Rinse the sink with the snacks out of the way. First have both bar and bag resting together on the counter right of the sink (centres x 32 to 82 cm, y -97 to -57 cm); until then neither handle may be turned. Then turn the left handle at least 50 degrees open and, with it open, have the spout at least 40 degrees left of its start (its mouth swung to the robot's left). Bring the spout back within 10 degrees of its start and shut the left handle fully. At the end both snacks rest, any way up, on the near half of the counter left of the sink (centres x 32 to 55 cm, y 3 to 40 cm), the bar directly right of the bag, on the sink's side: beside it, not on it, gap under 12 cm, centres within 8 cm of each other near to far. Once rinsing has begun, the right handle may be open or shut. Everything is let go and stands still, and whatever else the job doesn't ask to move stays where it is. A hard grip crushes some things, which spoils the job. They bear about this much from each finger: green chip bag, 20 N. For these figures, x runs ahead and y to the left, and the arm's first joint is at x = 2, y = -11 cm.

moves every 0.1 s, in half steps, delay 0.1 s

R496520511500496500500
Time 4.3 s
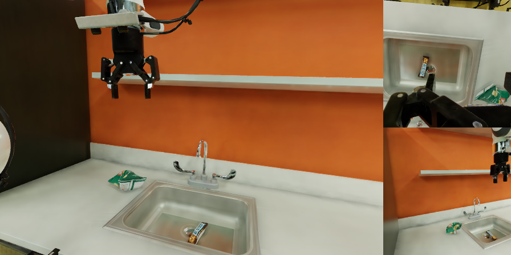C509 R460506373505600499402505518088e416438260

R492538522500490500500
R485574542500482500500
R478602560501474502500
R474630574500466503500
R470644582498462504500
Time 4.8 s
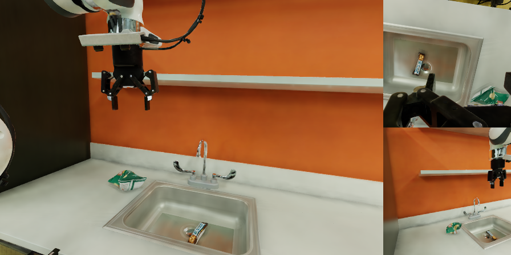C509 R458513377505600500401505512088e417437263

R469652587498462504500
R469654590498462504500
R469654593499460506500
R468652596499460506500
R467646604498460507500
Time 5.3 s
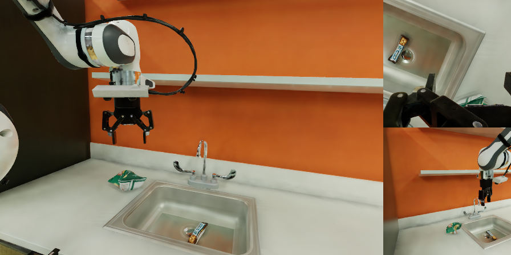C509 R452544393505600500401505486088e423432285

R466642613498460507500
R464628630498460504500
R464620642498458504500
R460608656498458504500
R454600665498458504500
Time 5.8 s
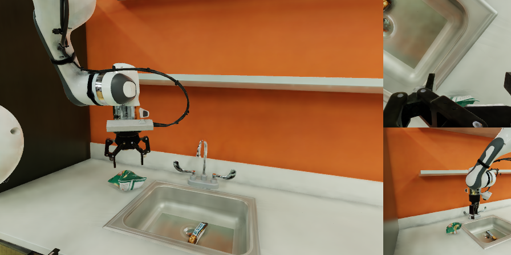C509 R445568411503600500408503461088e427435315

R454586665500462503500
R453574661501464504500
R460556643501470504500
R465542627501474504500
R474528599500480503500
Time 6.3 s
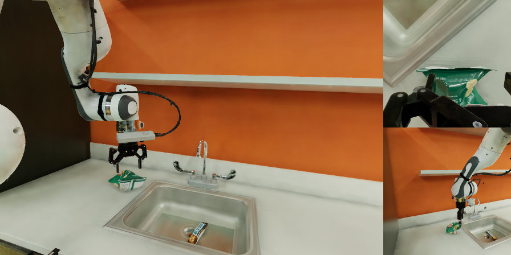C509 R437582436502600500419501442088e427446340

R478518576500484503500
R485508550497490502500
R491502530497494502500
R495498519
R494496512
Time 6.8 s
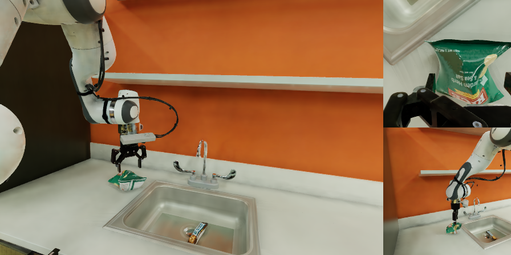C509 R434586446501600500423501437088e427453349

R495494509
R493496508
R493496508
R495498507
R497500502
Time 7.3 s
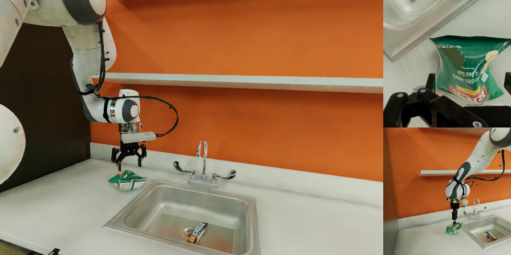C509 R433585447500600500423500436088e427453349

hold
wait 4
R502506499
R502512499
R502514499
R502518499
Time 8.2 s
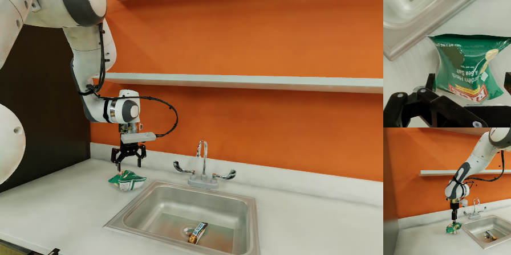C509 R433586447500600499424499436088e427454350

R500518500503498500500
R501516502
R501518504
R501520504
R501518504
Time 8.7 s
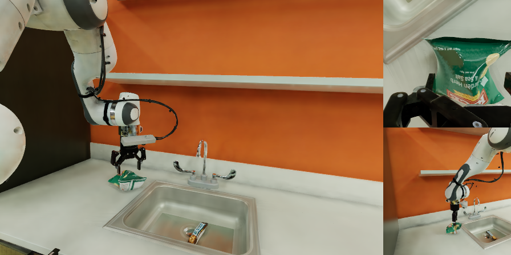C509 R433589447500600498424499435088e427455351

R500520503
R500520503
R500518503
R500520503
R500520503
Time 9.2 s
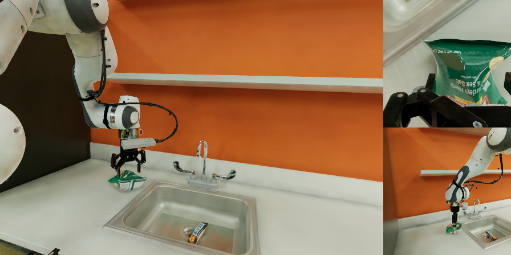C509 R433592446500600498424499435088e427456352

R500518503
R500520503
R499520506
R499518506
R499518506
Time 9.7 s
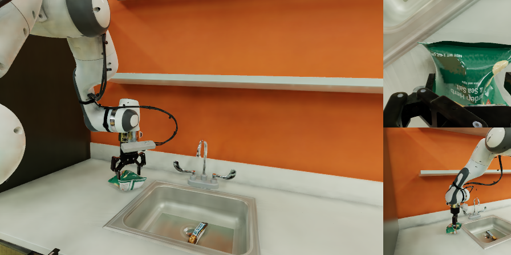C509 R433595446500600498424499435088e427458354

R499520506
R499518506
R499518506
R501520507
R499518508
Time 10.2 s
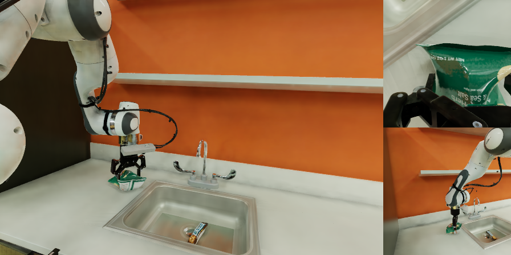C509 R433598446500600498424499435088e427459355

R499520508
R499522508
R499520508
R499520508
R499522508
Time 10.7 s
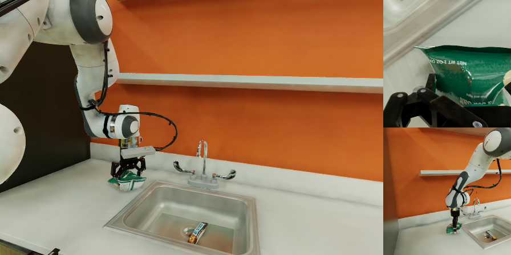C509 R433601446500600498424499435088e427461356

R499518508
R501514507
R499510508
R499506508
R499504508
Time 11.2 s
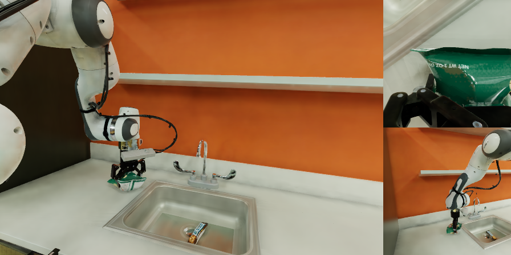C509 R433604446500600498424499435088e427462357

R499502508
R499502506
hold
hold
hold
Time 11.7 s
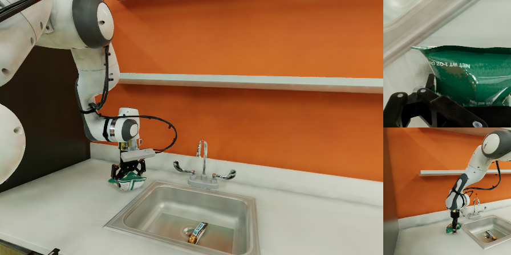C509 R433604447500600500424500435088e427462358

hold
R502500496
R502500496
R502500496
R502500496
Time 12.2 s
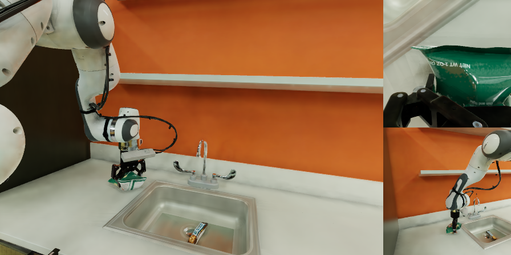C509 R433604447500600500424500435088e427462358

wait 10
R500498497499498498494
R500500497499498498494
R500500497499500498495
hold
hold
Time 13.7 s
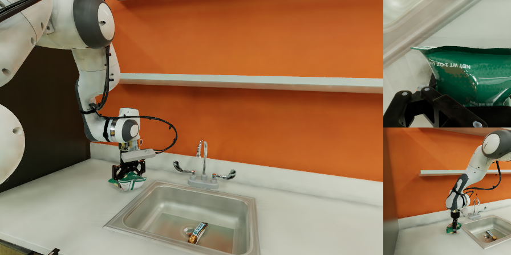C509 R433604447500600500424500435082e427462358

R499502498
R499482498
R499464498
R499446498
R499430498
R499432498
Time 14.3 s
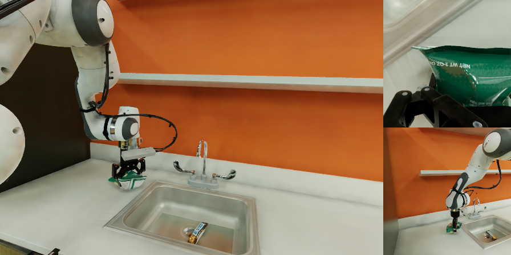C509 R433601447500600500425500434082e427461356

R498440497
R498458497
R498474497
R498486497
R499490498
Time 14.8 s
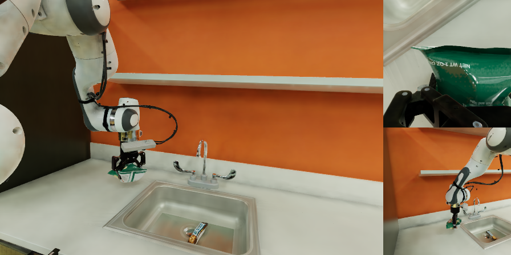C509 R433594447500600500425500434082e427457353

R498490501
R498490501
R498490504
R498494504
R498498504
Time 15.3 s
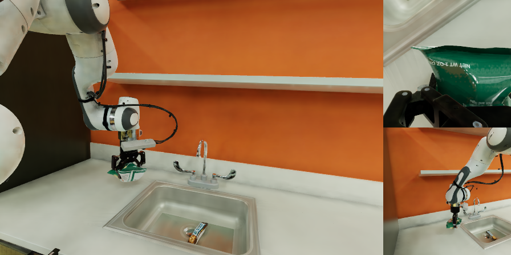C509 R433593446500600500425500434082e427456352

hold
hold
hold
hold
hold
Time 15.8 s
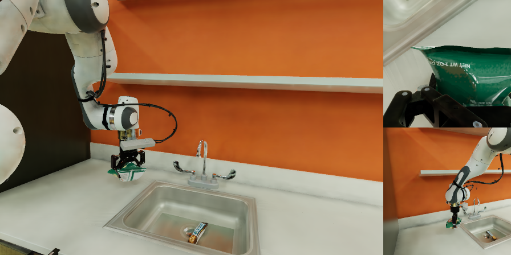C509 R433592447500600500424500435082e427456352

hold
hold
hold
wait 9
R518498484500504500500
R534498466500508500500
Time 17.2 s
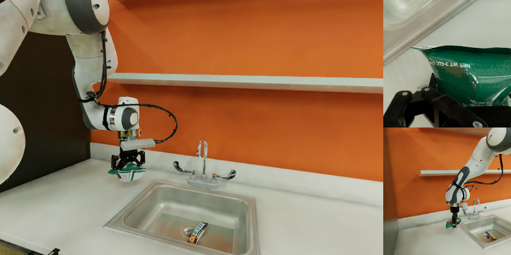C509 R433593447500600500424500435082e427456352

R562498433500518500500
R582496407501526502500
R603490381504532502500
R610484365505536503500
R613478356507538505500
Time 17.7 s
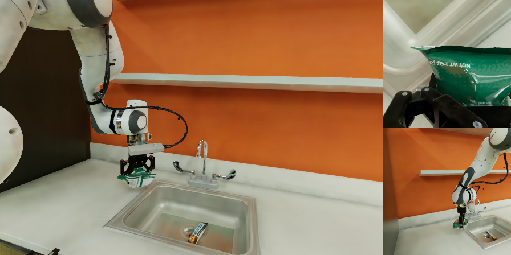C509 R448595436502600497417500445082e430454349

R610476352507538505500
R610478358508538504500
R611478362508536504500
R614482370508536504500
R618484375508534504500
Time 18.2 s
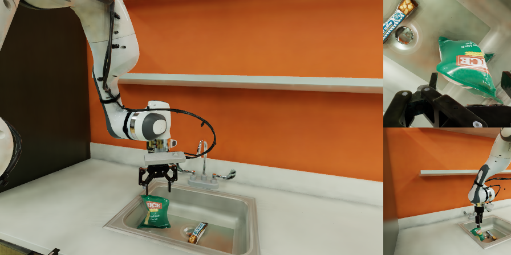C509 R474594412502600497405501468082e438447340

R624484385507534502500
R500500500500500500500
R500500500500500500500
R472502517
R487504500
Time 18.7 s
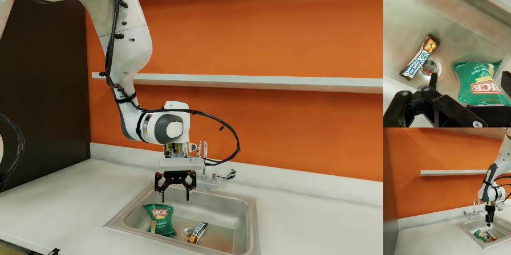C509 R488594402502600497402501479082e442445335

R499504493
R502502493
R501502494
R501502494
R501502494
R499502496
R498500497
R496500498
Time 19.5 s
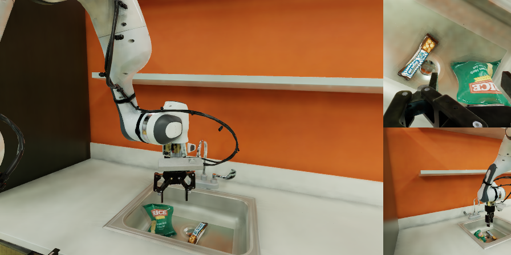C509 R488594402502600496402501480082e442445336

R494500499
R494500499
R494500499501500502460
R496500498501500502460
R475504504501500502460
R455506507501500502460
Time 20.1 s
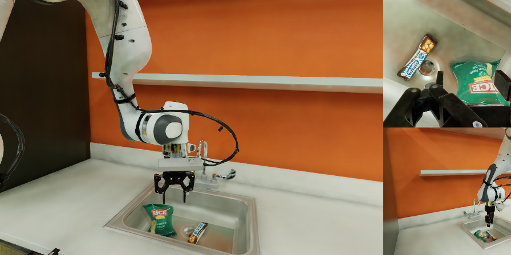C509 R487594401501600496402501480063e442445336

R423510515504500502460
R400512522506500501460
R390514525507502499462
R389516526507502499472
R409526520507502499482
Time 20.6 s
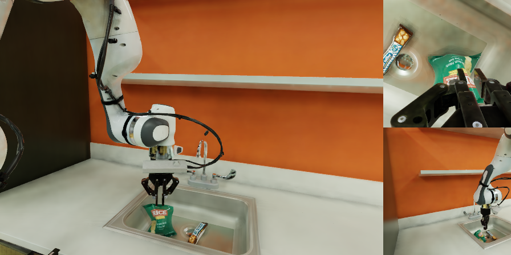C509 R472597404499600497402498479013e439446337

R433536515506502498492
R462552510506502498500
R481564508
R493572508
R502576509
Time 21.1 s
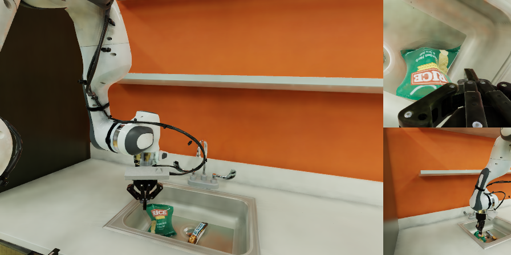C509 R460604406498600499402498479000e437448341

R504568512
R508558517
R509538518
R509522518
R508510519
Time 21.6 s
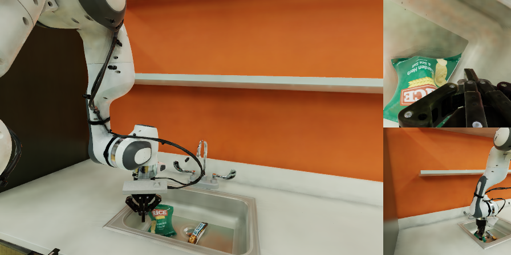C509 R459614405498600498402498480000e438454348

R506504518
R507502515
R506502511
R505504506
R502504503
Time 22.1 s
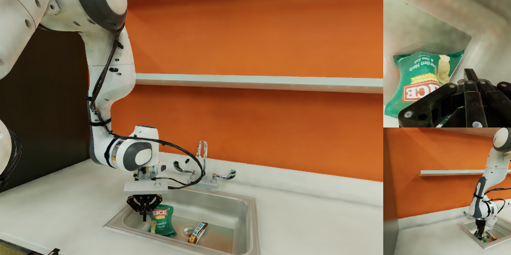C509 R460615407499600500402499481000e439455349

hold
hold
hold
hold
R501496504
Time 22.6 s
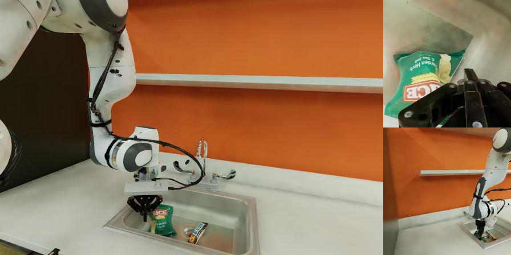C509 R460616407499600500402499480000e439456350

R503496510
R504496512
R504496515
R504498515
R504498512
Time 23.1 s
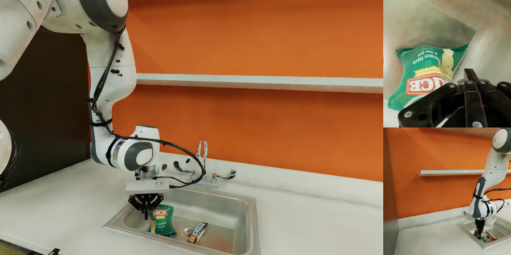C509 R461615409500600501402500480000e439456350

R504498512
R504498512
R505498509
R505498509
R506498511
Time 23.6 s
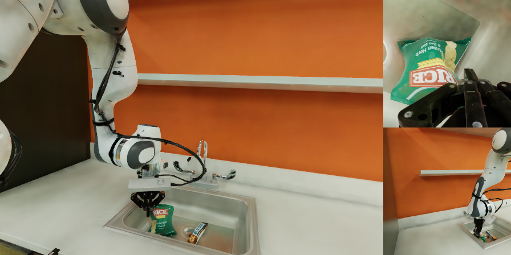C509 R462615413500600502402500480000e439457350

R505498509
R506496511
R506496511
R507496509
R507496509
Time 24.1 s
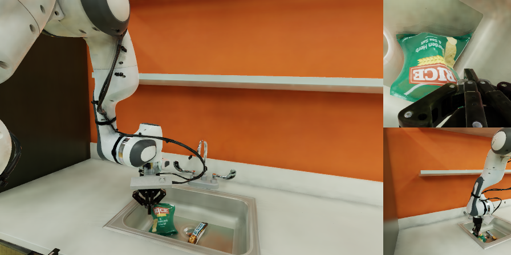C509 R463614416499600502402500480000e439457351

R507498509
R509498508
R509498508
R510498510
R509496508494500499500
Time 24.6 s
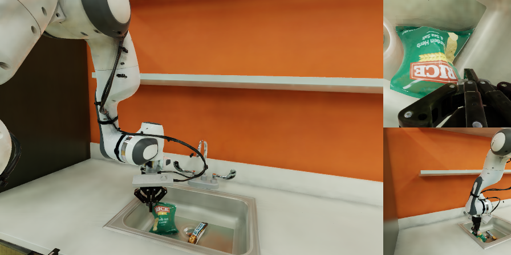C509 R463614419499600503402499480000e439458352

R512496509494500499500
R512496509493500498500
R512498509493500498500
R512498509493500498500
R513498510493500498500
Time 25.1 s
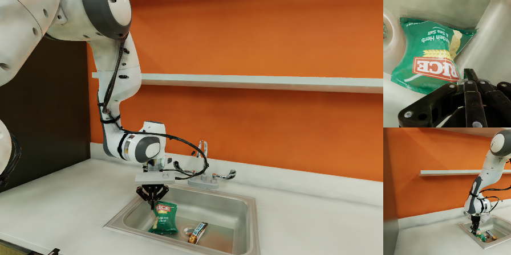C509 R464613422499600503402499480000e440459352

R512498509493500498500
R513498507
R515498509
R513498507
R513496507
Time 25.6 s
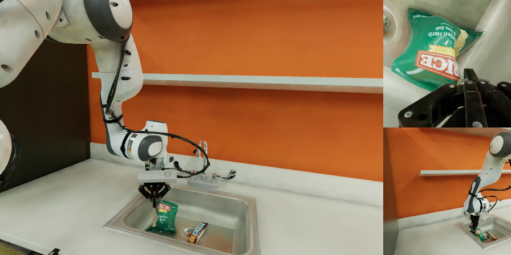C509 R466613425498600502402499480000e440460353

R515496509
R513496507
R515498509
R515498509495500497500
R515498506495500497500
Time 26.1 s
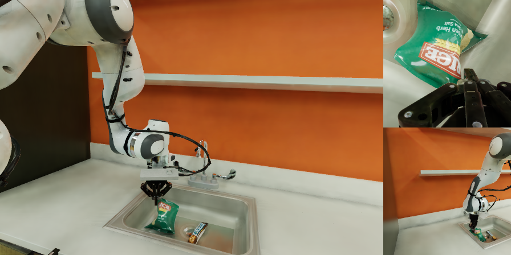C509 R467612428498600502402499480000e440461354

R515498506495500497500
R516496508493500498500
R515496506493500498500
R512498503493500498500
R512498499493500498500
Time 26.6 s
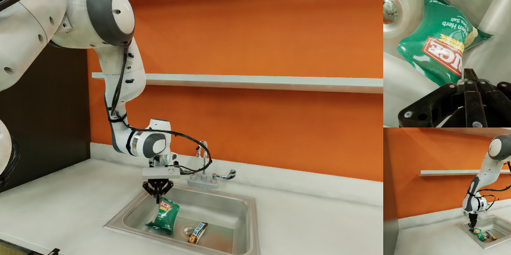C509 R468612431498600503402499480000e441462355

R509500493493500498500
R509500493493500498500
R508498491493500498500
R508498491493500498500
R508498494
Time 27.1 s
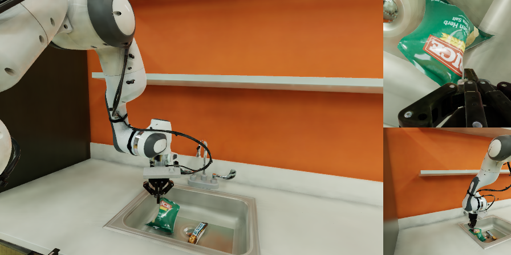C509 R469612431498600502402499480000e441463355

R505498496
hold
hold
hold
hold
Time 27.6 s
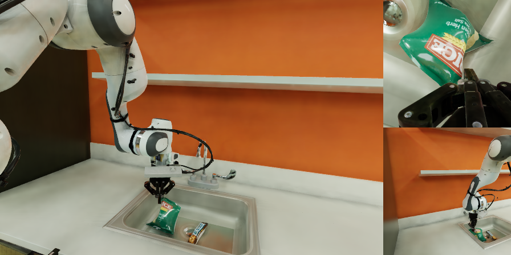C509 R470612430499600500402499480000e441463355

hold
hold
hold
hold
hold
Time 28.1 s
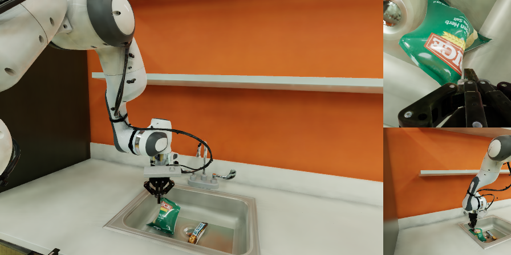C509 R469612430499600500402499480000e441462355

hold
R511484491510514500500
R522468486517530499500
R542466472528546501500
R558468457534556501500
R556472451532552503500
R546478451527544502500
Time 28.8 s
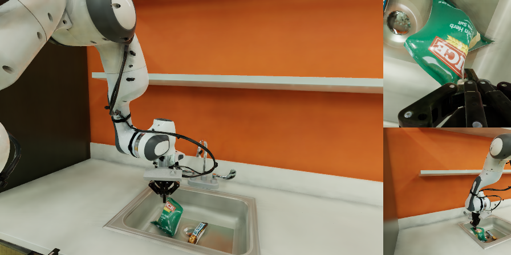C509 R477610429502599511400502502000e442461353

R521480466518528504500
R504480479512516503500
R491478489508508501500
R489478493507506502500
R489480493506504501500
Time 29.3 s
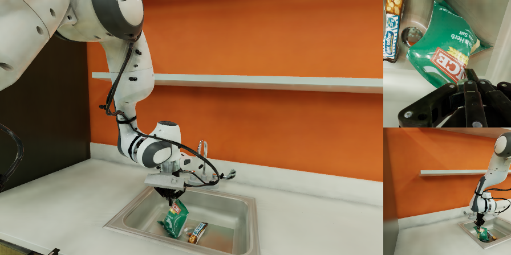C509 R482610425504598518401501516000e447459350

R491480492506504501500
R494484489
R498488491
R501494494
R503498498
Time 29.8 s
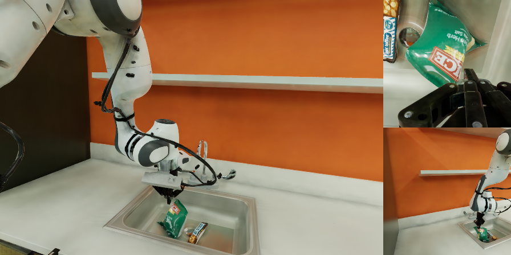C509 R481607424504598521402500519000e447457348

hold
R501504502
R500504503
R500504503
R501504502
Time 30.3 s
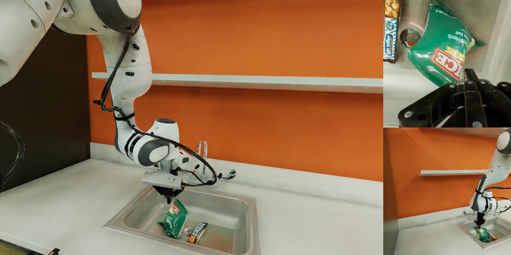C509 R481607424504598521402500519000e447457348

R502504503
R502504503
R502504503
R502504503
R502504503
R502504503
R502504503
R502504503
R502504503
R502502503
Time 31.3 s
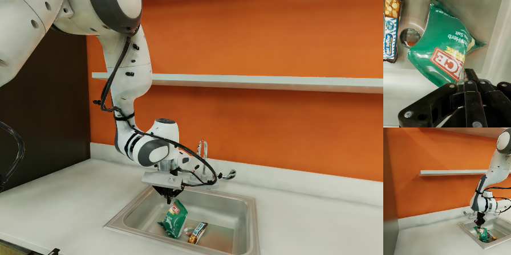C509 R481607424503598521402500518000e447457348

hold
hold
hold
hold
hold
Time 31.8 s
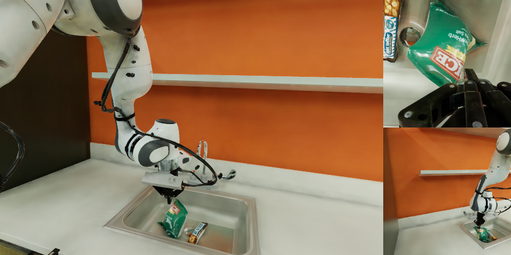C509 R481607424504598521402500518000e447457348

hold
R502484499500500500540
R503468498500500500540
R508466494500520500540
R510466490502542499540
R507472487502560499540
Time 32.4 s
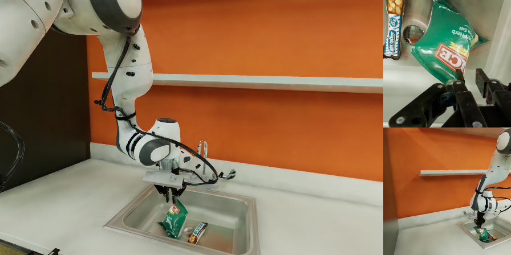C509 R483606425505598521402500522027e446457348

R502478486502568499531
R502484483503574498521
R505488481503578498512
R510494480505576496500
R512500480505574496500
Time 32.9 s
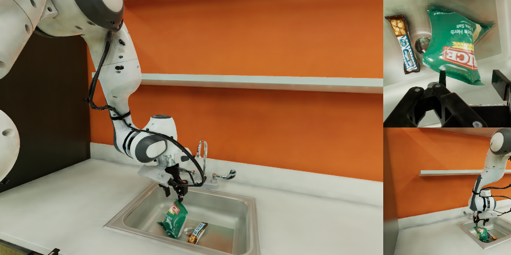C509 R487603424515597519420501560063e435457351

R512506480503576498500
R512510480503580498500
R508520484502560499500
R505528491500540500500
R502526493498522501500
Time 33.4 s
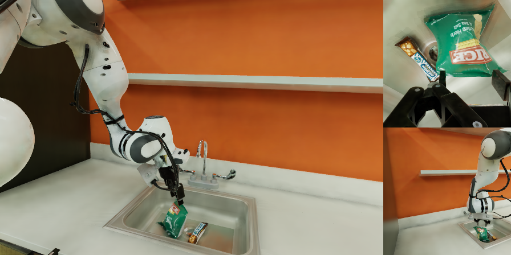C509 R489603421524596514449500586063e424459355

R505518493498514501500
R502508496498510501500
R499504498500510503500
R496502498500508503500
R496502498500508503500
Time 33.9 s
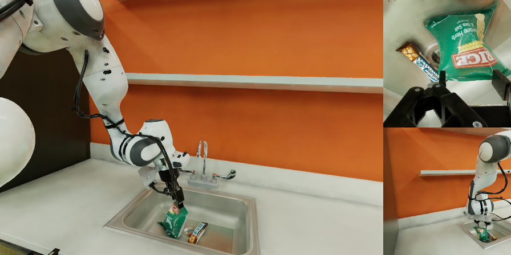C509 R490606421525596512455500590063e423462357

R495502497500506503500
R498502497
R498502497
hold
hold
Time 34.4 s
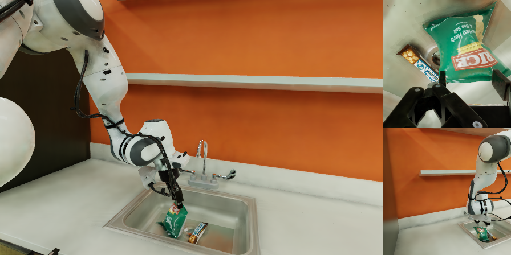C509 R490607420525596512458500591063e423462357

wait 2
R500504500
R500510500
R500514500
R500520503
R498522504
R499522506
R501524507
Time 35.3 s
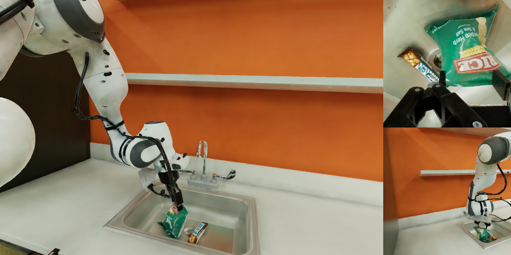C509 R490609420525596511458501591063e423463358

R502524509
R503522508
R505518513504492499500
R505518516504482499500
R505518513502478499500
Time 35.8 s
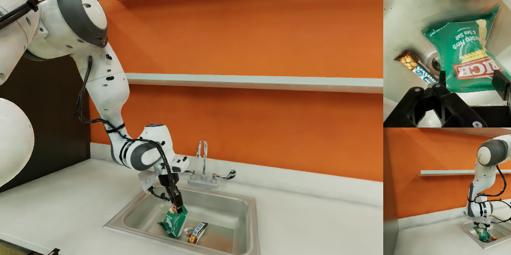C509 R490611421524596511457500591063e424465360

R508516514502472499500
R507516515499468498500
R505516513499468498500
R505516513499466498500
R505516513500464500500
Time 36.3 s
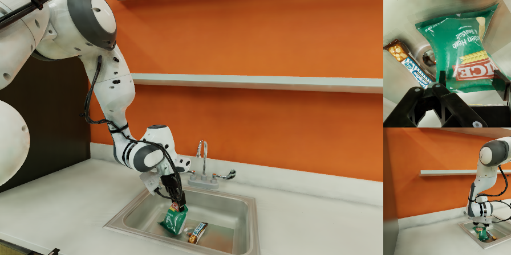C509 R490612424523596515446500584063e429466360

R506516511500466500500
R506516511500466500500
R505514509499464498500
R503514508500466497500
R503514510502464499500
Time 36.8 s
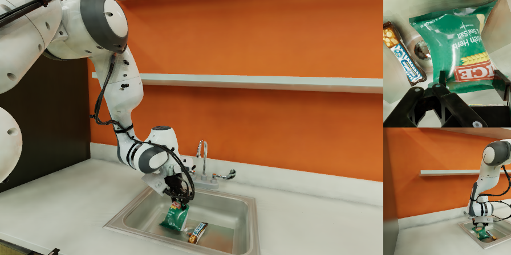C509 R491613428519596518432500573063e436466359

R501514512502462499500
R500514513502462499500
R495516514500458500500
R491518515502454499500
R490518513502456499500
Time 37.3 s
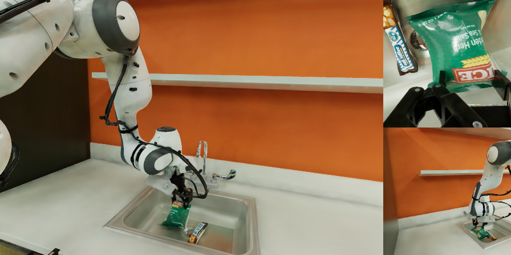C509 R492614430516596522419500558063e444466357

R487520513502456499500
R484522515502454499500
R484522515502456499500
R482524516503454500500
R481526515501452502500
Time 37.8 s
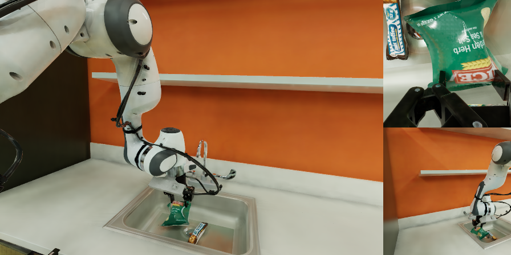C509 R491615433510596525407500537063e451467355

R483524514501456502500
R488518517503456500500
R491508525504454499500
R493500526504456499500
R494498528504454499500
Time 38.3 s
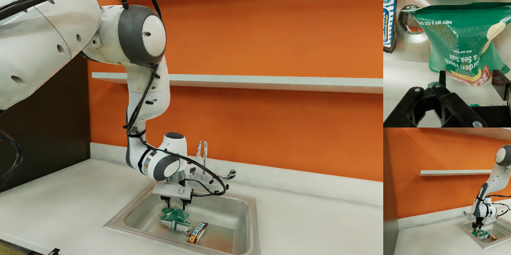C509 R488619433503597526401499513063e459470353

R494498528504454499500
R493498526504456499500
R497498522504468499500
R499496518504480499500
R500494516504486499500
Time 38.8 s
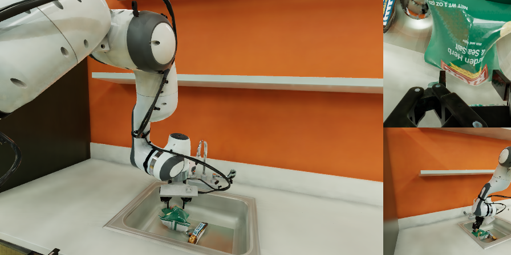C509 R487620435497597525400499492063e464472351

R498490514504488499500
R498490514506490498500
R500488513506492498500
R501490512504494499500
R503494508
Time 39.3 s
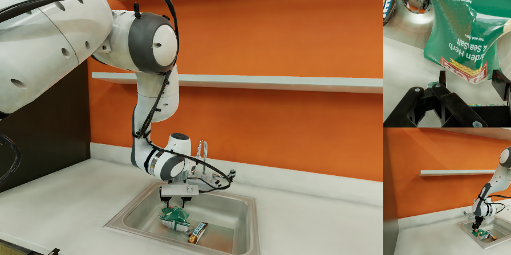C509 R487620437496596526401499488063e465473351

R502496503
hold
hold
hold
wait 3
R499480496502500499526
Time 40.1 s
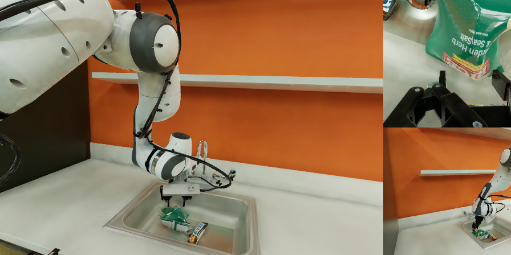C509 R487619438496596527401500486063e466473350

R499460493500500500526
R501444476493504501522
R502428458484508500513
R504436431469518499500
R505448409455526497500
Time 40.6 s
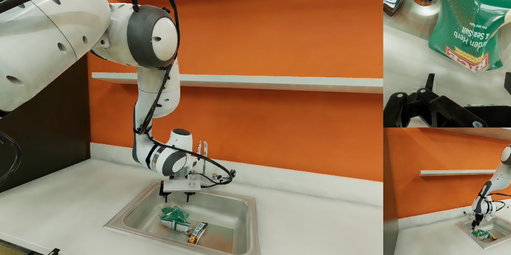C509 R488615437496597525401500487088e464470349

R503466414453528496500
R498480426458526495500
R498498448472520497500
R501512466482514496500
R504508479490510497500
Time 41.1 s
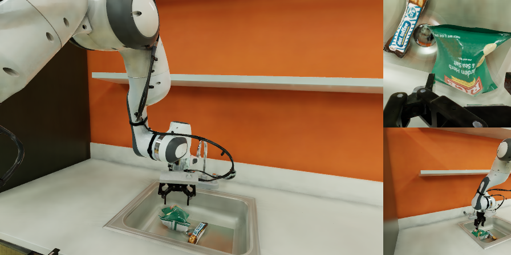C509 R488613425499600504400499498088e455464350

R506504485493508498500
R504500489493508498500
R502496493494508499500
R501496494494508499500
R501496494494506499500
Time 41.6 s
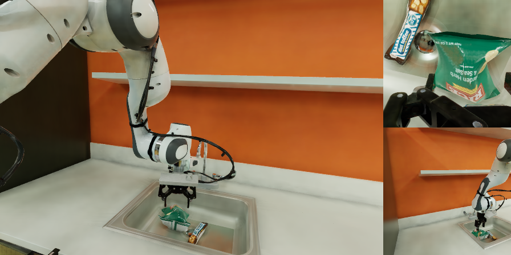C509 R489614424499600502400499500088e455464351

R502496496496506498500
R502494499
R500494500
R500496500
R502496499
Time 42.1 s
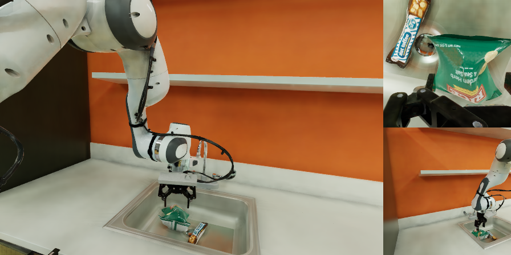C509 R489614423500600501400500503088e454464351

R500496497
hold
hold
hold
hold
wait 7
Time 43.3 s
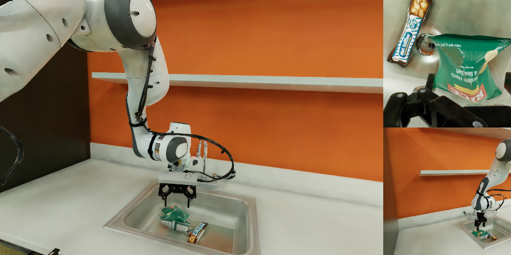C509 R489614423500600500400500503088e454464351

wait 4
R500508503
R500514503
R500516503
R500522503
R501526504
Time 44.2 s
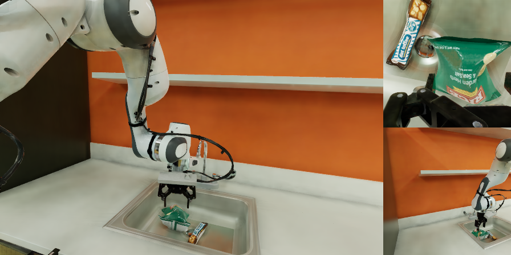C509 R489614423500600500400500503088e454464351

R502528506
R502532509
R503536510
R504536512502502499500
R504536515
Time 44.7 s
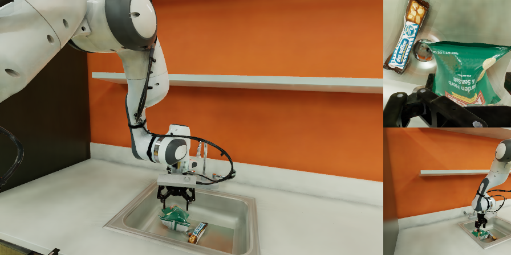C509 R488616421499600499400499503088e454465352

R505538516
R508536519
R509538521
R509538521
R507536522
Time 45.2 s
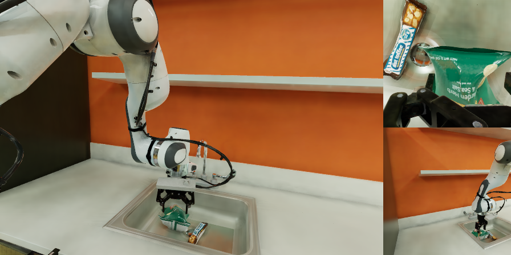C509 R487619420499600498400499503088e455466353

R510538523
R510538523
R510538523
R509538521
R509540521
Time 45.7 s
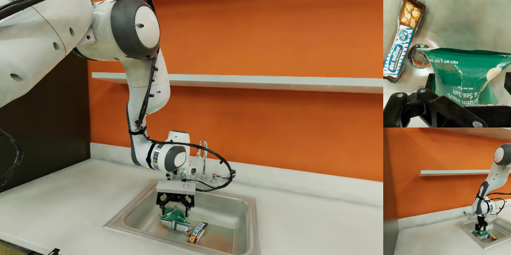C509 R487621420499600498400499503088e455468354

R509538521
R510538523
R509540521
R509538521
R509540521
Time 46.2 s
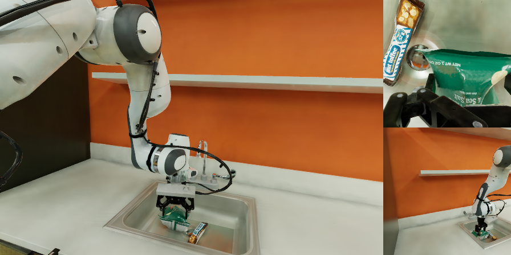C509 R487625421499600499400499503088e456471355

R509542521
R508542519
R508542519
R508544517
R508542517
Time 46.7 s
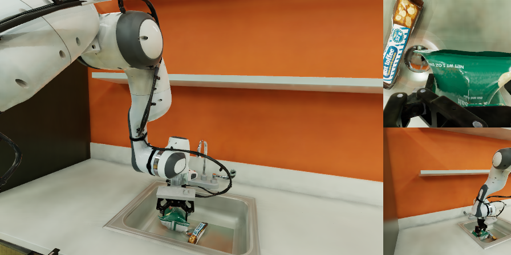C509 R487628421499600499400499503088e456473356

R509536518
R509530518
R509526518
R509524518
R509522518
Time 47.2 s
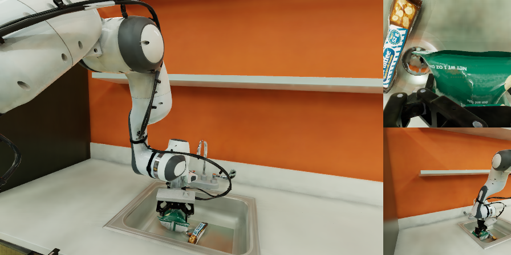C509 R487630421499600499400499503088e457475357

R507520515
R506516511
R505510506
R504504502
hold
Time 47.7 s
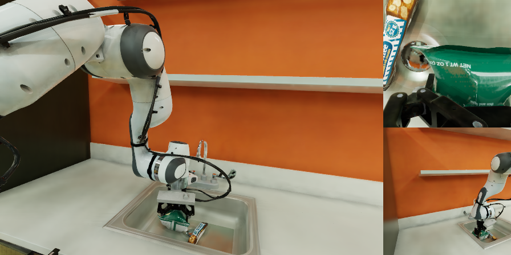C509 R488632423500600500400500504088e457477358

R501504494
R499502496
R499502496
R499502496500502500494
R499502496500502500494
R499500496500500500495
hold
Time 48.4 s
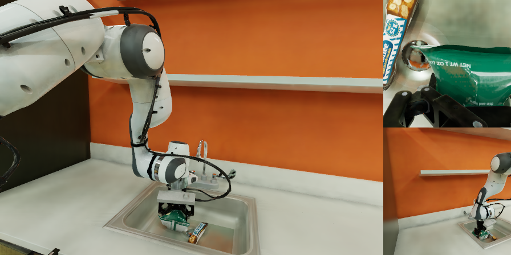C509 R488632424500600500400500504082e457477359

R499500496
R499498496
R499498496
R499498496
R499498496
R499498496
R499498496
R499498496
R499498496
R499498496
R499498496
R499500496
R499474496
R499450496
R499420496
R498392494
R495370491
R492358486
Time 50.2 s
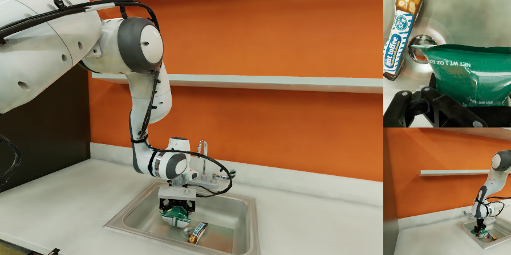C509 R490626425501600502400501504082e456473357

R486356475
R481360466
R477368454
R475374446
R475392446
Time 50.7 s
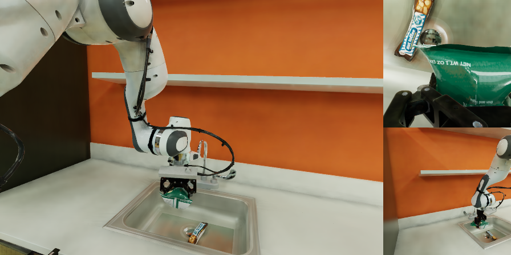C509 R490608425502600502400502504082e452461349

R478408449
R481434459
R485454468
R489468476
R490474480
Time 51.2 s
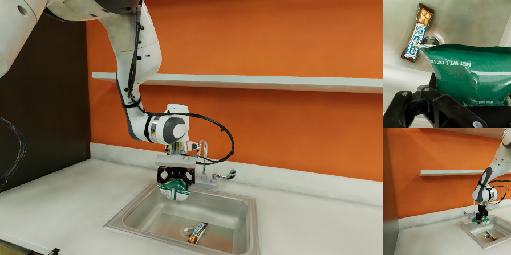C509 R488596419502600501400502504082e448452341

R492476486
R492480493
R493488498
R494496502
R497502502
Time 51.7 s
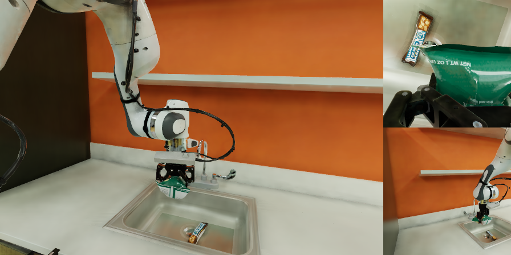C509 R487593417501600500400501504082e447449339

R498504504
R501504504
R501504504
R501504504
R501504504
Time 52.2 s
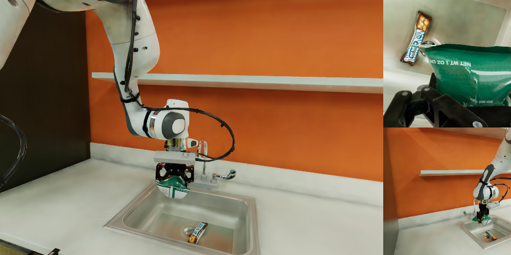C509 R487592417500600500400500504082e447449338

R501504504
R501504504
R502504503
R502504503
R502504503
R502504503
R504502505
R504502505
R504500505
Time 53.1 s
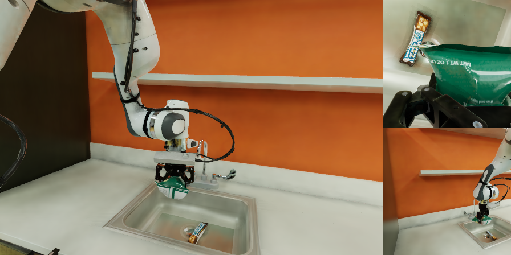C509 R486593416500600500400500504082e447449338

R502500503
hold
hold
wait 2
R516500482500504500500
R530500464500508500500
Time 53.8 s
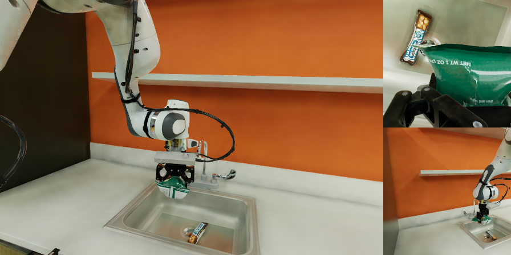C509 R487593417500600500400500504082e448449338

R563500431500514500500
R583500402500518500500
R608498382502524499500
R621492375502526499500
R630486380502528499500
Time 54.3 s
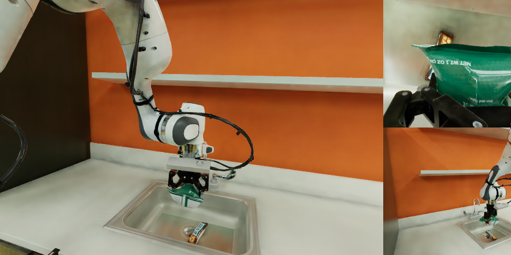C509 R499595407499600500401499513082e452449336

R633484391502528499500
R639484409500528497500
R646484424500528497500
R655490445500528500500
R662498457498528501500
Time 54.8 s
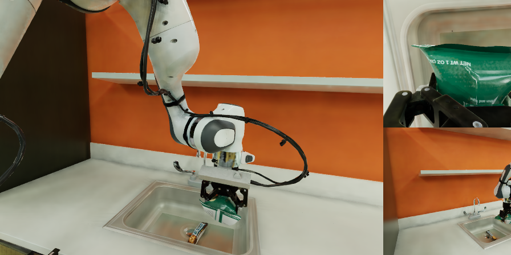C509 R531593384501600501406500534082e461451329

R670504471497528502500
R678510480497526502500
R675512487497526502500
R673514491498524501500
R656516495498522501500
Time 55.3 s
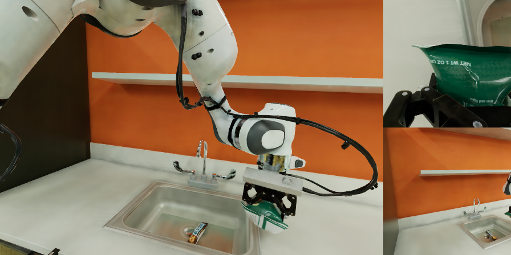C509 R562591377501600501413500550082e474460330

R643516497497522502500
R615528501497520502500
R594538503497518502500
R566552507497514500500
R546560507497510500500
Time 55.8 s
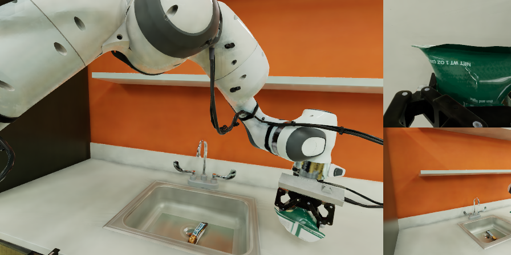C509 R584595374500600502418499558082e485476330

R529558508496508501500
R518550506496508501500
R512530506497508500500
R509512505497508500500
R507500502497508500500
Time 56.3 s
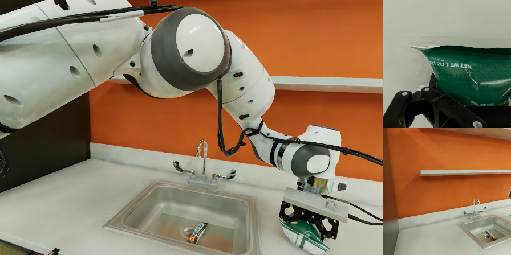C509 R588605375499600501419499559082e490486332

R503504500497508500500
R502504499497508500500
R502504499497508500500
R502504499497506500500
hold
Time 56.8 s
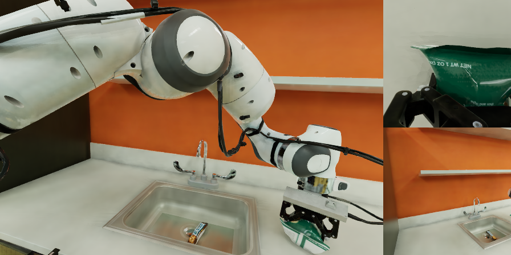C509 R589605375500600501420499560082e490487332

hold
R500502497
R499502496
R499502496
R499502496497498500507
R498502497497498500507
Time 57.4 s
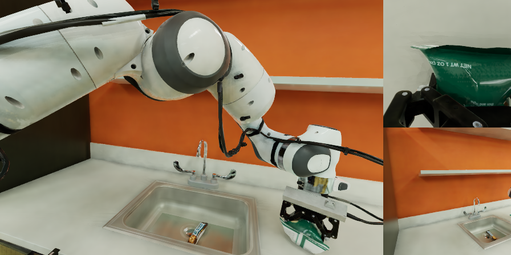C509 R589605375500600501421499562082e490487332

R499500498497500500505
hold
R499494498
R499490498
R499484498
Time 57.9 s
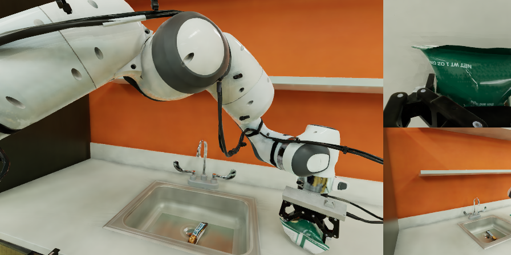C509 R589605375500600500421500562088e490487333

R499478498
R499472498
R498466501
R498460501
R498456501
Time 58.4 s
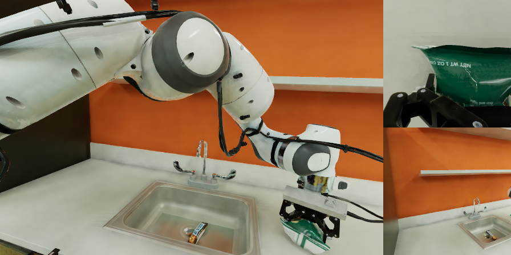C509 R589604375500600499421500561088e490487333

R496450501
R496446501
R496430501
R493416501
R486398501
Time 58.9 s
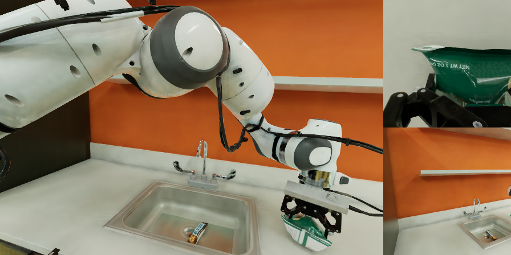C509 R590601375500600499421501561088e489486332

R476388501
R446406502501498502500
R414428501
R373458500501496502500
R345478500
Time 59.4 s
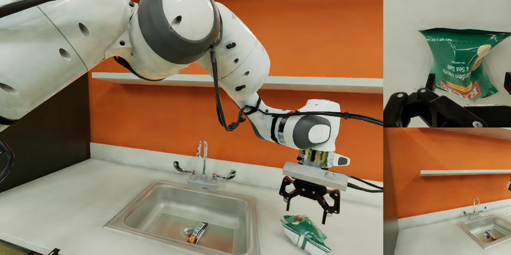C509 R588588377500600499421501561088e486477332

R319490499503494500500
R301492499502494499500
R291490499503494498500
R286488500505494496500
R291492512506494498500
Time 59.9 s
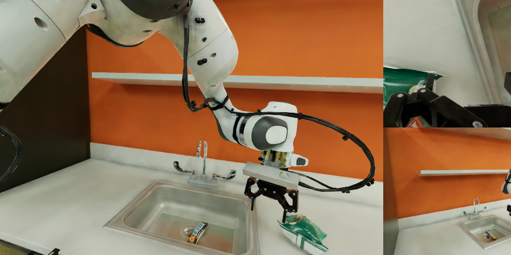C509 R558591380499600498419500558088e472461333

R295496524506492498500
R314508552506492498500
R330516575505492496500
R365524593505492496500
R393528604505494496500
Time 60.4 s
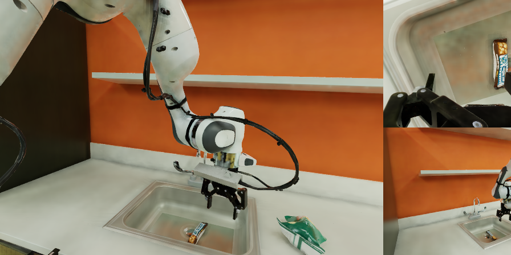C509 R528596388498600498417500555088e460452334

R427528598505496496500
R452530591505496496500
R475524575505496496500
R488518563505498496500
R496508541
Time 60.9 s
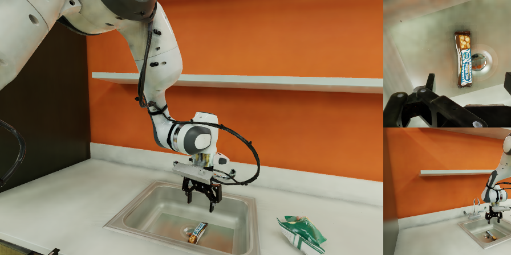C509 R511602405499600498415500552088e456456342

R499500528
R499494518
R498490514
R497488512
R496488511
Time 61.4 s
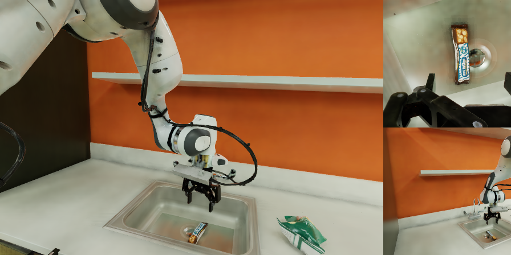C509 R511604409500600498415501552088e456459345

R495490509
R495490504
R497492500
R498492497
R498492494
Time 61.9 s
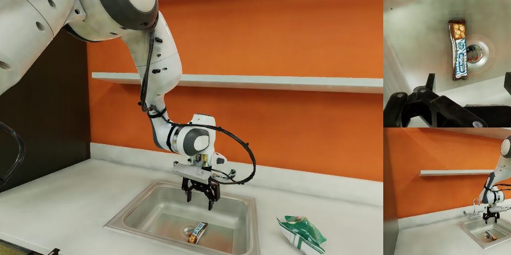C509 R511604411501600500415501552088e456459345

R498494494
R497496492
R495498494
R495500494
R498500497
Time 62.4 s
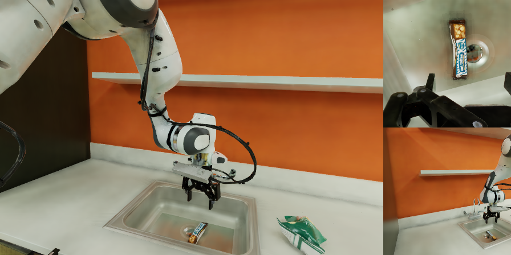C509 R511603411500600500415500552088e456458344

hold
hold
hold
hold
R500522500500498500470
R499544498500496500470
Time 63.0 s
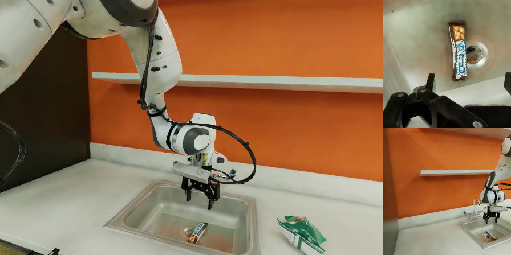C509 R510603410500600500415500552087e456458344

R498580497500494500473
R498614497500492500484
R502630499500492500494
R506632501500494500500
R512614509
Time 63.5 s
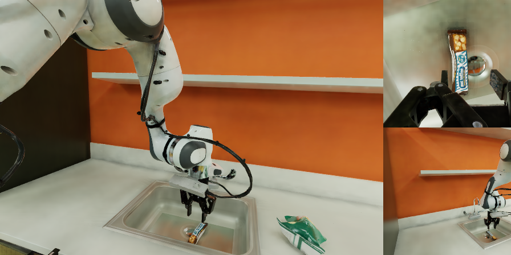C509 R508616408500600500414500551058e459464348

R517596515
R518576519
R516564518
R515546516
R514534515
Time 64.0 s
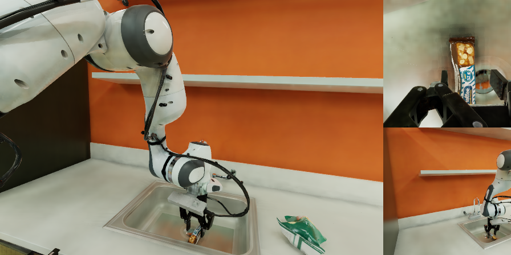C509 R508629408500600499414501551058e463473353

R513524513
R513520513
R511518511
R510520510
R509518508
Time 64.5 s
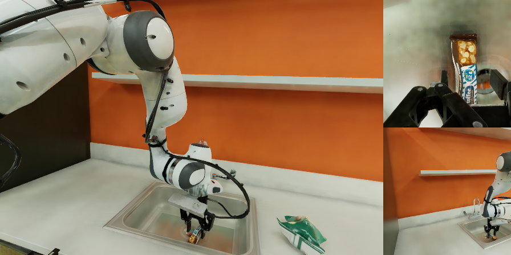C509 R509630409501600500414501550058e464475353

R505516506
R504508505
R500502503
hold
R497496500
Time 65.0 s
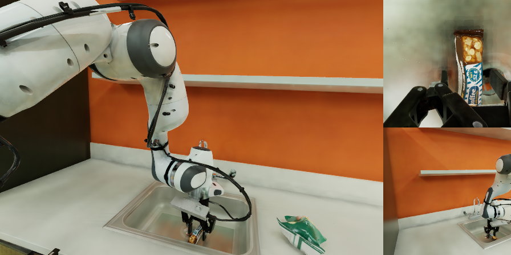C509 R510633410500600500413500549058e464478354

R497496500
R498496497
R498496497
R498496497
R498496497
R498496497
R498496497
R498496497
R498496497
R498496497
R498496497
R498496497
R498496497
R498496497500500500460
R498498497500500500460
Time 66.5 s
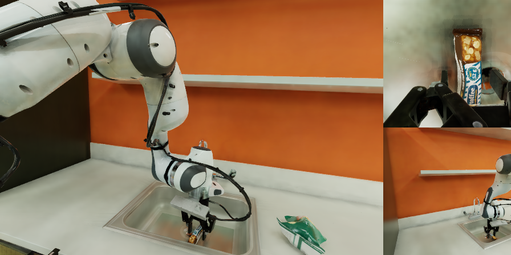C509 R510633410500600500413500549056e464478354

R499500498500500500460
R500500500500500500460
R500500500500500500466
R500502500500500500475
R500502500500500500477
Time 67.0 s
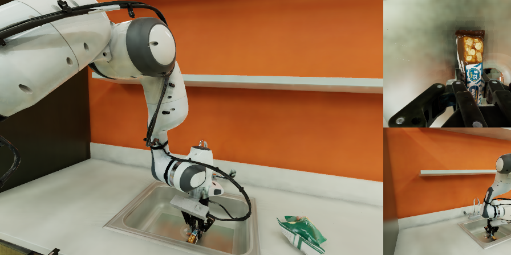C509 R510633409500600500413500549023e464477354

R501502502500500500477
R500478500500500500477
R500456500
R497416487
R492382473
R485358446
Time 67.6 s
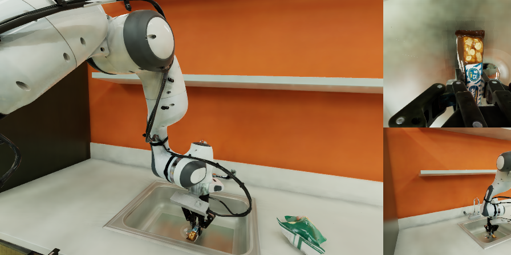C509 R510627410500600501413500550023e463473352

R478344420
R487348399498502501490
R495356387
R529386378
R559412375497502500490
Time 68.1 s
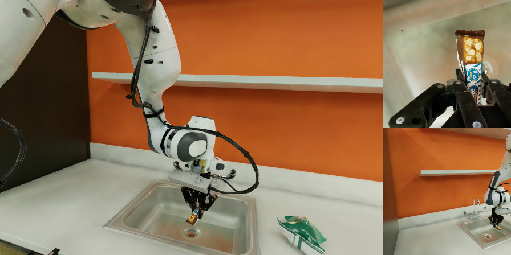C509 R509602398500600501414499550023e456454338

R595448378
R618474385497502500490
R633494391
R642502399
R648506407500502500490
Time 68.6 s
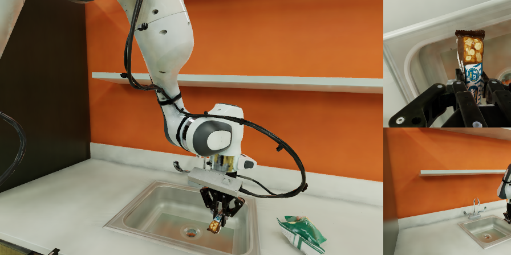C509 R524593376500600500415500552023e457446326

R656510413
R655516416
R657518418498502501490
R646520426
R637520435
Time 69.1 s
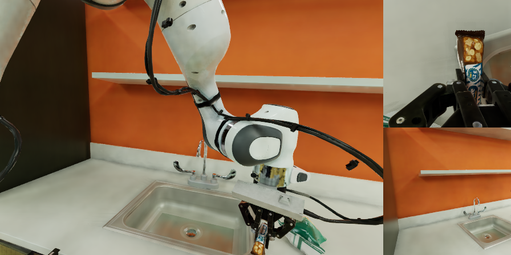C509 R551592354500600501416499554023e468450321

R619530447
R605540456
R583556470
R568568480
R549570492
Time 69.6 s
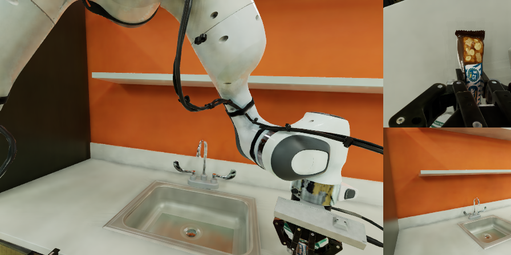C509 R566594344500600501416499554023e476457319

R538566500
R534548504
R533530507
R533518507
R531512507
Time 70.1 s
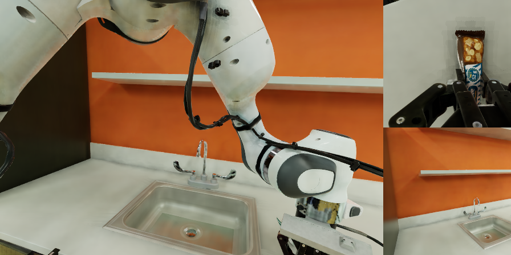C509 R569603342498600500416498554023e482463320

R529510505
R527512505
R522512503
R517512502
R510508500
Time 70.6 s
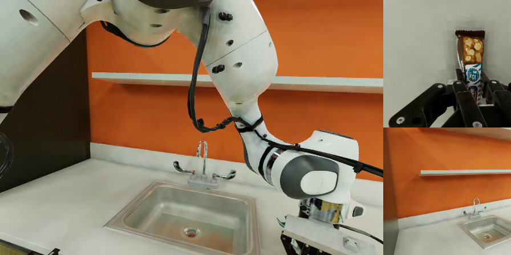C509 R571604343499600500416499554022e483464320

R504504502
R500498500
hold
R497498500
R496498498
R496498498
R496498498
R496498498
R496498498
R496498498
R496498498
R496498498
R496498498
R496498498
R496498498
R496498498
R497498500500502500540
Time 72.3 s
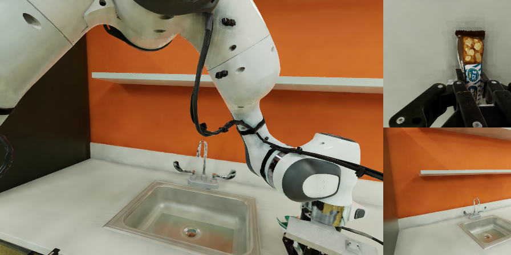C509 R573605343500600500416499554022e484466320

R497496500500502500540
R497496500500502500540
R500494500499502498534
R500472500499502498524
R500450500499502498515
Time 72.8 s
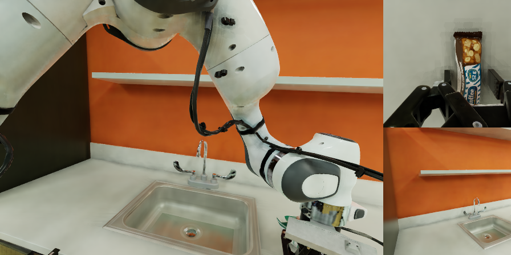C509 R573605343500600500416499554056e483465320

R496430501500502500506
R488416501
R466430512497504502500
R445450520495508504500
R410476540495514504500
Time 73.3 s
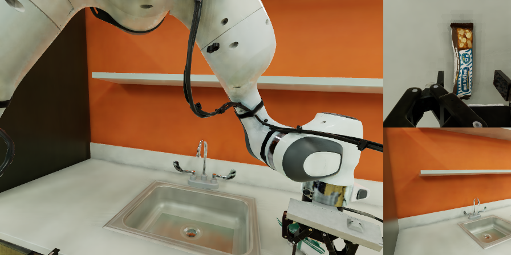C509 R572593345501600503416500554067e478459319

R382492554495518504500
R361498569496522501500
R350498577496524498500
R342496581498526497500
R339494580498528497500
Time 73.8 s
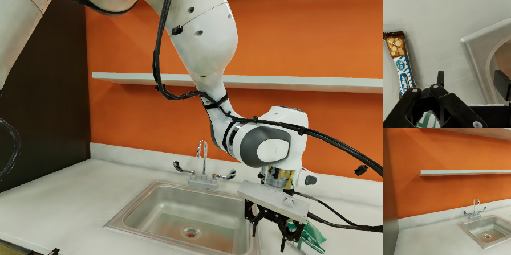C509 R550593359499600503422498562067e468451322

R344490579498528497500
R348488581499528498500
R361484591499530496500
R371482601499530496500
R386476617505532496500
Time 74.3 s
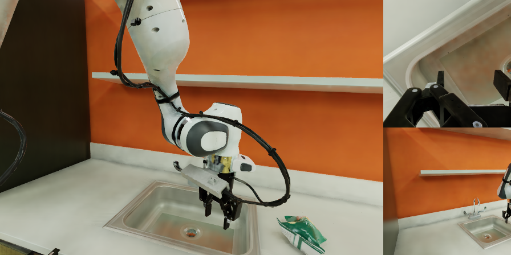C509 R519592378500600503432497574067e454445326

R398472629510534497500
R416466642519538498500
R427464654524540499500
R446460664527540499500
R459456675528540501500
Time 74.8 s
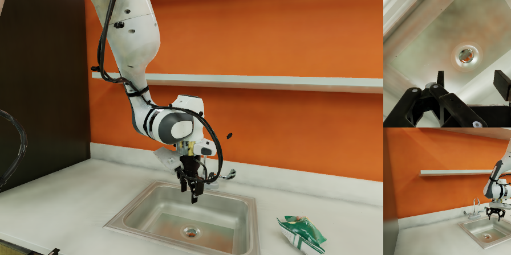C509 R499587403503599513448490585067e445443329

R468456683527540502500
R474460688527540502500
R475468692527540502500
R478474695527538502500
R481482683524536501500
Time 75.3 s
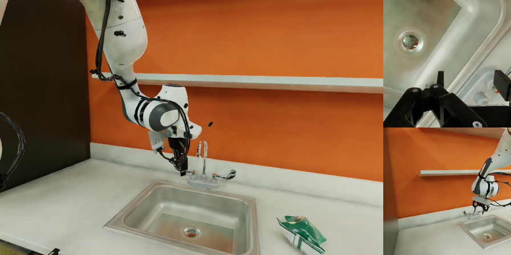C509 R491576431508595529465475591067e440444334

R486486671521534501500
R494492647518530501500
R498494631516526500500
R504516609513522500500
R506536595510520500500
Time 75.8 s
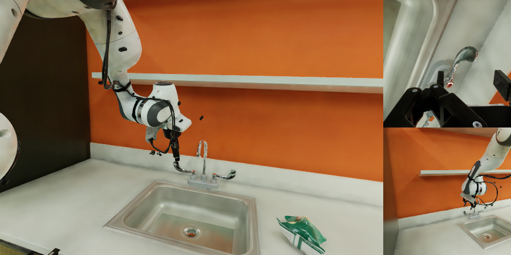C509 R485569457513590541482462591067e436450344

R510564571507514499500
R512582554504510499500
R514594540502508499500
R510596535
R507586525
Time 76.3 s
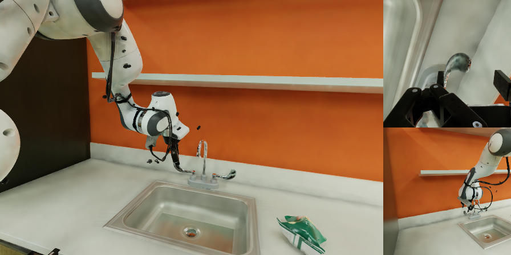C509 R485578466517589543487459590067e436458353

R508578517
R510560500
R513544487
R512532470499490498500
R510524454497480492500
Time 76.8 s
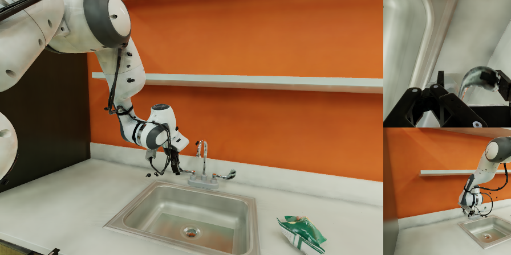C509 R487589464518588543489458590067e438464357

R511516443495468487500
R516512429489458483500
R523506426487452480500
R529504424486450478500
R538502429487450477500
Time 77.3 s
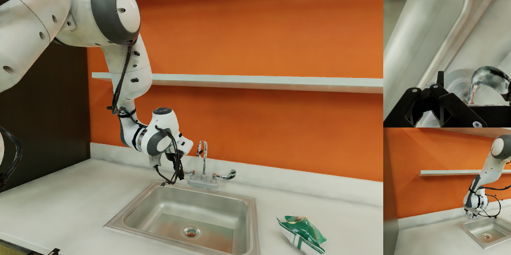C509 R490590455518588545466463586067e445461353

R542502434487450477500
R539502446488454481500
R535504457489460483500
R519504472493474491500
R506506485493484495500
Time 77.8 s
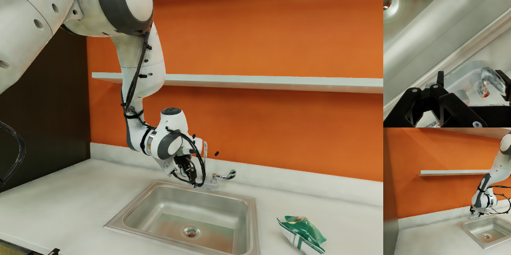C509 R499590445518588545439474575067e453458346

R485486491496492498500
R473464491
R466432486
R463408478497500500500
R484402460495492491500
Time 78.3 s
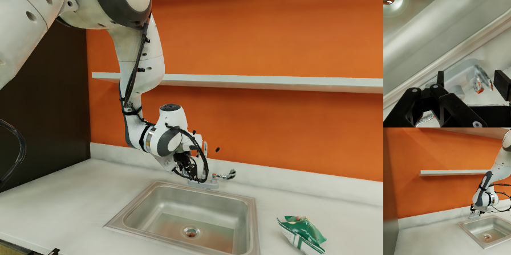C509 R497584444518587546435476572067e452454342

R506404442496486482500
R533422441494482477500
R554438445493478475500
R562462482492480481500
R568480515492482486500
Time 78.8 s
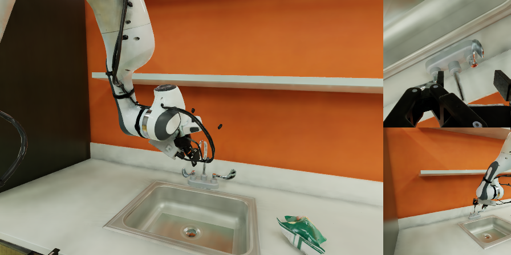C509 R500567437524585548427483566067e446445332

R559496543494488492500
R552506563495492497500
R530512571496496501500
R510518568
R493518562
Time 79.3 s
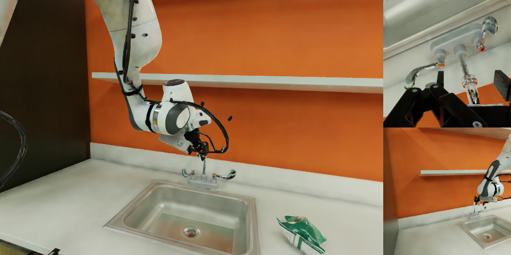C509 R508563441526584548423488562067e447445332

R479516557497502502500
R472514555498512507500
R470512556501522512500
R468510563502528516500
R467510574506532518500
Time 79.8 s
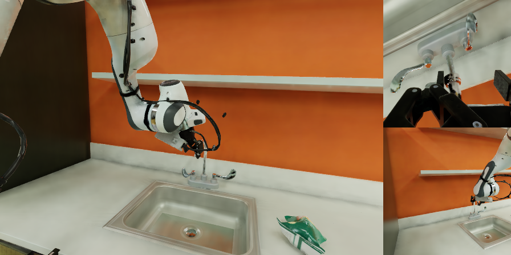C509 R503563447525584548425486564067e445447336

R471510583508534519500
R478510591508536519500
R488512588506532518500
R497512584505530516500
R505512565503520510500
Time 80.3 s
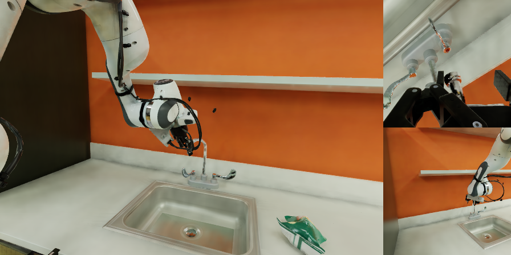C509 R496563457524585548442474577067e440449341

R510512548502514506500
R510512535500508503500
R511512530498506501500
R508512527498506501500
R507512525498506501500
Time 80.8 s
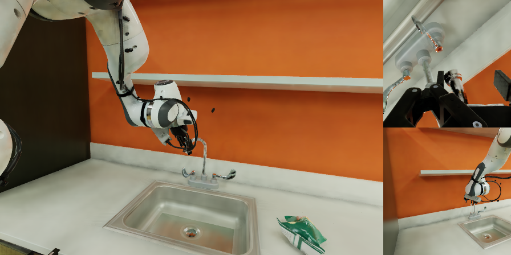C509 R496563461525584548447471579067e439451344

R504510525
R503506520
R501502514
R502500506
hold
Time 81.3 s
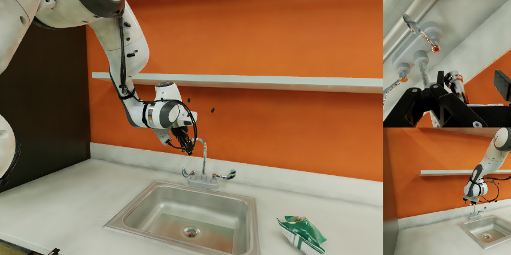C509 R496565464525585546449471581067e439453347

R500496497
R499496496
R499496496
R499496496
R499496496
R499496496
R499496496
R499496496
R499496496
R499498496
R499498496
R499498496
R498500494
R498500494
R501496479
R503492465
R510496454
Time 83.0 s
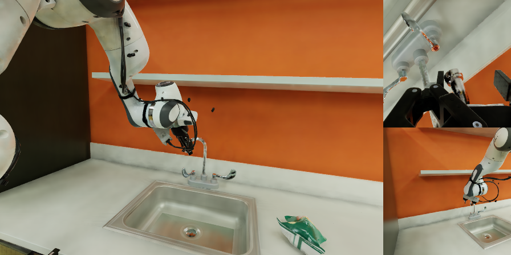C509 R497564464525585547449471581067e439453347

R516500452
R521506453
R522510457500494497500
R521510456498486494500
R521506453497478490500
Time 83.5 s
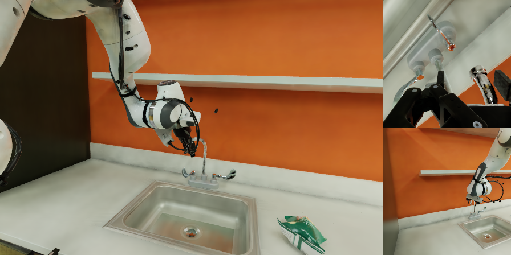C509 R500564456526585545450472582067e440450343

R525500450496472485500
R531500443495468484500
R540500441492466483500
R547500440491466482500
R554498445491466479500
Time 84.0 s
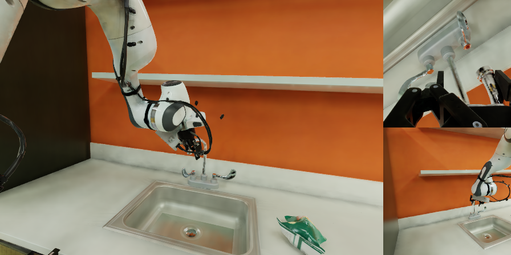C509 R504564449524585546438477575067e444448338

R560498453491466479500
R554498462494470482500
R551500471495472484500
R535500483496480488500
R523502490498486491500
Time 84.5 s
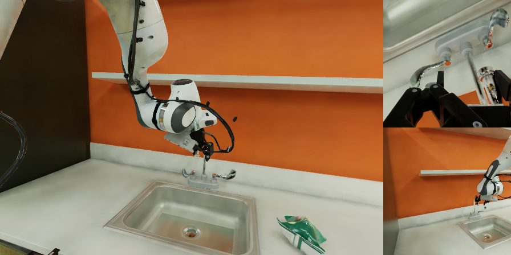C509 R513564441525585546424488564067e450446332

R490504487499492496500
R464504480
R437508471502500499500
R417510469504504499500
R409524485505514509500
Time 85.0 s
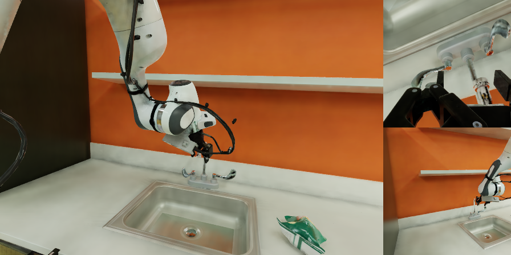C509 R509565437524586546422489562067e450445331

R407538502505520516500
R425552528504526525500
R444564549504528528500
R473578557502520522500
R494590563501512514500
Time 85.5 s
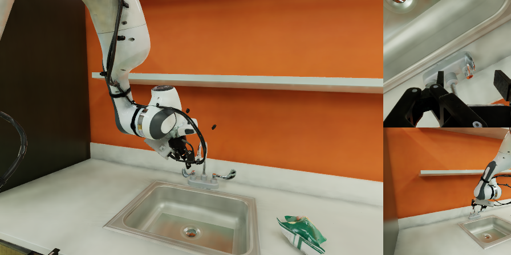C509 R493572438519588544433479571067e444445334

R512596564501508507500
R522598564502506503500
R521586562
R520574561
R504548560506504501500
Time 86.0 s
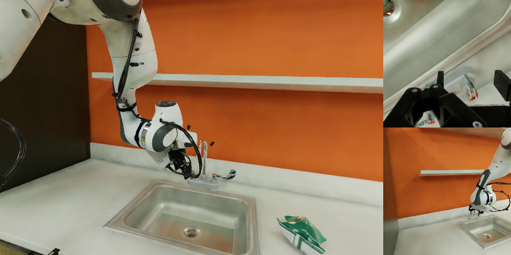C509 R492585444516589542437477574067e448453343

R493526562506504501500
R482510565507510502500
R477502564507516505500
R473504567507528512500
R475508568508536517500
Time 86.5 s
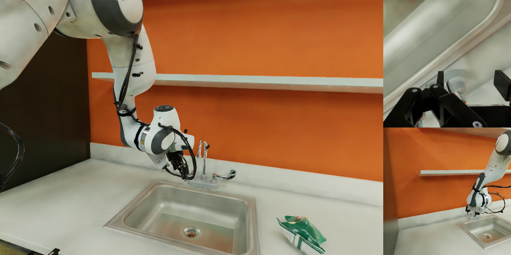C509 R489589452516589543441473576067e446459350

R481510576508542519500
R489510583509546521500
R497510586510544520500
R505512588509544518500
R514512576508534514500
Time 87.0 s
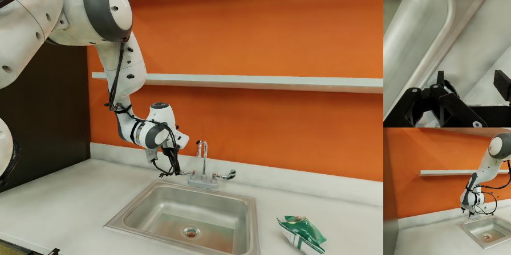C509 R484588461516589543465465587067e440461354

R516514566507526509500
R519514556505520506500
R518514549505518506500
R517514548504516505500
R516514546504514505500
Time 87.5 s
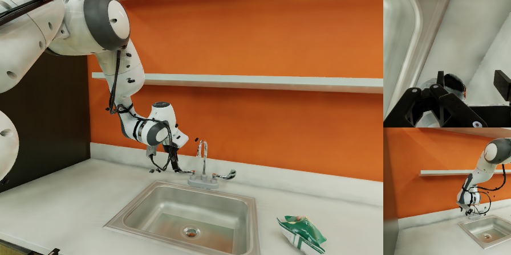C509 R484587470516589543484459590067e437465358

R514514537502510503500
R512514531501506502500
R511516524
R510516520
R510516520
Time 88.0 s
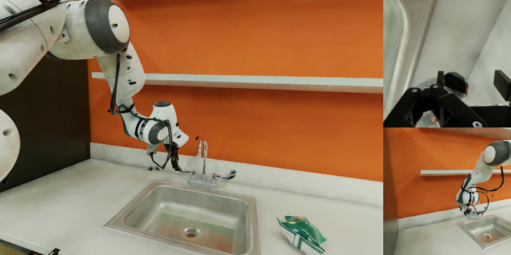C509 R485587473516589543489458590067e436467360

R511516517
R510516515
R508514514
R505512513
R500500500500500500500
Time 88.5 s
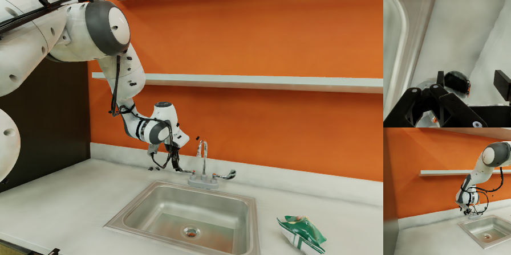C509 R485587473516589543490459590067e436468360

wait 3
R501504489
R504506476503500498500
R503488478
R503470478
R500444480
R497420480
R489420457496494498500
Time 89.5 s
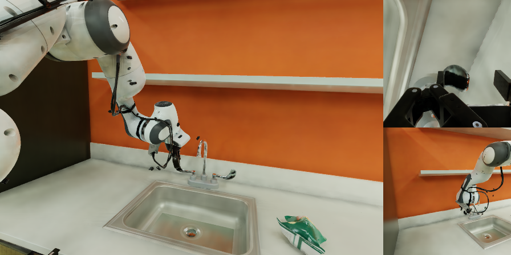C509 R487585473517588544490457590067e436467359

R482426438492488499500
R476452404486482498500
R472478374479476496500
R474500335471468495500
R475512309468462495500
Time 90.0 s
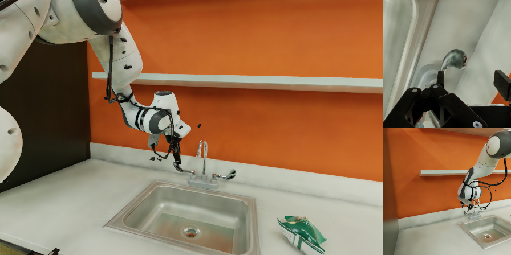C509 R487576468517589542486460591067e434459354

R484516291466458499500
R491518284466456502500
R503518284468454505500
R507520289469452506500
R512520292469448506500
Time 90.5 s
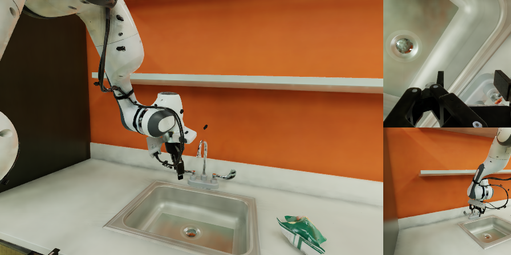C509 R489583437511596526468479592067e437449343

R514520298468446507500
R527514308468446507500
R541510315468446507500
R564504328477452506500
R580500336485460504500
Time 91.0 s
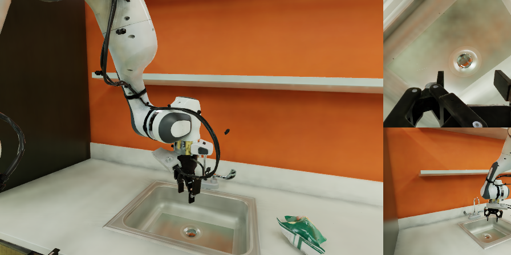C509 R500590400502600505442497582067e444444333

R595494349492466503500
R603490359496470501500
R612482374498472501500
R618480387498472501500
R626478401500472503500
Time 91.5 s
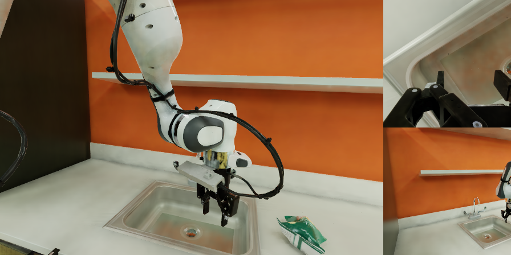C509 R523590374501600500431501572067e452444327

R633480411500474503500
R640486416500474503500
R642494419500474503500
R637498425500476503500
R631500430500478503500
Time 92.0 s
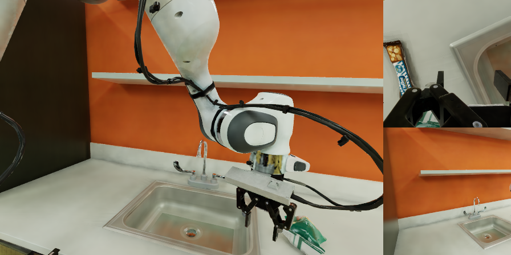C509 R550585355502600500423501564067e462447322

R611502444500480503500
R595504453501480504500
R569506469501484504500
R552506479501486504500
R528506491502488503500
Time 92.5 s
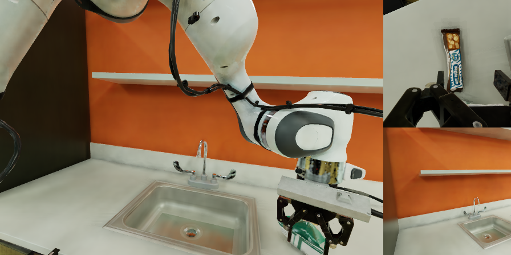C509 R570584344501600499419502558067e472453321

R512504499502490503500
R500504503502492503500
R495502504502492503500
R494502502502492503500
R491502502502492503500
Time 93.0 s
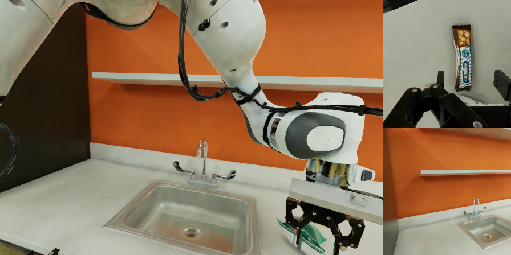C509 R574584343501600498417502556067e474456321

R493502501504494502500
R494500499
R496500498
R496498498
R496498501
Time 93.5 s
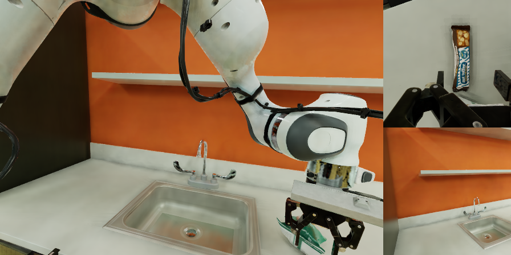C509 R573585343500600500416500554067e475456320

R496496501
R496496501
R497496500
R497496500
R497496500
R497496500
R496498498
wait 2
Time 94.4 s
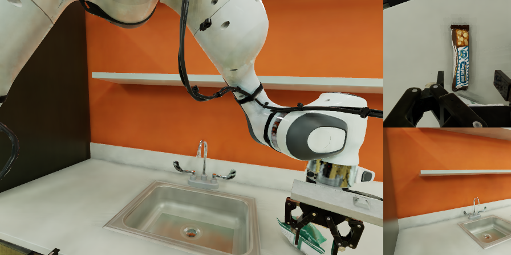C509 R573584343500600500416500554067e475456320

hold
hold
hold
hold
R504522502499500498492
R504544502500502500492
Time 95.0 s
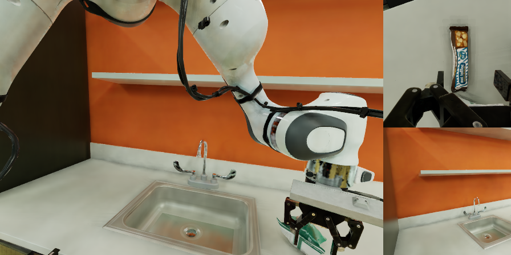C509 R572584343500600500416500554066e475456320

R505572503500502500494
R508594504
R511598501
R513592500
R516576500
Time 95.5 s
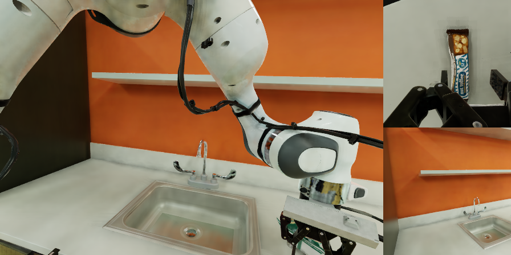C509 R571595343500600500416500555058e478459322

R520562502
R521540504
R522526506
R522518506
R521514504
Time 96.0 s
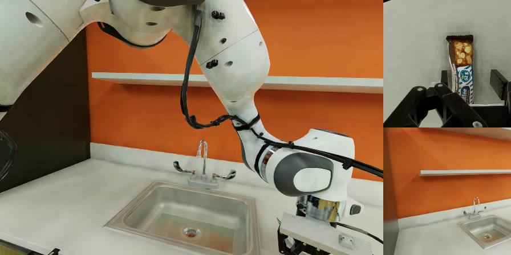C509 R570603343500600500416500555058e481464323

R521514504
R517514502
R511512501
R504508502
hold
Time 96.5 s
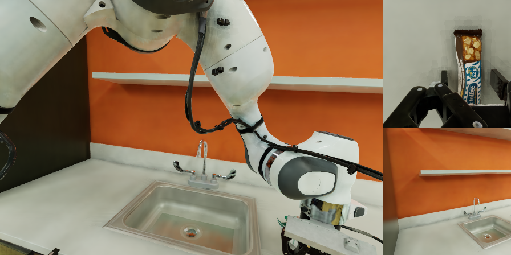C509 R573604343501600500416500555058e482465323

R497498502
R496494501
R494494499
R493496498
R493496498
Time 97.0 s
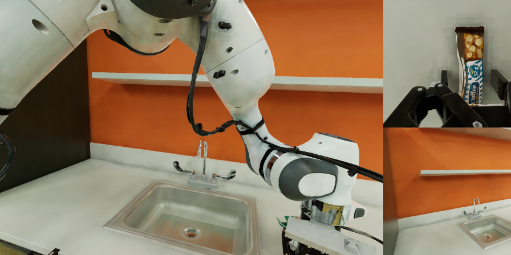C509 R574605344501600500416500554058e483466324

R496496498
R496496498
R496494498
R496494498
R497494500
R498496497
R498496497
R498498497
R498500497
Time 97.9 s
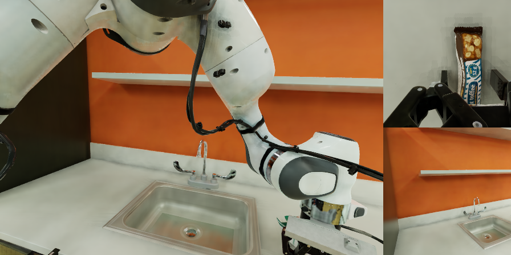C509 R573604344500600501416500554058e483466323

R498500497
R498500497
R498500497498500501460
R499500498497500500460
R499500498499500498460
R500500500499500498460
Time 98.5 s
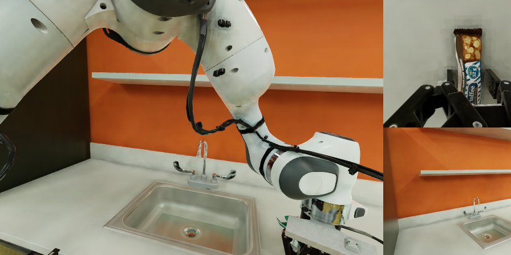C509 R573604343500600500416500555040e483466323

R500500500499500498466
R501500502499500498475
R500504500499500498481
R500506500499500498480
R503504500499500498480
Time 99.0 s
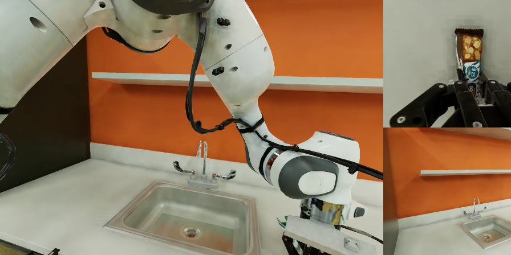C509 R573604343500600500416500555020e482466323

R503504500
R503504500
R503504500
R503504500
R503504500
R503504500
hold
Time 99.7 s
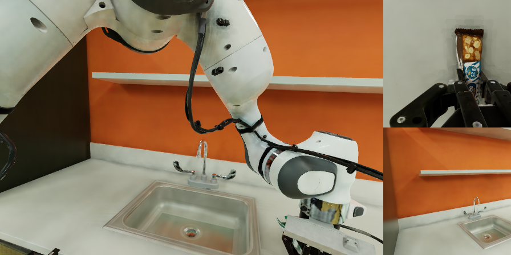C509 R573604343500600500416500554020e482466324

hold
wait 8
R498480501
R497456502
R474438513500498500490
R450420524
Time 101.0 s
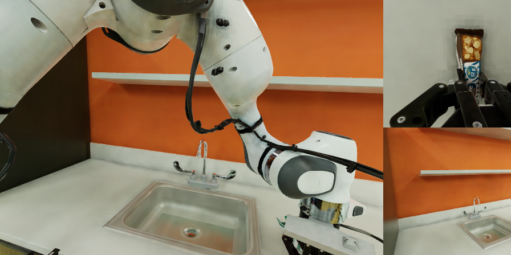C509 R573604343501600500416501555020e482466324

R410426538502496503490
R373438546501494504490
R341452553501494504490
R325462559501492502490
R316466563503492500490
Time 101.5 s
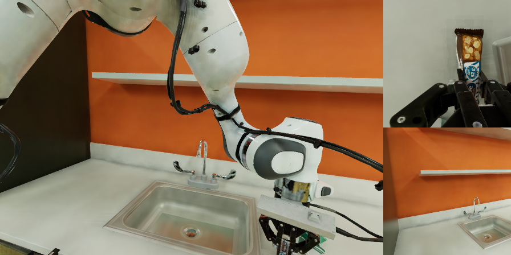C509 R558598353500600498414501552020e473457326

R313466563504492499490
R314464562504492499490
R315464559504492499490
R316464558504492499490
R316464558504494499490
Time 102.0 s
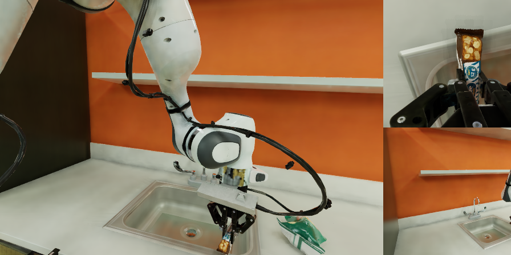C509 R526598367500600498412501547020e458448328

R317466555504494499490
R318466554504492499490
R320468549504492499490
R322468548504492499490
R325470546504494499490
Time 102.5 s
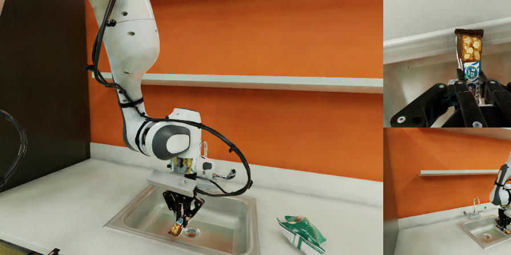C509 R492598380500600497409501542020e445442328

R324470544506494501490
R325472543506494501490
R327472542504492499490
R327474539504492499490
R329474538504492499490
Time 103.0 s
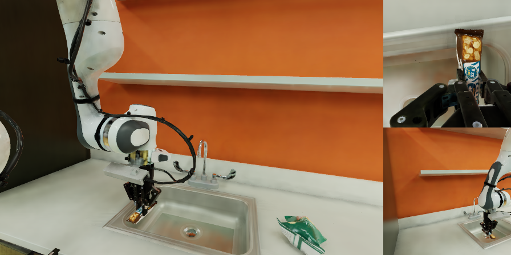C509 R462597390500600498408501538020e435440328

R330476536504494499490
R334476538503494500490
R348478536503494500490
R363478539503494500490
R386490536
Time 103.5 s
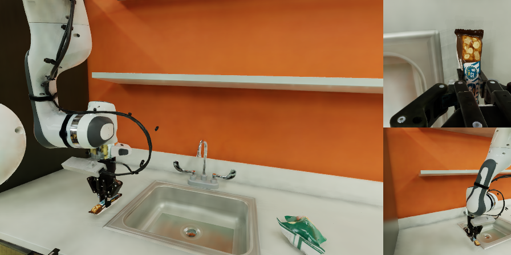C509 R428596398500600499406500534020e425440330

R405504531500494500490
R432526523
R454544519
R474548515
R488548514
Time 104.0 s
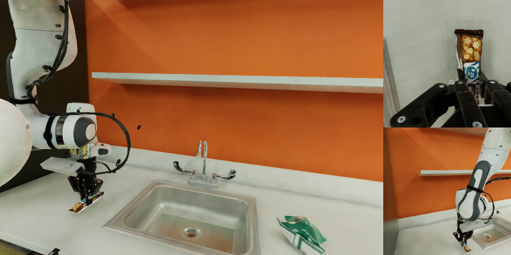C509 R409599403500600500405500530020e419442334

R495530514
R500514513
R500500500
hold
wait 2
R502500499500500500540
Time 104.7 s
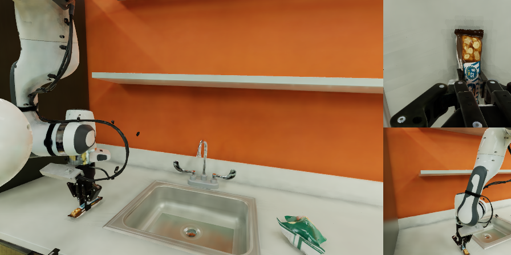C509 R408604403500600500405500530020e418445339

R502500499500500500540
R502498499500500500540
R502496499500500500540
R502472499500500500540
R501450502500500500539
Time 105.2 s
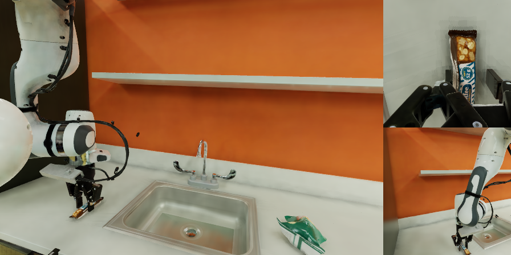C509 R408604403500600500405500530053e418445339

R507426499500500500530
R512408496500500500521
R537418486498502501512
R564434475498504501500
R607458462496506501500
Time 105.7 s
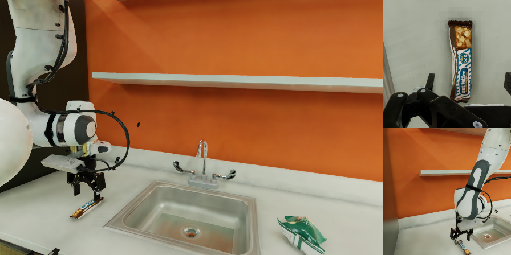C509 R410596405501600501405500531088e420442333

R639474454497506502500
R663482451497506502500
R673484451498506504500
R674484453500506503500
R672482454501506504500
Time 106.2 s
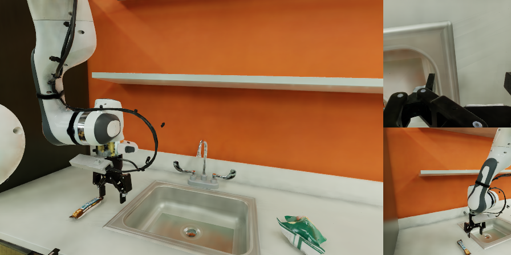C509 R438594399502600499407502538088e427439328

R669482456502504503500
R669482459502504503500
R668482465502504503500
R670482471502504503500
R671486475501506504500
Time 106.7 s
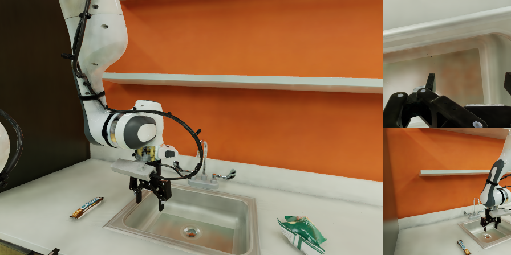C509 R469594390502600499410502543088e436439326

R672490477499506506500
R675492480499506506500
R677492483499506506500
R677490486501506507500
R677486489501506507500
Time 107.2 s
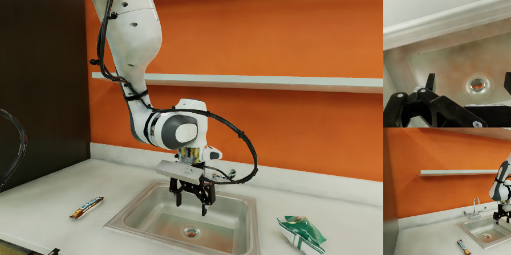C509 R503591384503600500413503549088e445441326

R677482493501506507500
R678480497501506507500
R680480499501506507500
R681482501502504509500
R684490501503504508500
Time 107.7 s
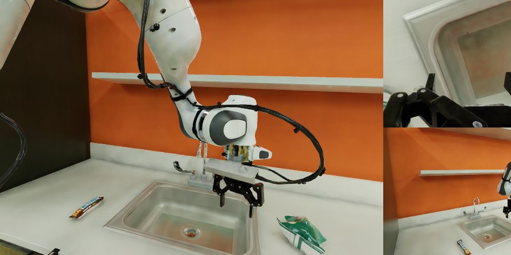C509 R540586378504600498417504556088e459449329

R685496502503504508500
R678506503503504508500
R671512504505504506500
R649514508506502508500
R630514513506502508500
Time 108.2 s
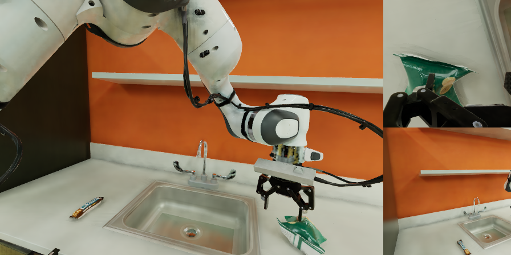C509 R572585374503600497421505562088e474463332

R599508516506500508500
R577504521508498507500
R547500521508496507500
R526494520508496507500
R512492519511494507500
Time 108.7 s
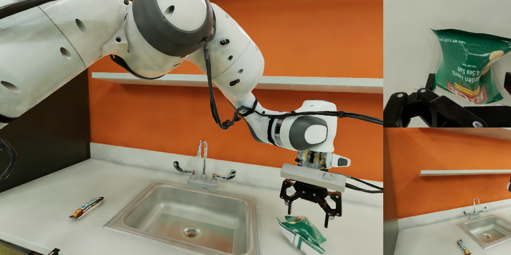C509 R588588373503600496423505564088e483476334

R505488516511496507500
R501488514509496508500
R499488511509496508500
R502490509508496507500
R501494507505496503500
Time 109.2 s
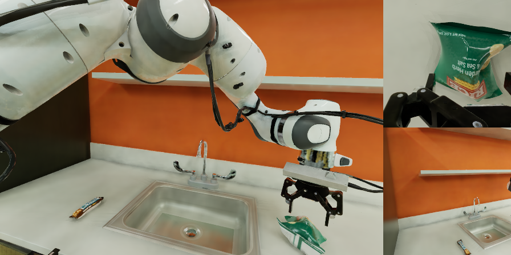C509 R589587375501600498423502563088e485478334

R501500504
R498502504
R497502502
hold
hold
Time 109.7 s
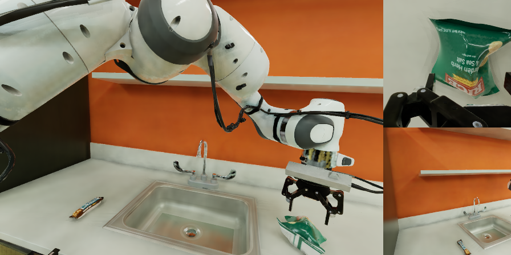C509 R589587376500600500422500562088e485478333

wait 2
R496502495500506500500
R493506491500510500500
R491508489500512500500
R489510486499516498500
R486512483499518498500
R489512483498518497500
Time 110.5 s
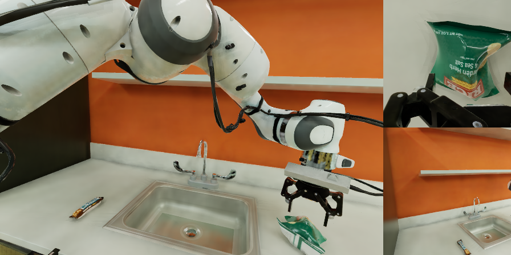C509 R588588375499600500423499564088e485478333

R489512483499518496500
R490512485499518496500
R489510486499516496500
R490512487499512496500
R490512490499510496500
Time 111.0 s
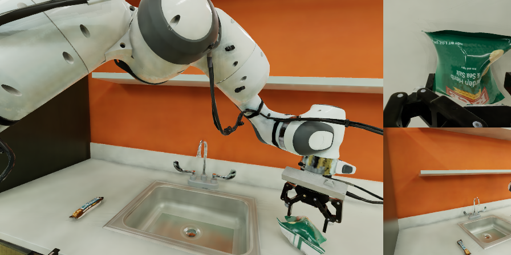C509 R587591374498600500427499569088e485478333

R491512492498508497500
R494514492498508497500
R495516494499508496500
R496518495499508496500
R496520495498508494500
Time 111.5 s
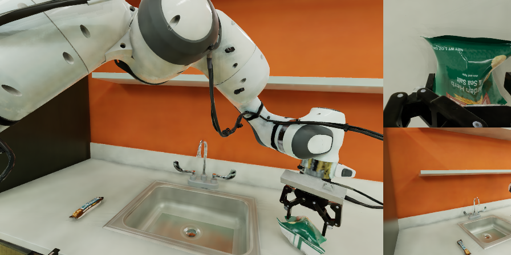C509 R587593373498600500428498569088e485478333

R498522497498508494500
R498520497499506496500
R499520498499506496500
R499520498499506496500
R500520500499506496500
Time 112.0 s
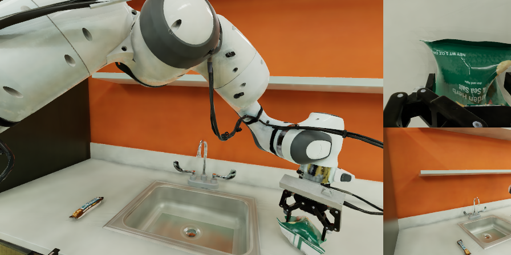C509 R586596372498600500428499570088e486480333

R498520501499506496500
R498522501499506496500
R500520503499506496500
R500520503499506496500
R501522502499506496500
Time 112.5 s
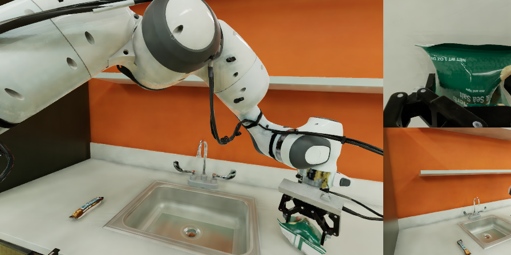C509 R586600372498600500428499570088e486481334

R502520503499506496500
R502522503499506496500
R504522505499506496500
R504522505499506496500
R505516506499506496500
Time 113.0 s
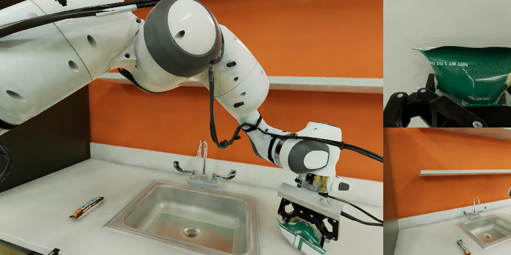C509 R586603372498600499429499570088e487482334

R505510506501506494500
R505506506501506494500
R505504506501506494500
R504504505500506497500
R504504505500506497500
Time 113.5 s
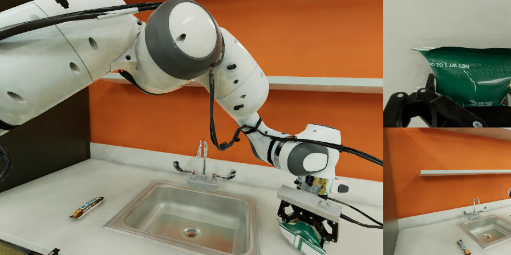C509 R586604372499600500429499570088e487483334

R502504503
R502504503
hold
hold
hold
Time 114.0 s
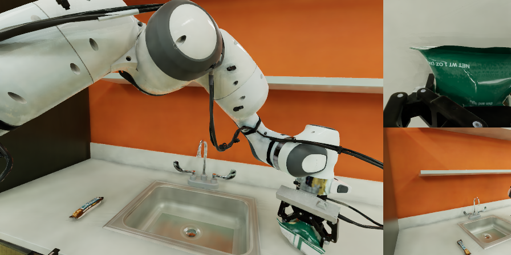C509 R586604372500600500430500572088e487484334

hold
R499500498500500500493
R499500498500500500493
R499502498500500500495
hold
hold
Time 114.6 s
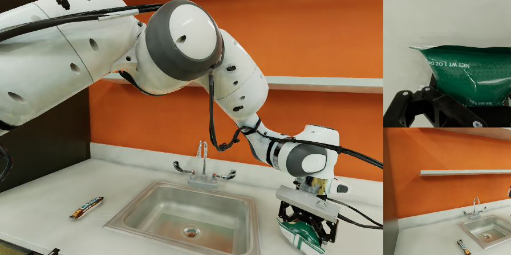C509 R586604373500600500430500572081e487483334

hold
R499484498
R499466498
R499448498
R498430497
R495426497
R489432493
R484450490
R483466488
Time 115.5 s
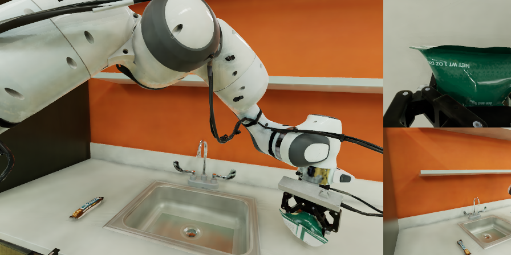C509 R588597374502600502431500572081e486480334

R482476486495500504500
R482482486495500504500
R482480486495498504500
R485480487
R486480488
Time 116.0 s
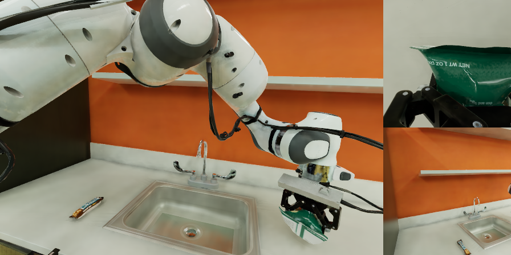C509 R588595374501600501431500572081e485479334

R490484490
R494490492
R496498495
hold
R503506500
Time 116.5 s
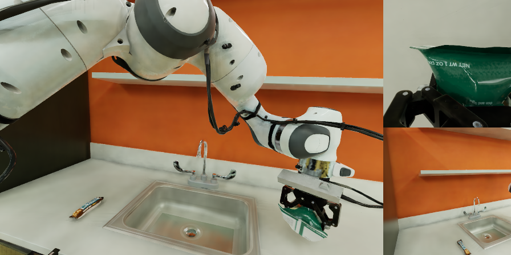C509 R586593372500600500430500572081e484476333

R504504502
R505502503
R505502503
R505502503
R505502503
R505502503
R505502503
R505502503
R505502503
R507502502
R506502501
R504504502
R504504502
R503504500
R503504500
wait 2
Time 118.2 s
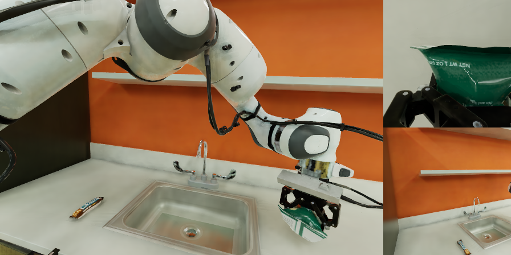C509 R586593372500600500430500571081e484477333

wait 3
R478500502
R456500502500498500500
R411500506500496500500
R367494508500492500500
R325486510500490503500
R297478507500488503500
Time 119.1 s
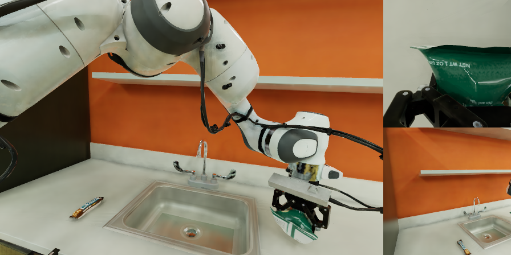C509 R579596375501600499428501570081e481473335

R282474503500488503500
R277474497501490502500
R275474496502490503500
R279476493502490503500
R281476493501490502500
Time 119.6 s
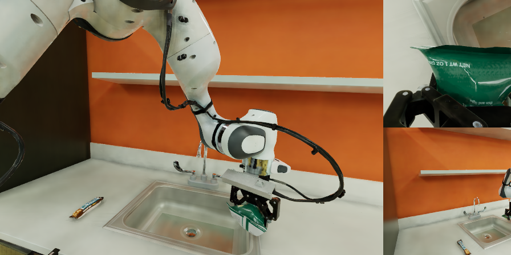C509 R546596380501600499423501564081e465457335

R285476495501490502500
R288476499501490502500
R291478499501488502500
R295478501503488500500
R299478503502490499500
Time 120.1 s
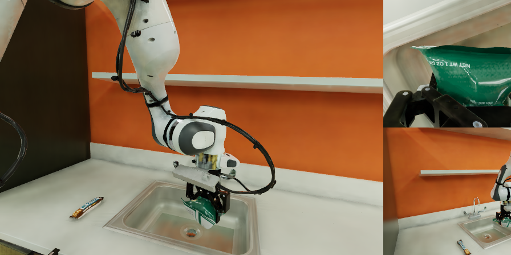C509 R511595384500600499418501557081e451446331

R300478504502490499500
R303480505501490502500
R307480507501490502500
R311482508501490502500
R314482509503488500500
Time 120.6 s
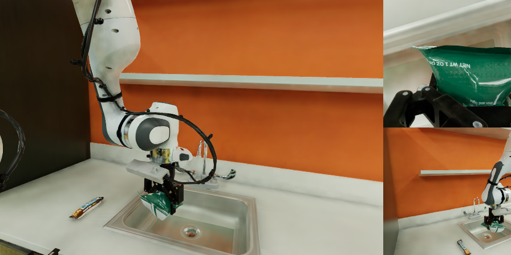C509 R479595390500600499414501551081e439441328

R315484510502488499500
R319486512502490499500
R322486513500490500500
R324488516500490500500
R328488518500490500500
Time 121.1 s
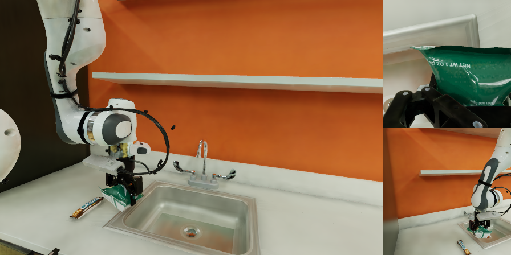C509 R441594398500600500410500543081e428439327

R332488520500490500500
R333490524500490500500
R339494525497490500500
R345500525494490499500
R363504523493492498500
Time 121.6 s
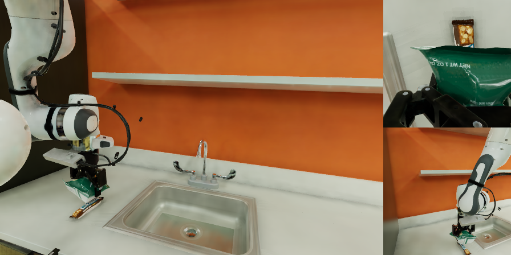C509 R408591405499600502407499536081e420439329

R379508521493492498500
R404520514493494498500
R422532510495494497500
R448548502495498497500
R466558499495498497500
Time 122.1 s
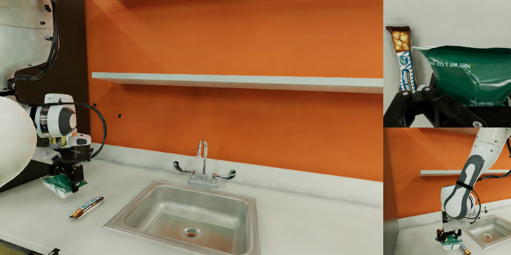C509 R387592410499600502405498531081e413442333

R482558496
R492554496
R498544497
R501536494
R501522494
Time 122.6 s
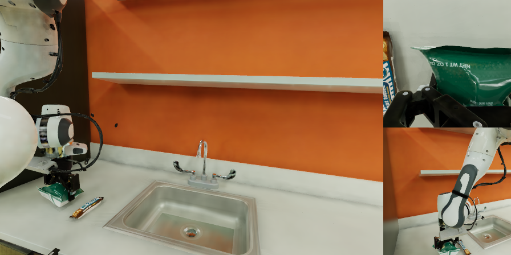C509 R383602411499600500405499530081e410448341

R501512494
R501504494
R501502492
R503502490
R503502490
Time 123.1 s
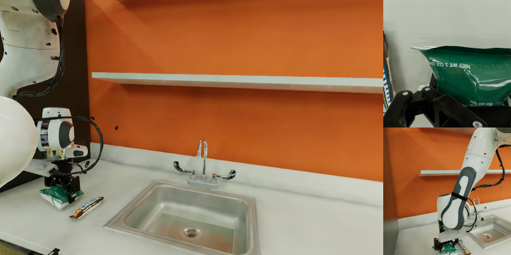C509 R382603411499600500405499530081e410449343

R503502490
R503502490
R503502490
R503502490
R504500492
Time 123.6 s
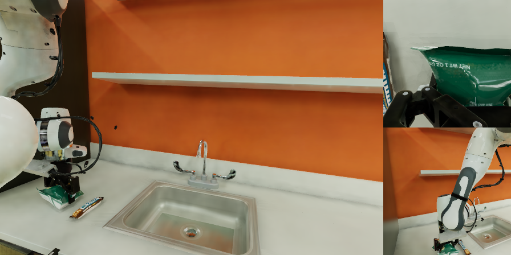C509 R382604411500600500405500530081e409449343

R502500493
R501500494
R502500496
R502500496
R502498496500500500507
R502498496500500500507
R502498496500500500505
R500496497
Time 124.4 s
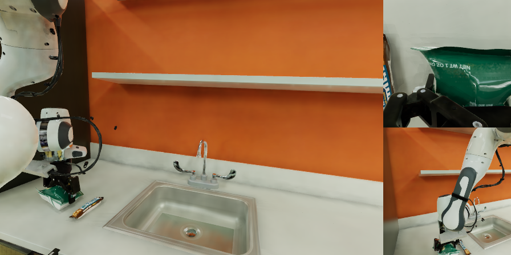C509 R383604410501600500405500530088e409449343

R500492500
R500488500
R500482503
R500476503
R498470504
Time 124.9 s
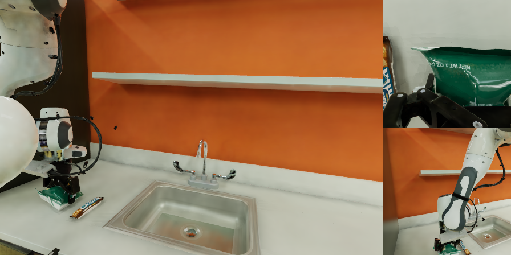C509 R383604409501600500405501530088e409449342

R499466506
R498464504
R498464504
R498462504
R497462502
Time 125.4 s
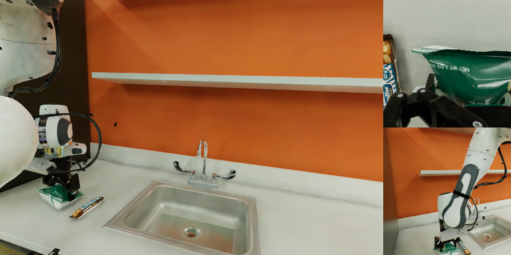C509 R383601410501600501405500530088e410447340

R497452502
R496440501
R494420502
R493402501
R493392498
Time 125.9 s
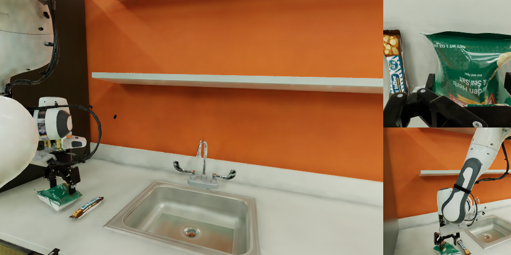C509 R384595410502600501405501530088e411444336

R495388497
R496406495
R496422495497498505500
R496450495497498505500
R495470497497496505500
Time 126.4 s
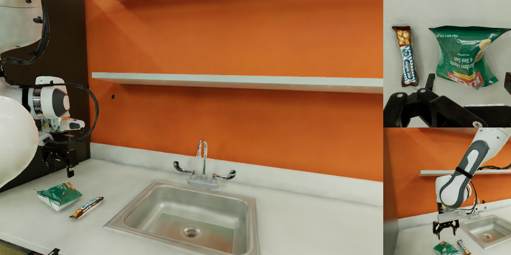C509 R383578410502600502405502532088e414438325

R495484497497496505500
R493488498497496505500
R493488501497496505500
R492486503497496505500
R495488504497496502500
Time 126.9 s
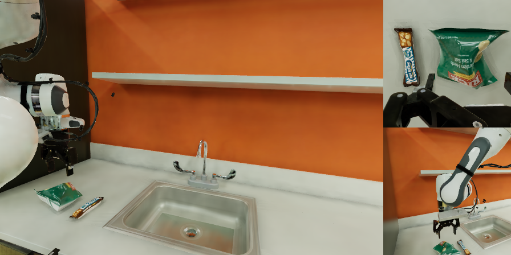C509 R383576409502600501405501532088e414437323

R497488505
R497492505
R497496505
R498502504
R500504503
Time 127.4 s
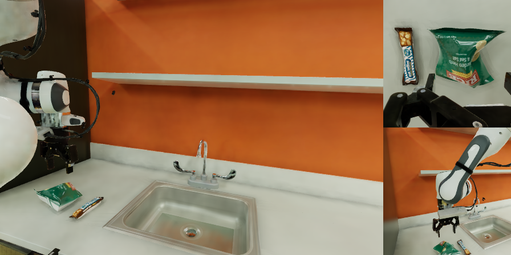C509 R383575410501600500405501530088e414437322

R500504503
R500504503
R500504503
R500504503
R500504503
R498504501
R500504500
R500504500
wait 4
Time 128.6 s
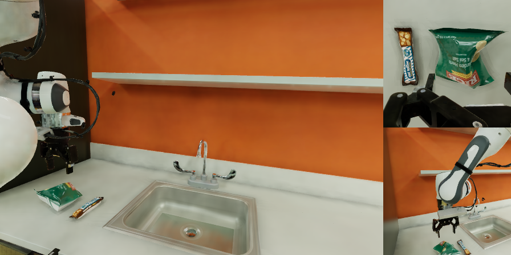C509 R383575410501600500405501530088e414437322

hold
hold
hold
hold
hold
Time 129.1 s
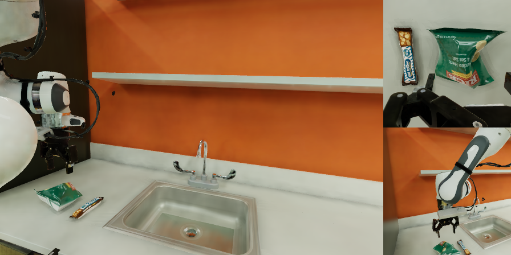C509 R383575410501600500405501530088e414437323

hold
hold
hold
hold
hold
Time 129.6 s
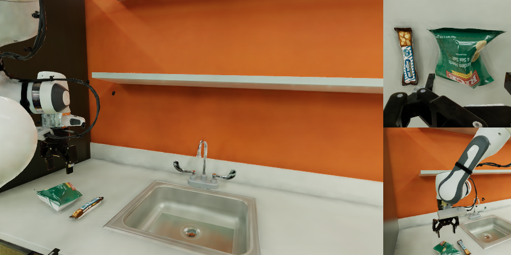C509 R383575410501600500405501530088e414437323

done
